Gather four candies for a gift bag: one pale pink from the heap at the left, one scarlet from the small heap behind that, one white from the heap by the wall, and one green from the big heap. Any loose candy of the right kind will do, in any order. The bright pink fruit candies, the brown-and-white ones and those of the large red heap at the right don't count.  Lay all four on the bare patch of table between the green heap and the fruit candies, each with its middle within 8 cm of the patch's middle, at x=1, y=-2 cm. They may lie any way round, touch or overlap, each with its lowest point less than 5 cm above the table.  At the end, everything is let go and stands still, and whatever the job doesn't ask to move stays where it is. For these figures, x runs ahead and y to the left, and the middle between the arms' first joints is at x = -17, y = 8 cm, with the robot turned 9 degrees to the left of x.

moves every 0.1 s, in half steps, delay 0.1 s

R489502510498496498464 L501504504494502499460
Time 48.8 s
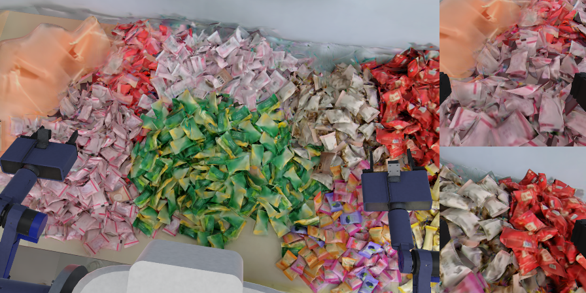C574 R607768323513534593596471498083e607757169 L395765338513558580599499485082e367757202

R479494522497494496464 L500504510488504498460
R456494543493486493477 L500506524473512496472
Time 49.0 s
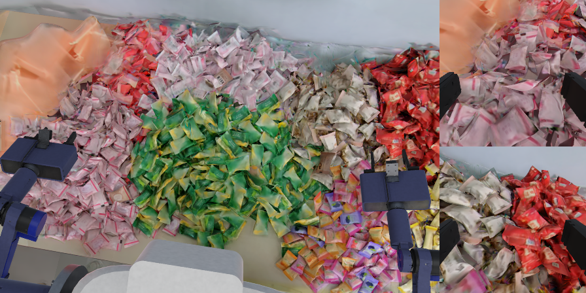C574 R606769323512536593595470499062e607758170 L395767338514562577599498483061e366758205

R435496561486478490493 L499512535461516496489
R419494578484474488500 L497510547455520495495
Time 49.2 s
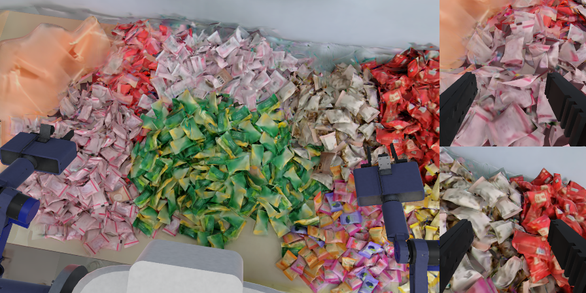C574 R598770330505542591594467510049e610761181 L395770341520574564597494477044e358761224

R408496587482470487500 L498512551446522494500
R407492592482470487500 L498514551442524493500
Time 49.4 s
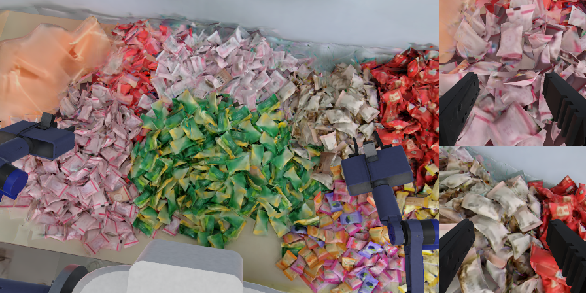C574 R591771336500547588591464520048e612762191 L395772344525583550595488472043e355761240

R407494592482470487500 L499508555446524492500
R405494590482468487500 L500520549444522495500
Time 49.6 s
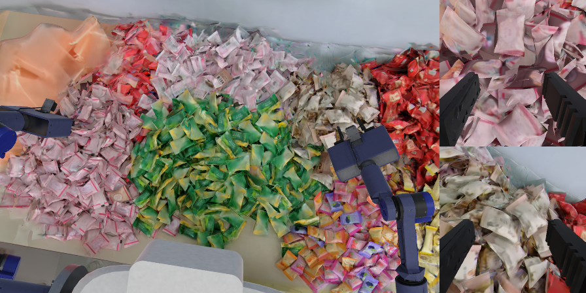C574 R581772345493555583586461533048e614764208 L394775349530591527592479468043e353758261

R405494590482470487500 L506522550444522493500
R407492590482470487500 L514530534463516494500
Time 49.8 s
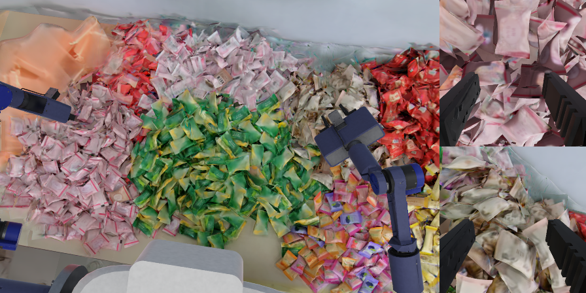C574 R569774357485564575577460549048e611762228 L393779355534594498588467465043e355752279

R407494590482470487500 L519540519479508497500
R407492594482470487500 L517532505492504499500
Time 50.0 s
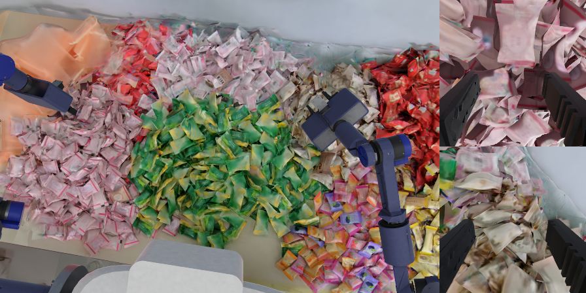C574 R562775363482569570571460558048e608759240 L394782357535593491587464465043e356750286

R405492590480470487500 L512518502
R405492588482470487500 L508508501
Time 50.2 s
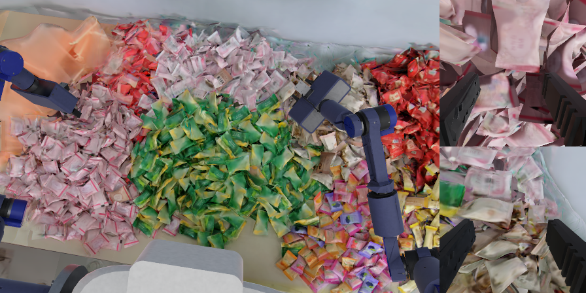C574 R550776375478578558559463572048e600751259 L396785357534593488586464464043e357749287

R405494588482470489500 L506500501
R408496583482472489500 L504498501
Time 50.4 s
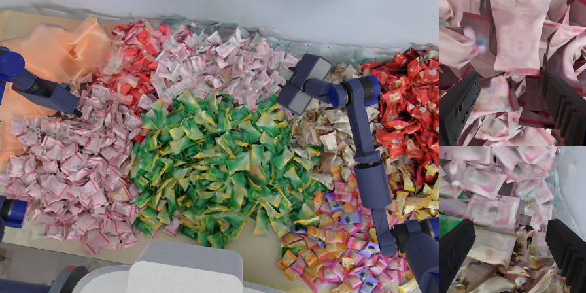C574 R542777381476582551551465579048e595745269 L396785357534593488586464464043e357750286

R412500583484476488500 L504498501
R439514560491486495500 L504498501
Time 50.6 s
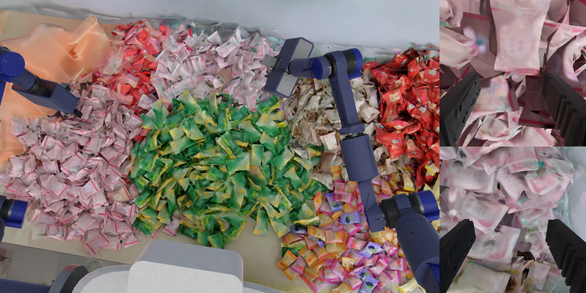C574 R533779389475587542540470587048e586734281 L396785357535593488586464464043e358750286

R465524538498494500500 L502498502
R483520523
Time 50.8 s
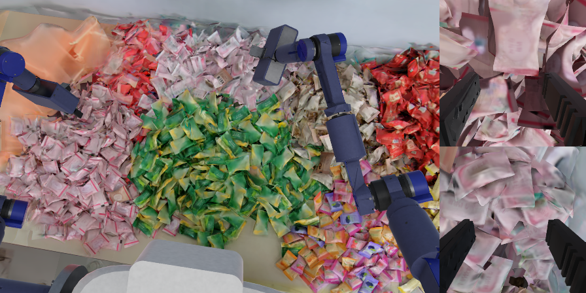C574 R527781395474589538536472589048e579726287 L396785357535593488586463464043e358750286

R490508516
R495498509 Le490496500
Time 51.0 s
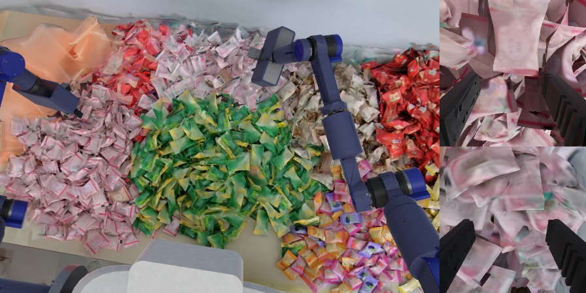C574 R526785396474589538535473589048e577724288 L396785357535593488586463464043e357750286

R497492507 Le490496500
R497492507
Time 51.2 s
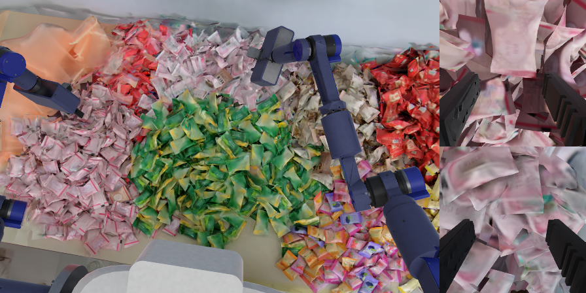C574 R526785396474589538535473589048e576724288 L397785357535593488586463464043e357749286

R497490507
R499490504
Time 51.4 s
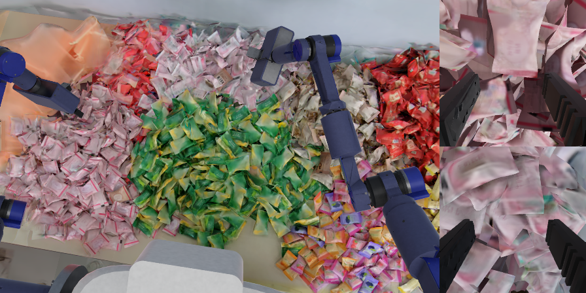C574 R525785396474589537535473589048e576724288 L397785357535593488586463464043e357749286

R499492504
R499496504
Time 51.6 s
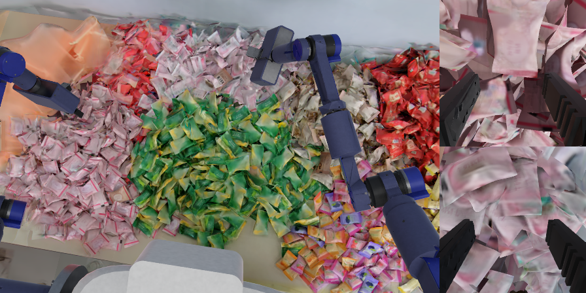C574 R525784397474589538535472589048e576724288 L397785357535593488586463464043e357749286

R500496502
hold
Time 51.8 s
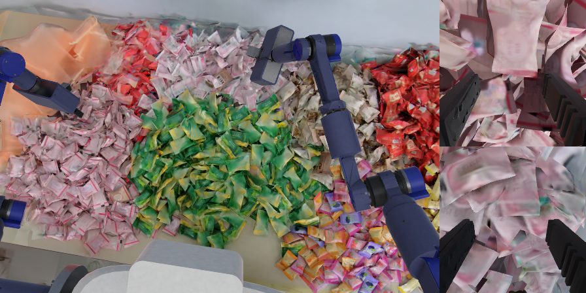C574 R525784397474589538535472589048e576723288 L396785357535593488586463464043e357749286

hold
hold
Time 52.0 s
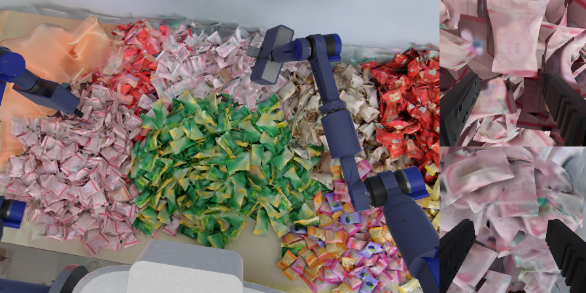C574 R525784397474588538535472589048e576723288 L396785357535593488586463464043e357749286

hold
R497506505 L504508501
R494512511 L509514503
R495508507 L506510501
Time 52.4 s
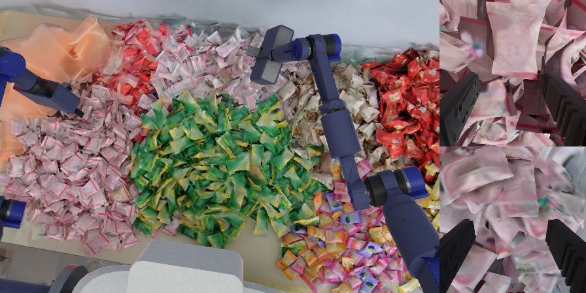C574 R525785398473588538536472589048e576722289 L397786358535593489586463464043e357749286

R495504507 L506510499
R493510509 L508514501
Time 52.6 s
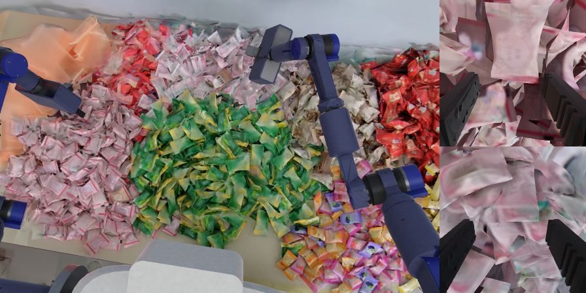C574 R524786399473588538536472589048e574721289 L398787358535593489586463465043e357750286

R495506507 L504510501
R497506505 L504510499
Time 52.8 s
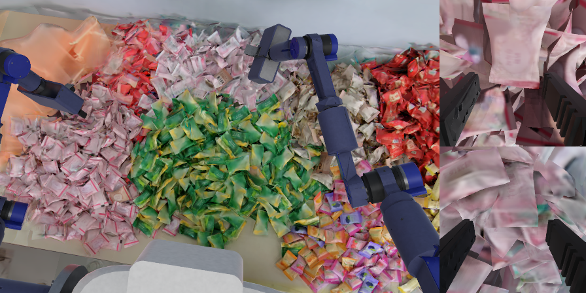C574 R524787399473588538536472589048e574720290 L398788358535593489586463465043e358750286

R497512507 L506514497
R497508505 L504510497
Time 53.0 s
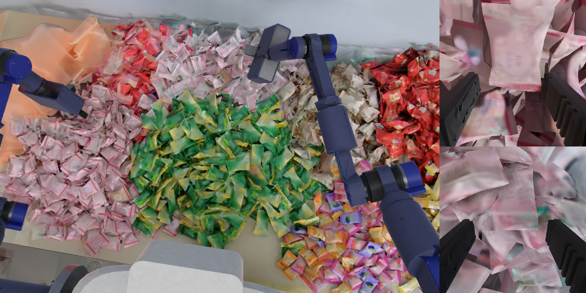C574 R524788400473588538536472589048e573719290 L399790358535593489586463465043e358750285

hold
hold
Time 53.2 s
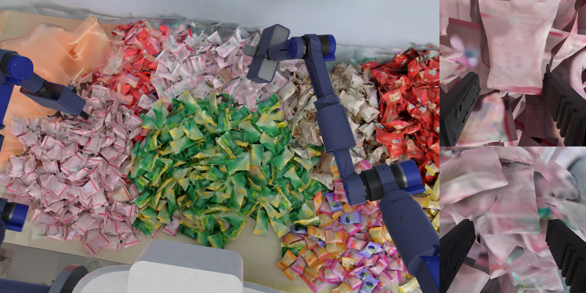C574 R523788400473588538536472589048e573718291 L399790358535593489586463465043e358750285

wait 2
R500506500 L502506500
R496510503 L506510497
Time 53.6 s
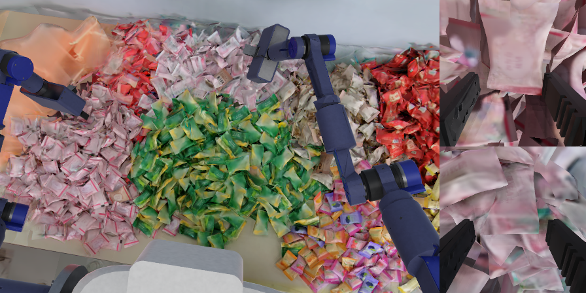C574 R523789400473588538536472589048e572718291 L399791358535593489586463465043e358751285

R497510505 L506512497
R497508505 L504512499
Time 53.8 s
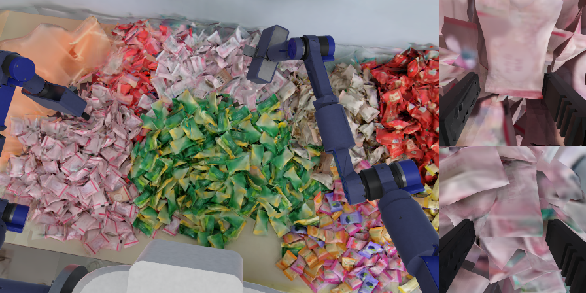C574 R523790401473588538535472589048e572717291 L400792357535593489586463465043e358751285

R498506502 L504508499
R498504500 L502504498
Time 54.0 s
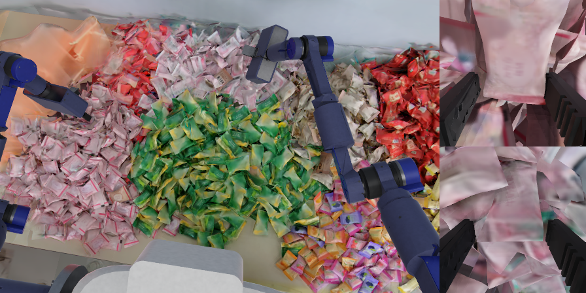C574 R523791401473588538536472589048e571717291 L400793357535593489586463465043e359751284

R498502500500500498476 L500502500500500500484
R498502502500500500476 L500502500500500500484
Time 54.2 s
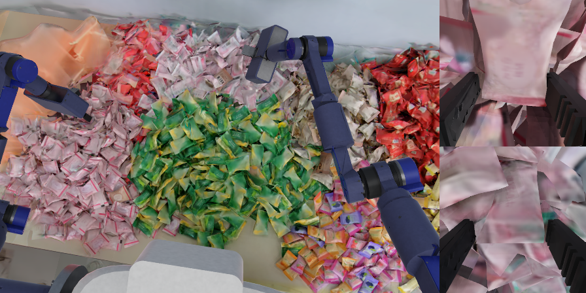C574 R523791401474589538535472589042e571716292 L400793357535593488586463465039e359751284

R500500502500500500488 L498502500500500500491
R500500500500500500494 L498500502500500500495
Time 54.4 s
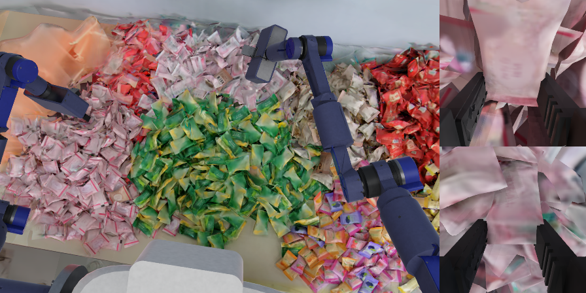C574 R522791401474589538535472589030e570716292 L400793357535593488586463465032e359751284

R500500500500500500494 L500500502500500500495
R500502500500500500494 L500500500500500500495
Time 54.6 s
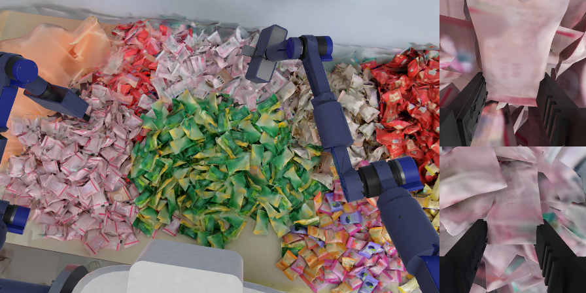C574 R522791401474589538535472589030e570716292 L400794357535593488586463465031e359751284

R500500500500500500504 L500500500500500500505
hold
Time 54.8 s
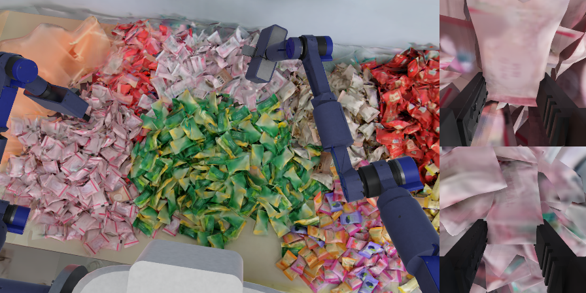C574 R522791401474589538535472589030e570716292 L400794357535593488586463465031e359751284

R502498500 L498498500
R506496499 L496496501
R515488496 L488486500
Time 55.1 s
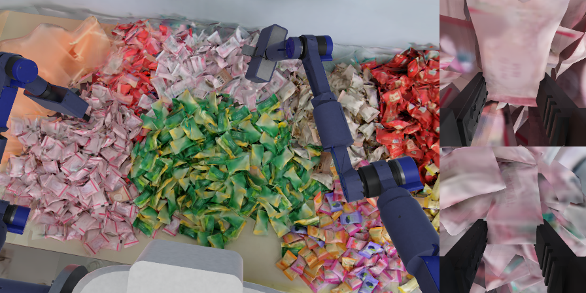C574 R523790401474589538535472589030e571716292 L400794357535593488586463465031e359751284

R523482492 L484478501
R528462485 L489450494
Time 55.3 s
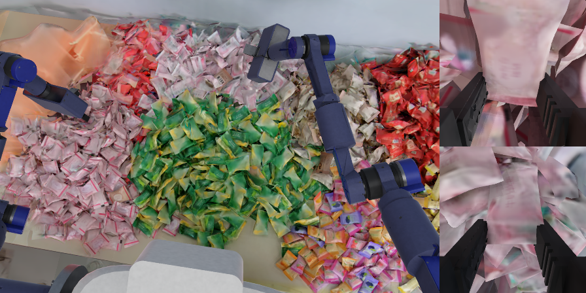C574 R524789401474589539535471589030e573718291 L399793357535593488586463464031e358751284

R531442481 L496424488502504500500
R524446448498500502500 L537426464506518499500
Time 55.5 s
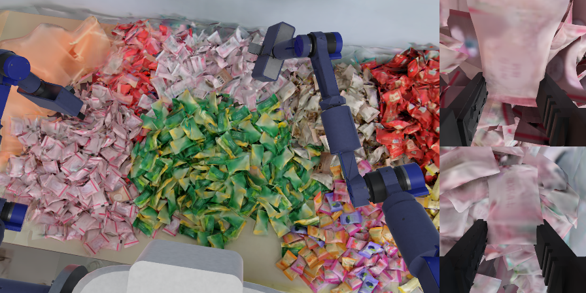C574 R527783399474588539535471589030e576722289 L398786356535593488586463464031e357750285

R517450418497500505500 L574434440510528498500
R516470394495498507500 L592460429512536498500
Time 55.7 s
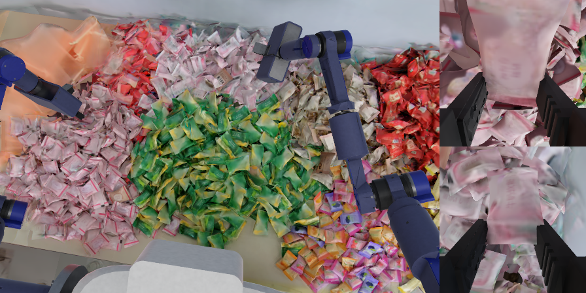C574 R529777393473588538536473589030e581728286 L403777352534593488582464456031e358750286

R515492378493496509500 L596482426512540500500
R515502374494496511500 L599494422514542500500e512510486
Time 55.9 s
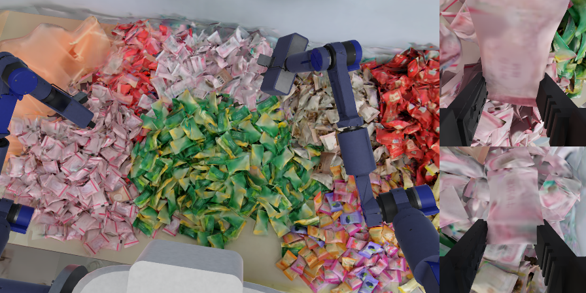C574 R531774377468588535536477590030e588738277 L416773342532594488573467440031e362752285

R517506374494498511500 L599502422514542498500e508508487
R519508374493496509500 L597506422512542498500
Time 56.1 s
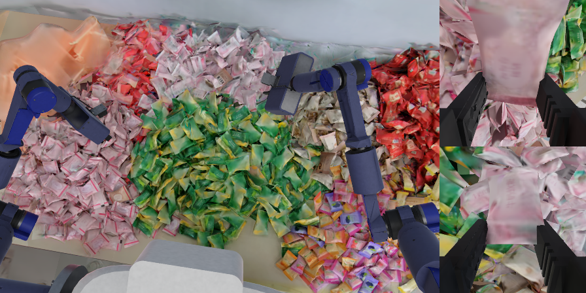C574 R532774367465587534536479591030e592744271 L425773336531594488564470430031e364753284

R519508374493496509500 L597502422514542500500
R519508374493498509500 L601502421514542500500
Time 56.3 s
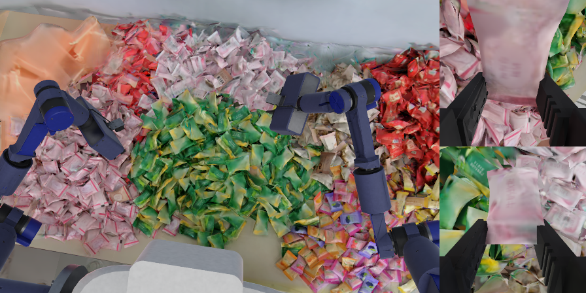C574 R534774353461587531535483592030e597750262 L435774327529595487552473419031e367754283

R517508374493496509500 L599502422514542498500
R514506372494496511500 L599502422514542498500e542502508
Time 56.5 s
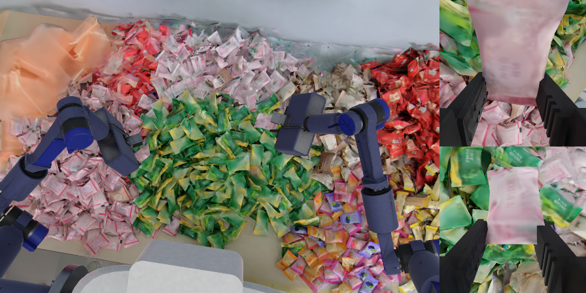C574 R535774340458586529535486593030e602755253 L446774319528595488538478410031e372755282

R517506374492498511500 L599504424514542500500e549498513
R517506374493498509500 L599504422514542500500
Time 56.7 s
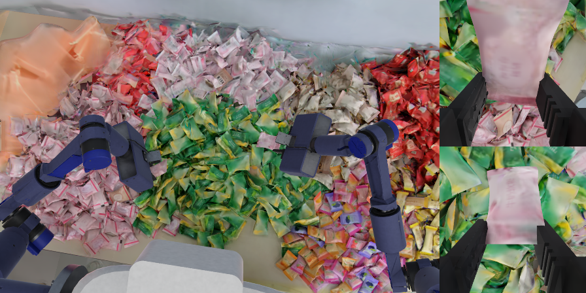C574 R537775326453584526534490593030e606759243 L457775310526596488523482404031e377756283

R517506374493496509500 L601502423514542498500
R516506372494496511500 L599510424514540498500
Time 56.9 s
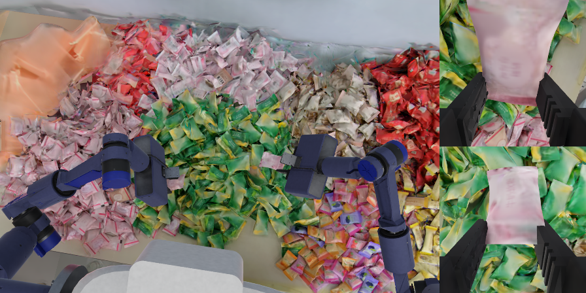C574 R539775309449583523533494594030e612761229 L471776299525596489503489401031e386756284

R516508372492498511500 L599516424512538500500
R514514372491498509500 L595530424510532500500
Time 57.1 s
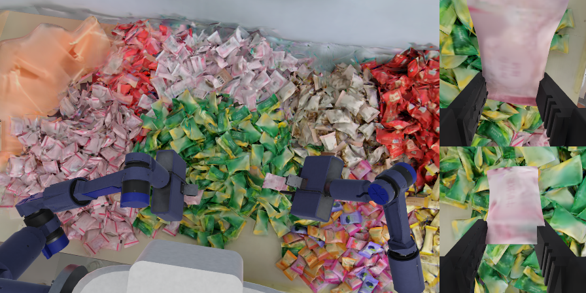C574 R540775299446581521532498595030e615762220 L479777293524597490492492401031e391755284

R515520376493498507500 L594540427508526499500
R511536375495498507500 L588556431506520499500
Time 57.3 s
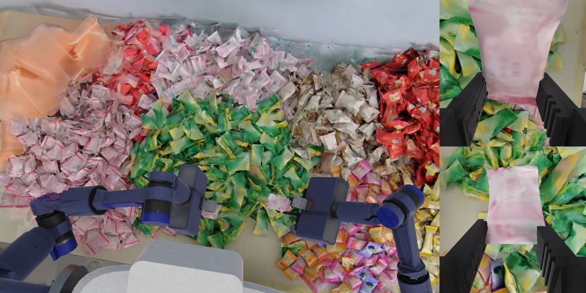C574 R541776285443580518532501595030e620761207 L490780286523597492480496402031e399755283

R505546378495498507500 L583568434504514499500
R500562387495498505500 L574572442504508499500
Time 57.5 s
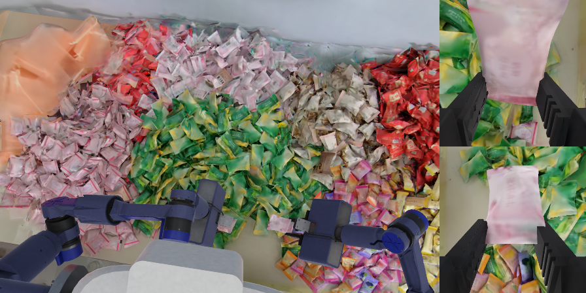C574 R542780272440578517531503595030e625758191 L499787278523597492474498404031e404755281

R497576391 L571576446502506500500
R493582404496500503500 L551572462e529508463
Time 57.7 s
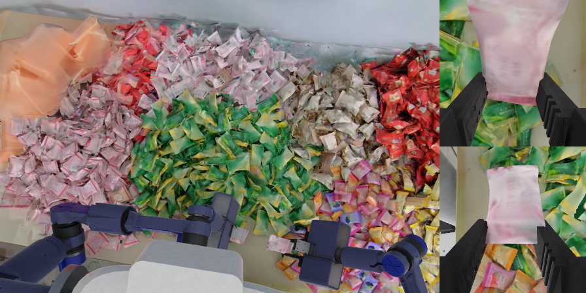C574 R541787261438577516530504595030e627752176 L507796272523597493471500404031e409756277

R488584411e503444406 L533566477500504500500e515510467
R477576441 L520556487
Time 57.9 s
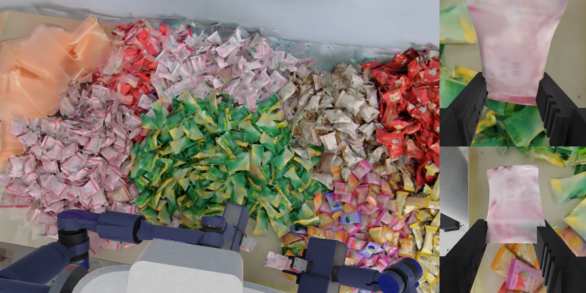C574 R541796251438577515530505595029e627746165 L512803269523597493469500405031e412757274

R467566471 L513546494
R465548493 L506532497
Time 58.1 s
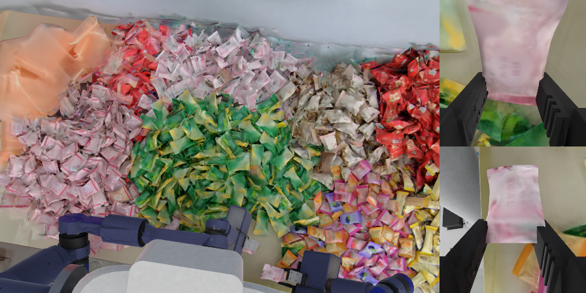C574 R538804245438577514529506595029e625743159 L514809268523597492469500405031e412757272

R468536503 L504518497
R478524503 L502508500
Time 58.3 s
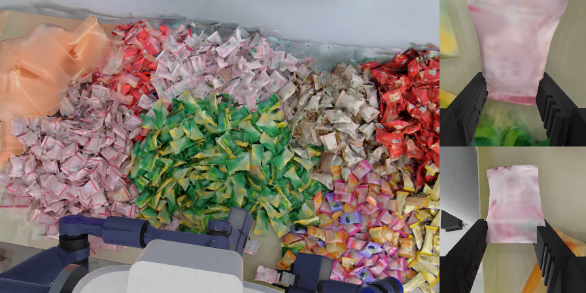C574 R535809245438577514530506595029e621745158 L514812268523597492469500405031e412758271

R488514502
R494506501
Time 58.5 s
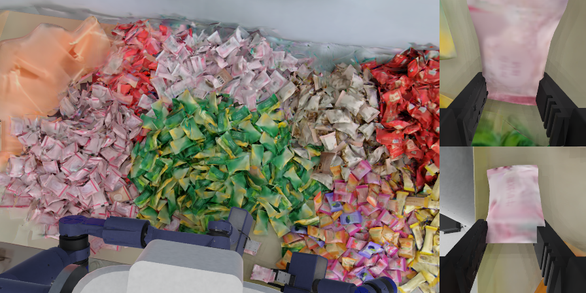C574 R533811245438577514530506595029e619746158 L515813268523597492469500405031e412758271

hold
hold
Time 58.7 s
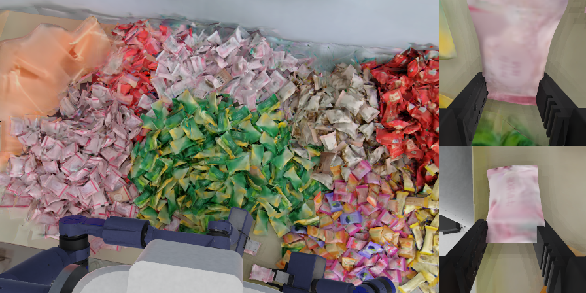C574 R532812245438577514530506595029e618746158 L515813268523597492469500405031e412758271

hold
R500500500500500500514 L500500500500500500514
R500498500500500500512 L500498500500500500511
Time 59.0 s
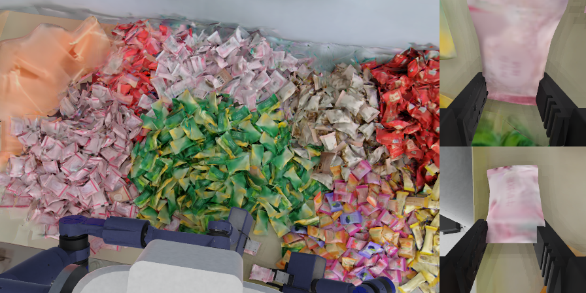C574 R532812245438577514530506595033e618746158 L515813268523597492469500405034e412758271

R508492499500500500505 L496490501
R514486498 L496482501
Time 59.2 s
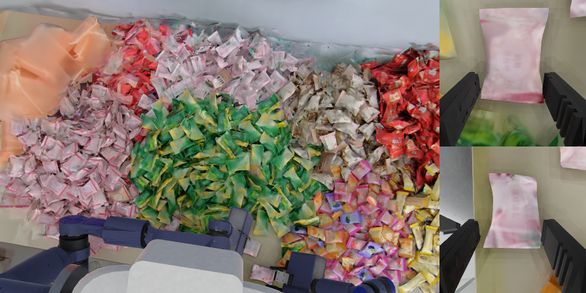C574 R532811245438577514530506595042e618746158 L514812267523597492469500405042e412758271

R524466496 L491460506
R534450495 L485440508
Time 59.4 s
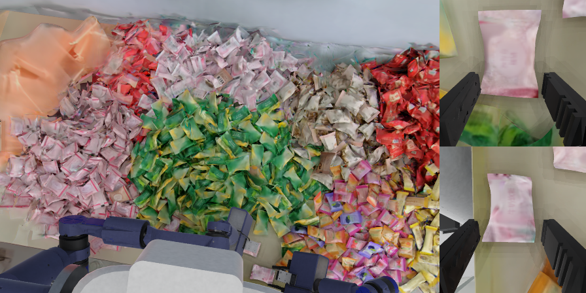C574 R534809246438577515530506595042e621745158 L514810267522597492468500405042e412758271

R519442519497502496500 L477426536504500501500
R501436542497504494500 L471416561505502503500
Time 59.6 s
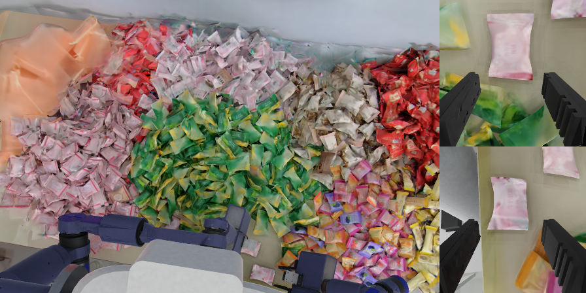C574 R537803246438577514530507595042e624745160 L512803269522597492468500405042e412757274

R485438557499506494500 L468416580505504503495
R475442563499506492500 L464418593507506503495
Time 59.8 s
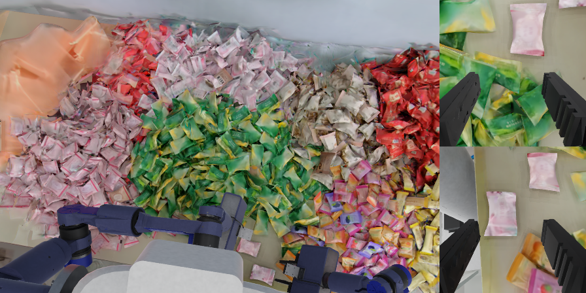C574 R536795252441579515533508594042e620751167 L508791279520598494467501406040e412754280

R472446565499506492505e448560593 L461430601509506503500
R470448567499506494505e445554602 L458444608509504503500e486472553
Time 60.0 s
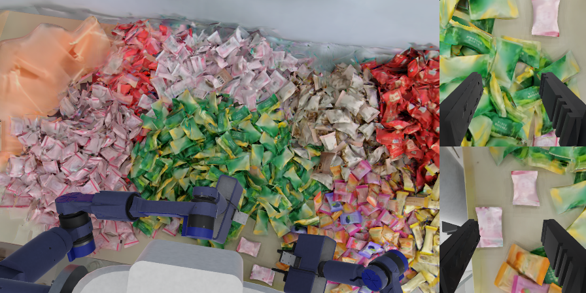C574 R534791257443581515535508593043e616756174 L505785287520598496465503406039e412751285

R468450570499508492500 L451460613507504505500e477474548
R469454574500510490500 L449472613507506505500
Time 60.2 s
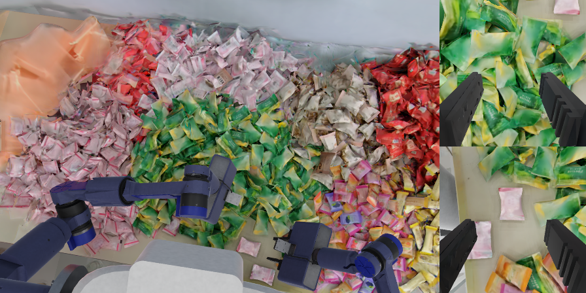C574 R531785265446583516538507592046e609761185 L500780298518598498463505407038e410748291

R467460576498510488500 L446486618509506503500
R467466576496512488500 L444496618509504503500
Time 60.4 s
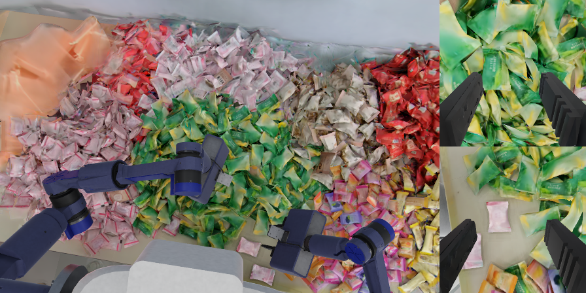C574 R528781272450585517542506591046e601765197 L494777310517599500460507409038e406745296

R468472580498514486500 L442500619507502505500
R466478580496514485500e433496616 L444498618507504505500
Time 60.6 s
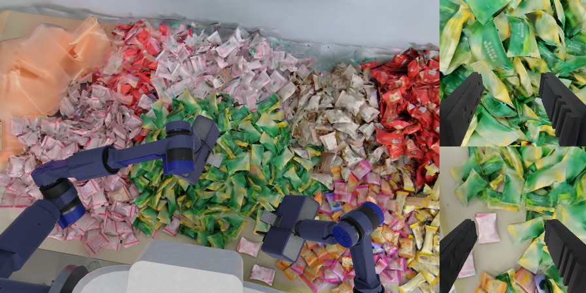C574 R524778280456588518547506588046e592767210 L488777323515599503458509410038e401742301

R466482580496514485500e439486611 L445498616507506505500
R466486582495514483500 L445498616507504505500
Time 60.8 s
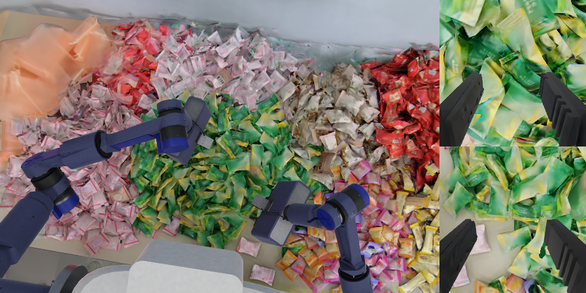C574 R521776289462591518552504585046e585766221 L482777336513599505455510411038e397739306

R466490580495516483500 L444498618509504505500
R466488578496516485500 L443498616509504505500
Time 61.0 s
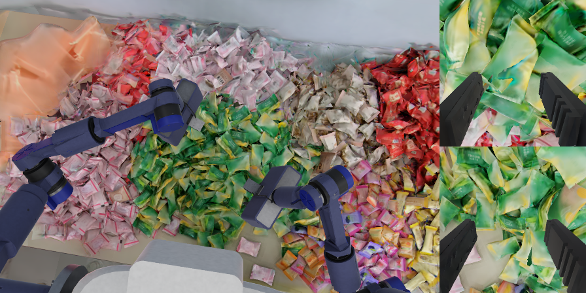C574 R517776298470594518557503582046e578764232 L476777348512599507453512412038e393735309

R466490578495516483500 L443498616507504503500
R466488580495516483500 L445498616507504503500
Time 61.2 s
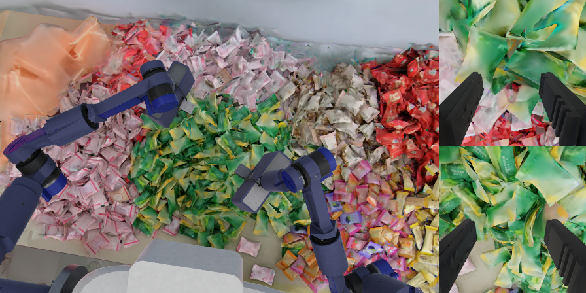C574 R514775306477596518562500578046e571760241 L470778361510599510451514414038e390731313

R466488578494516485500 L445496616507504505500e496468523
R466488578493516483500 L445496616509506505500e501468522
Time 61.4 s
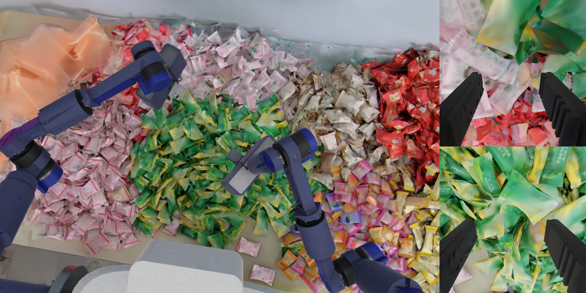C574 R510774315485597517567498574046e564755249 L464778374509599512449515415038e389728316

R468494578495514483500 L445498616509504503500
R467500576496514485500 L445498614507504503500
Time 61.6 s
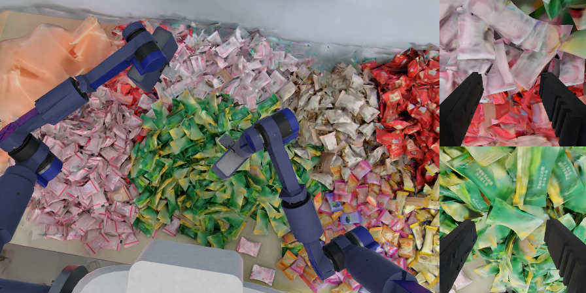C574 R507774323493599515571495570046e558749257 L458777386508599515447517417038e389724318

R480520552498510490500 L447502612507504505500
R490536528499504496500 L452506607507504503500
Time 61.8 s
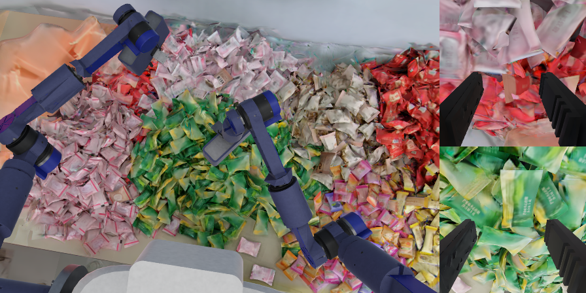C574 R504775331498599514574492567046e554744262 L451778399507598517445518418038e390719321

R498534512 L475524571
R499522504 L491542534
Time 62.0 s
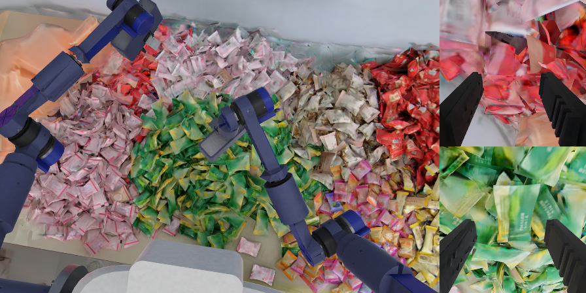C574 R503778333500599514574491566046e553743263 L447779409506598519444519420038e393715323

R500512502 L502532512
L501520506
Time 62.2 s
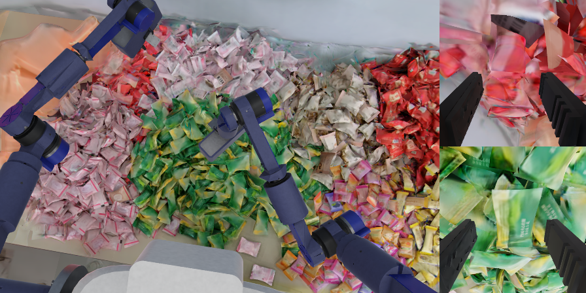C574 R502780334499599514574491566046e553743263 L446783412506598519444519420038e396714323

L502510502
hold
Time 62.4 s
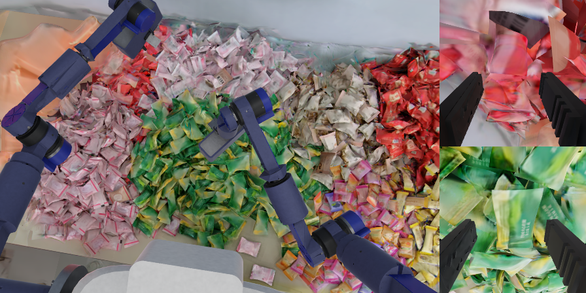C574 R502780334499599514574491566046e553743263 L446785413506598519444519420038e397714323

hold
hold
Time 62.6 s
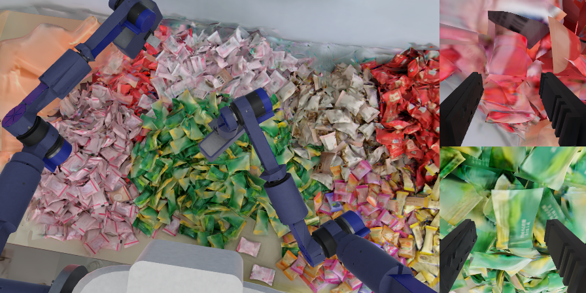C574 R502780334499599514574491566046e553743263 L446785413506598519444519420038e397714323

hold
R500506502 L504506501
R503512504 L506514501
R503514504 L508516501
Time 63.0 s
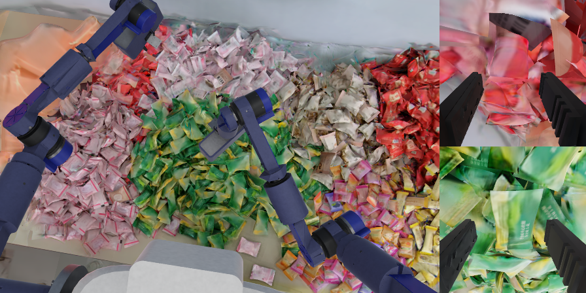C574 R503781334500599514575491566046e553743262 L447786413507598519444520420038e398714323

R501516504 L509516503
R501516504 L505516503
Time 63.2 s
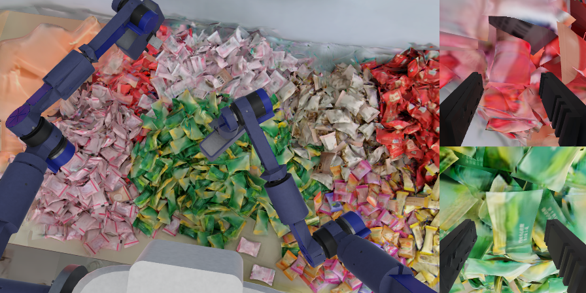C574 R503783334500599514575491566046e553744262 L448788413507598519444519420038e400714323

R500516502 L502516502
R500508502 L502510500
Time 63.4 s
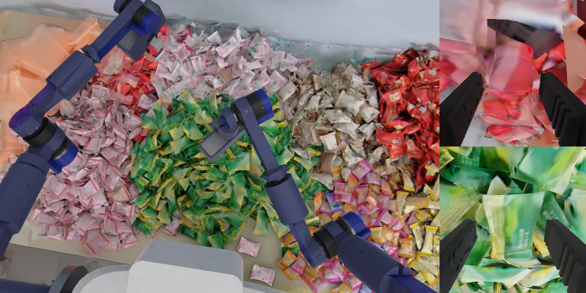C574 R503784335500599514575491566046e553744262 L448790413507598519444520420038e401714323

hold
hold
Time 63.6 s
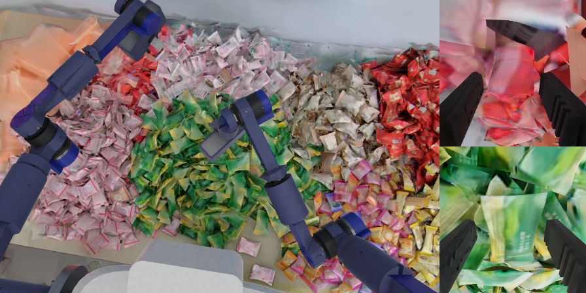C574 R503785335500599514575491566046e554744262 L448790413507598519444520420038e402714323

hold
R498506500 L498504500
R498510502 L496510501
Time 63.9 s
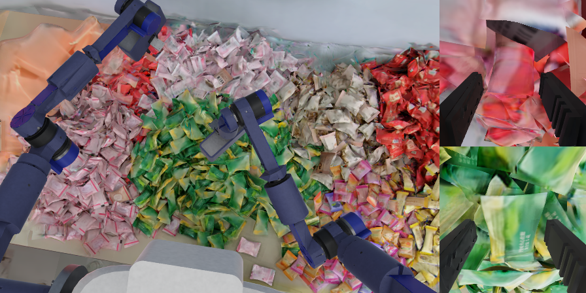C574 R503786335500599514575491566046e554744262 L448790413507598519444520420038e402714323

R500510502 L498512500
R500510500 L500512502
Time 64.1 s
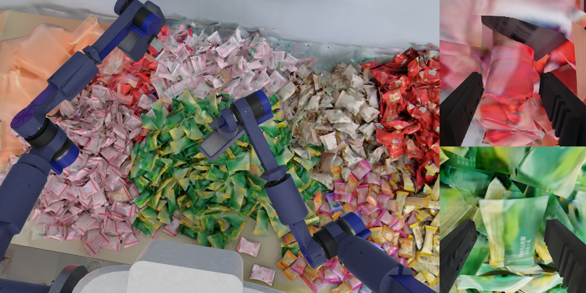C574 R503787335499599514575491566046e554744262 L448792413507598519444520420038e402715322

R500508502 L500510502
R500506502 L500506502
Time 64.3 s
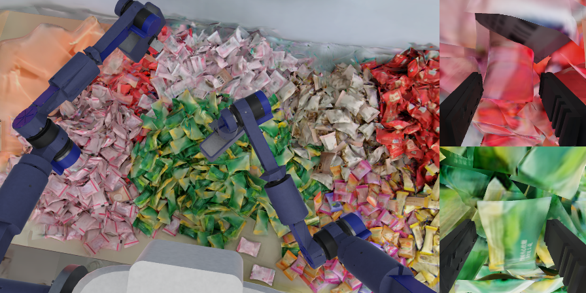C574 R503788335499599514575491566046e554744262 L448793414507598519444519420038e403715322

R500504500500500500479 L500502500500500502479
R500502500500500500479 L500500500500500502479
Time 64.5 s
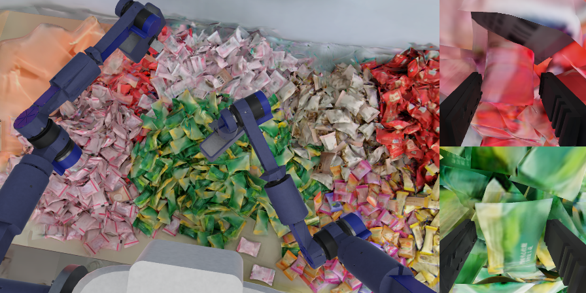C574 R503788335499599514575491566041e554745261 L448794414506598519444519420033e403715322

R500500500500500500490 L502500502502500500490
R500500500500500500494 L500502498500500500493
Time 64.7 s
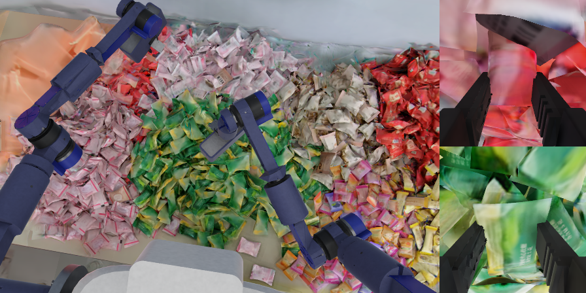C574 R503788335499599514575491566031e554745261 L448793414506598520443520420024e404715322

R500500500500500500494 L502502498500500500495
R500500500500500500495 L500500500500500500495
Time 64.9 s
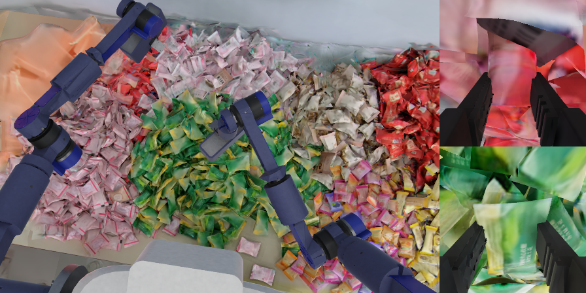C574 R503788335499599514575491566031e554745261 L448793414506598520443520420023e404715322

R500500500500500500505 L498500500500500500495
L500500500500500500505
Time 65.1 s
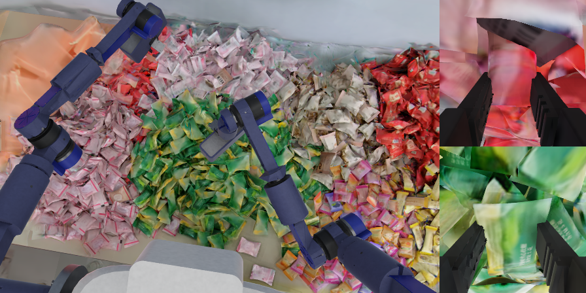C574 R503788335499599514575491566031e554745261 L448793414506598520443520420023e404715322

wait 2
R498498502 L498498502
R498494502 L495496505
R496476503 L489492508
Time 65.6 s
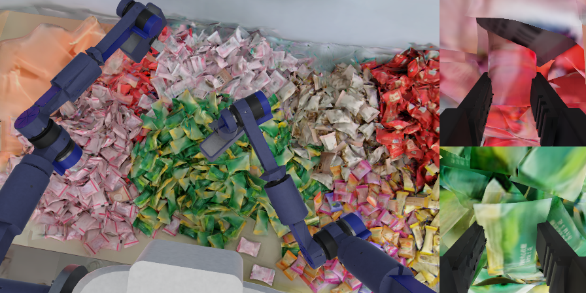C574 R503788335499599513575491566031e554744262 L448793414506598519443520420023e404714322

R494462503 L485488510
R507446470498494498500 L476468514
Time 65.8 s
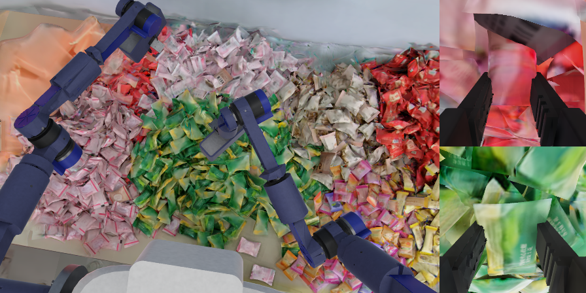C574 R503786336500599513575491566031e553744262 L447793414506598519443519420023e403714322

R522436436498488498500 L470446517
R532458406496478499500 L488432488500498498500
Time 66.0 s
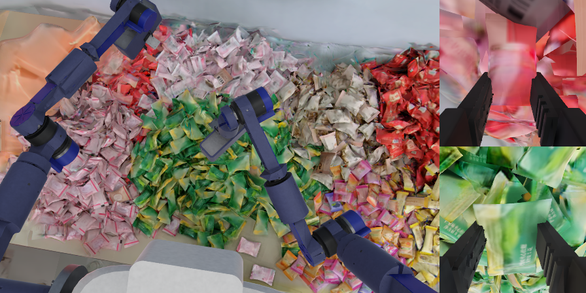C574 R504778332500599513573491568031e554744262 L444789416506598519443519420023e401713323

R542482382491468497500 L508426458
R545502375489464498500 L525442425495498497500
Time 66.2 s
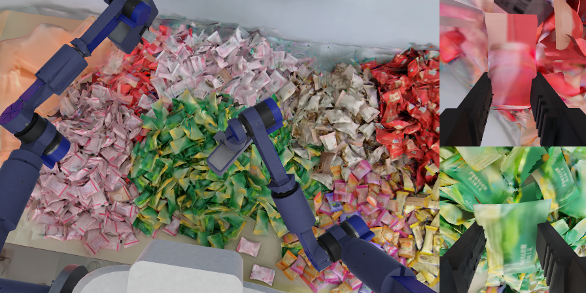C574 R508774320499599511565492575031e558748259 L444780413506598519444519419023e395713324

R544512378489462498500 L533462402493496493500
R545526377491468497500 L540480393493496493500
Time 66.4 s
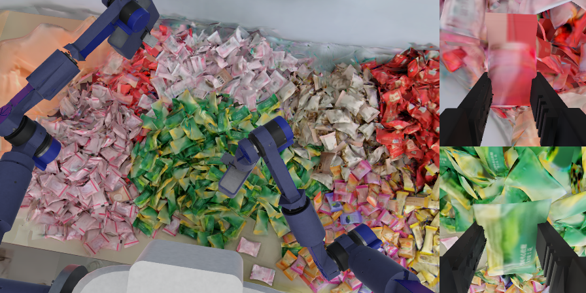C574 R513775307499600506554495584031e564753254 L447775404508598517446519418023e389716323

R544536382493474497500 L539496389491496493500
R543552386493480497500 L543502386491496493500
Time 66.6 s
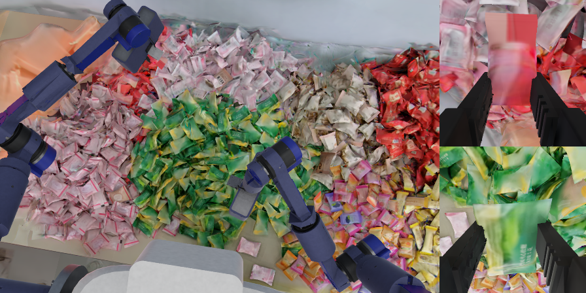C574 R517778294499600503544497590031e570757247 L452773392511598514448518416023e386721320

R542564392496486499500 L545506388491496493500e500558462
R536572397498490498500 L543506388491496491500e508556460
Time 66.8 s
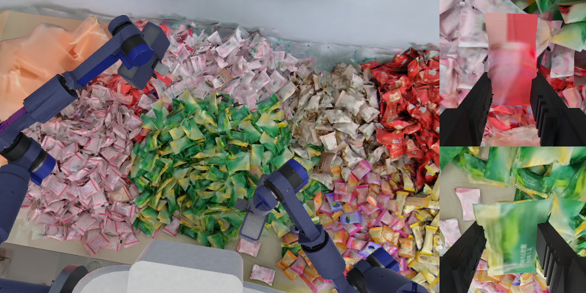C574 R523786278500600501536499593031e579763236 L457773377513599511451516414023e384728316

R535576403498492498500e582520414 L545506386491496491500
R526578433498494500500e569510435 L545506386491496493500
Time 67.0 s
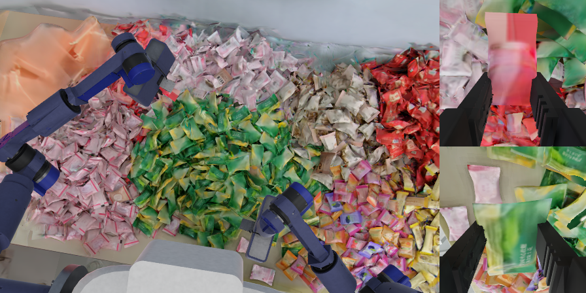C574 R526792270500600501534499594031e585765229 L461774368515598508453515413023e385732312

R516578461 L545504386491494493500
R507564481 L545504388491494493500
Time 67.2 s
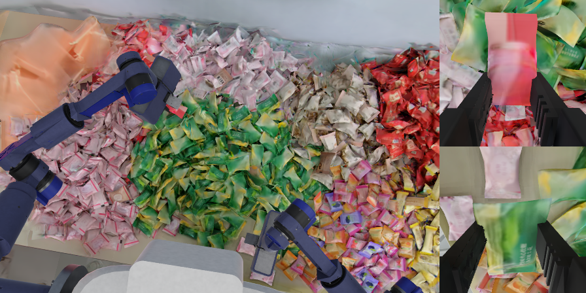C574 R528800264500600500532500595031e592766222 L466774355518598505455513412023e386737308

R501552494 L545502388491496491500
R502534500 L545504388491496491500
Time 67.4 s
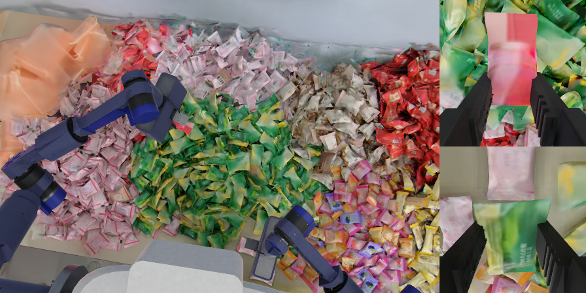C574 R528806263500600500532500595031e595766218 L471774343521598503458511410023e387741304

R502520500 L545504386491496493500
R500508500500500500514 L545504386491496493500
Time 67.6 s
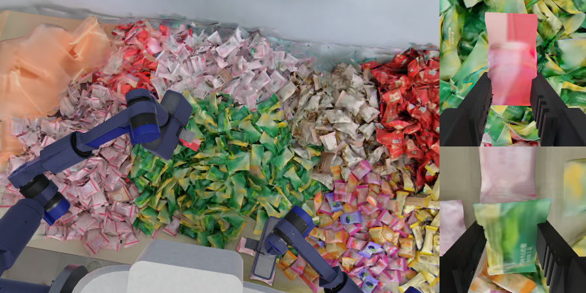C574 R528809263500600500532500595031e596766217 L476774331523597500460509409023e389746299

R500500500500500500510 L545504386491496491500
R500490502 L545504386491496491500e534540436
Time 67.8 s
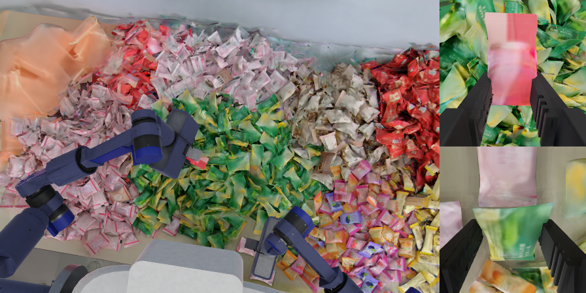C574 R528810263500600500532500595040e596766217 L480775319526596497462507408023e392750293

R500480502 L545504386491496493500e536538434
R504456499 L547512385491496493500
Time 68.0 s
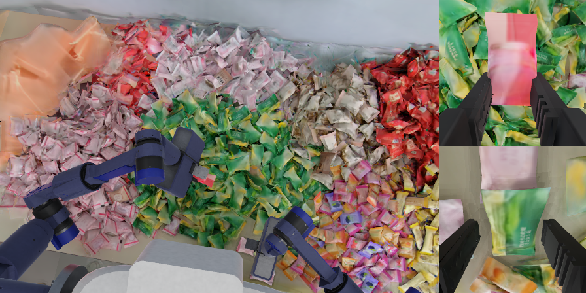C574 R529809262500600500532500595042e596766217 L485775307529596494464505407023e396754287

R508436499 L545520388493496493500
R554442496 L544534392493496495500
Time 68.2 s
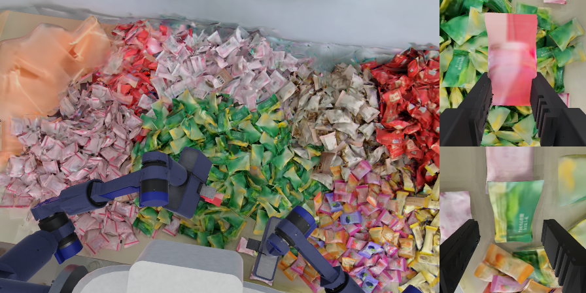C574 R530802262500600500532500595042e596766219 L491777291532594492467503406023e399758278

R600454490 L542546394493498495500
R611470487 L539558399
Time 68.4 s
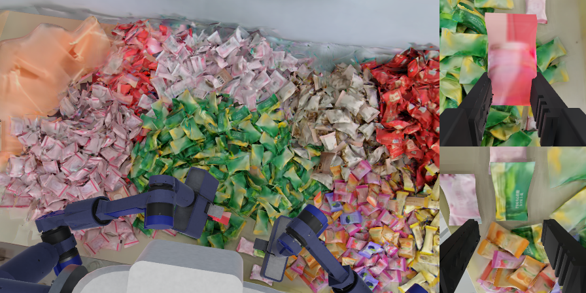C574 R536797262499600500532500595042e600765219 L495781283533594490468502405023e400760272

R601482486 L535568403498498498500
R569490491e577478498 L533572416
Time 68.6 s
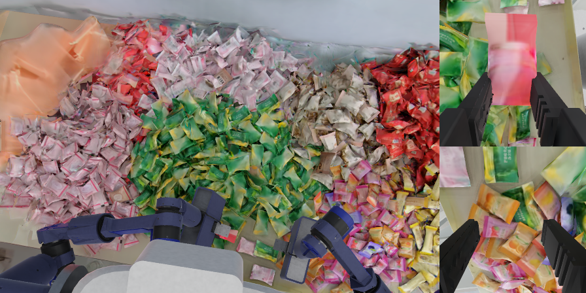C574 R548794260500600500532500595042e609763217 L499787272535593490468501405023e399762265

R542494495e556480511 L532574422498500498500
R520496499 L530572445
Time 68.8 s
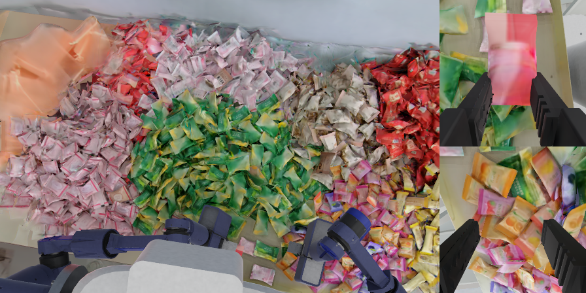C574 R555793259500600500532500595042e617761216 L503795263535593489469501405023e399764259

R506500501 L527568465
L521556480
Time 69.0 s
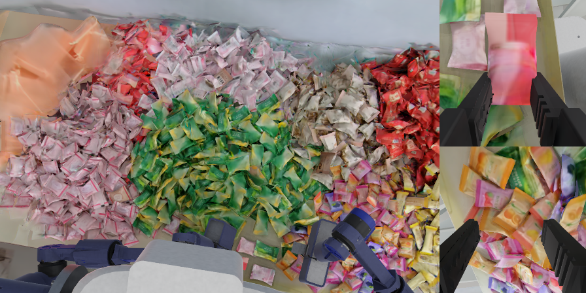C574 R556793259500600500532500595042e620760217 L506803257535593489469500405023e399765255

Re516490522 L517546489
Re520488527 L512530496
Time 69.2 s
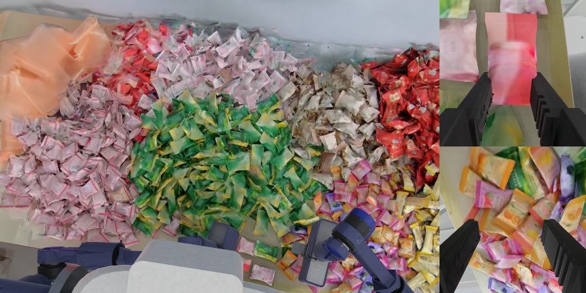C574 R556793259500600500532500595042e620760217 L508809256535593489469500405023e399765254

L508518499
L504508499
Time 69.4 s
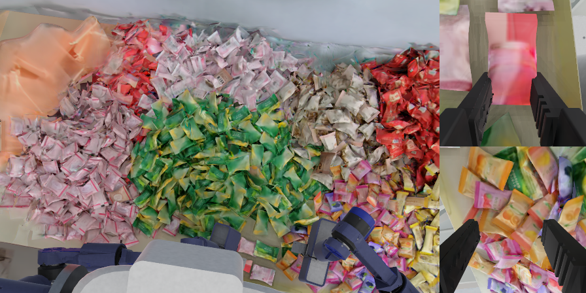C574 R556793259500600500532500595042e622759219 L509812256535593489469500405023e399765254

hold
hold
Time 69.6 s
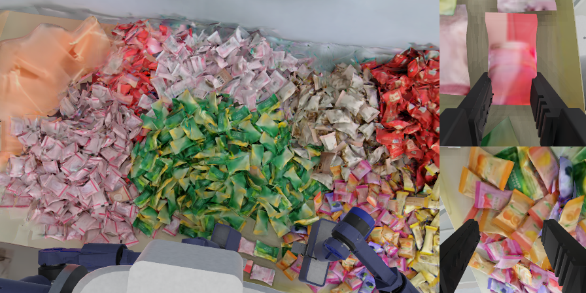C574 R556793259500600500532500595042e622759219 L509812256535593489469500405023e399765254

hold
hold
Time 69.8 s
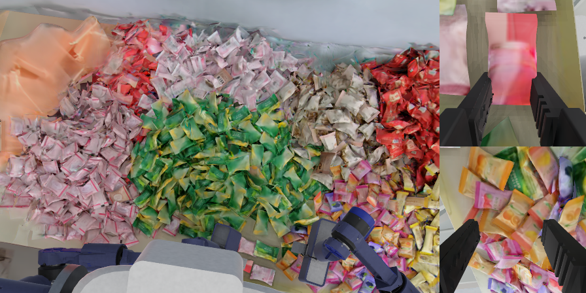C574 R556793259500600500532500595042e622759219 L509812256535593489469500405023e399765254

L500500500500500500519
L500500500500500500519
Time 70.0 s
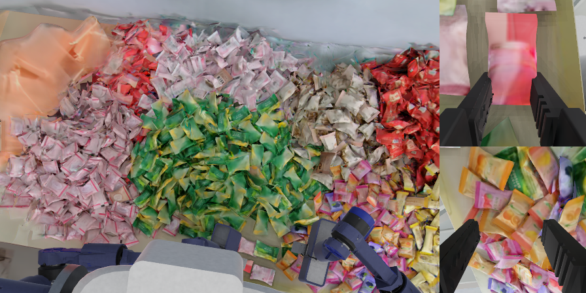C574 R556793259500600500532500595042e622759220 L509812256535593489469500405028e399765254

L498494500500500500509
L494486503
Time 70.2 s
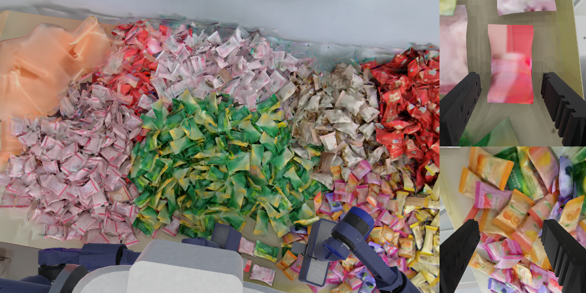C574 R556793259500600500532500595042e622759220 L509812256535593489469500405041e399765254

L488470504
L485458504
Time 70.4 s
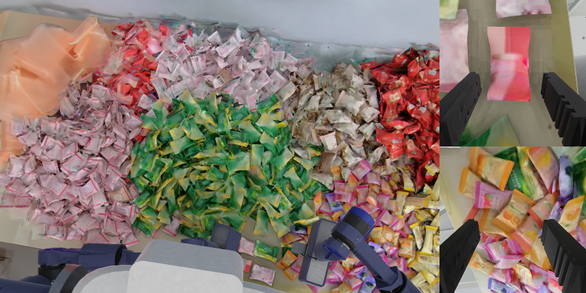C574 R556793259500600500532500595042e623759220 L509810256535593489469500405041e399765254

L485446523
L488438538
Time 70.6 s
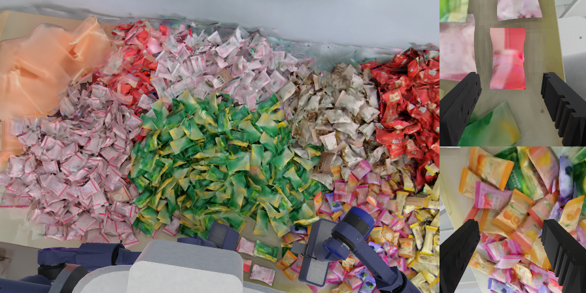C574 R556793259500600500532500595042e623759220 L507805257535593488469500405041e399765255

L496450551
L505460558
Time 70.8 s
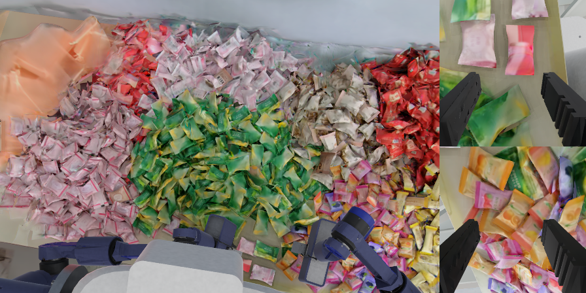C574 R556793259500600500532500595042e623759220 L506799262535593488469500405041e400764258

L505472544
L504484526
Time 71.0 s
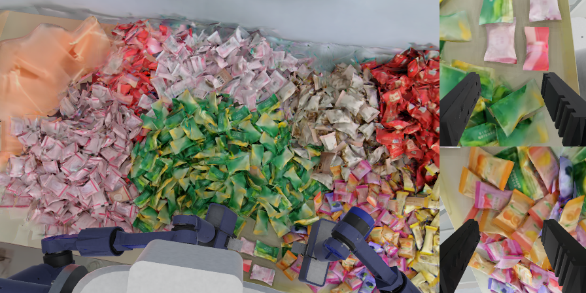C574 R556793259500600500532500595042e623759220 L506795268536593489469500405041e402763261

L502492512
L501496504
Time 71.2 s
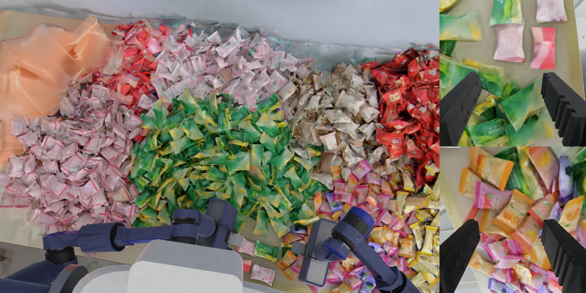C574 R556793259500600500532500595042e623759220 L506794269535593489469500405041e403762263

hold
hold
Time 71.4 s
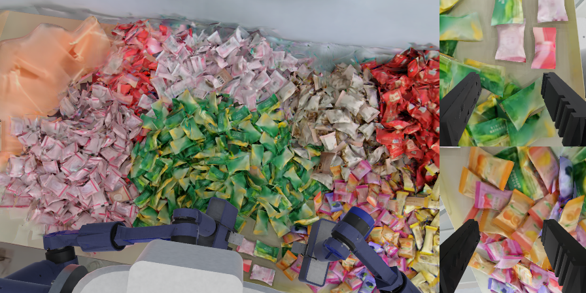C574 R556793259500600500532500595042e623759220 L506793270535593489469500405041e403762263

hold
hold
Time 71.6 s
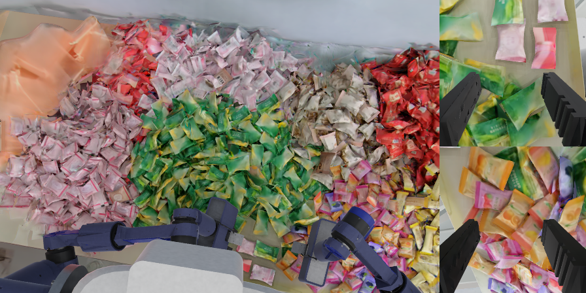C574 R556793259500600500532500595042e623759220 L506793270535593489469500405041e403762263

hold
hold
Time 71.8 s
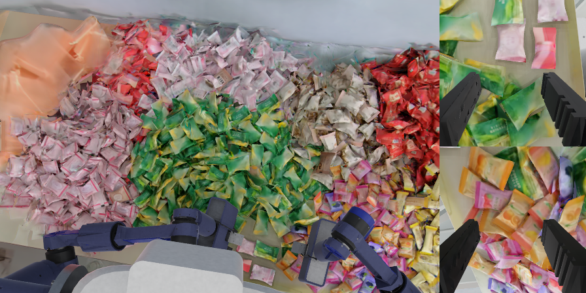C574 R556793259500600500532500595042e623759220 L506793270535593489469500405041e403762263

hold
hold
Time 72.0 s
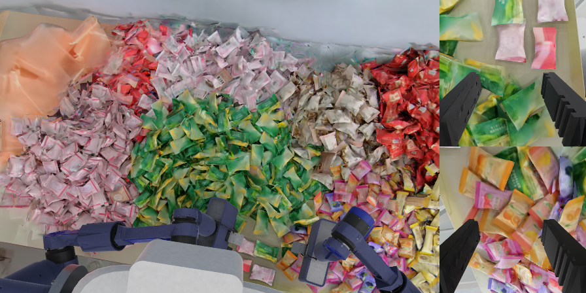C574 R556793259500600500532500595042e623759220 L506793270535593489469500405041e403762263

hold
hold
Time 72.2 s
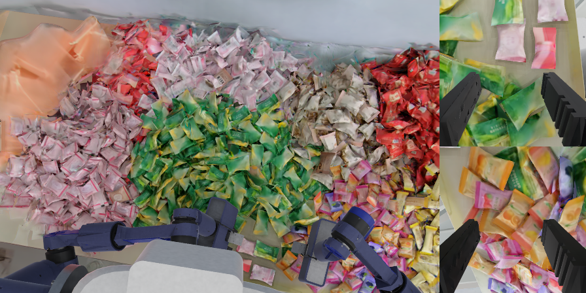C574 R556793259500600500532500595042e623759220 L506793270535593489469500405041e403762263

hold
hold
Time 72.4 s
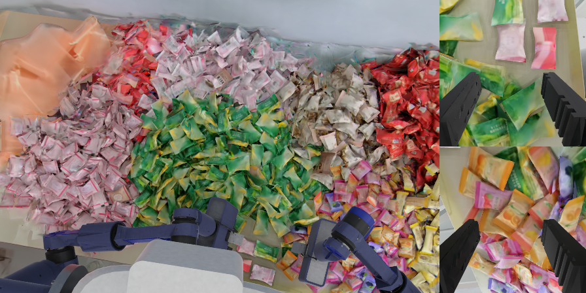C574 R556793259500600500532500595042e623759220 L506793270535593489469500405041e403762263

done
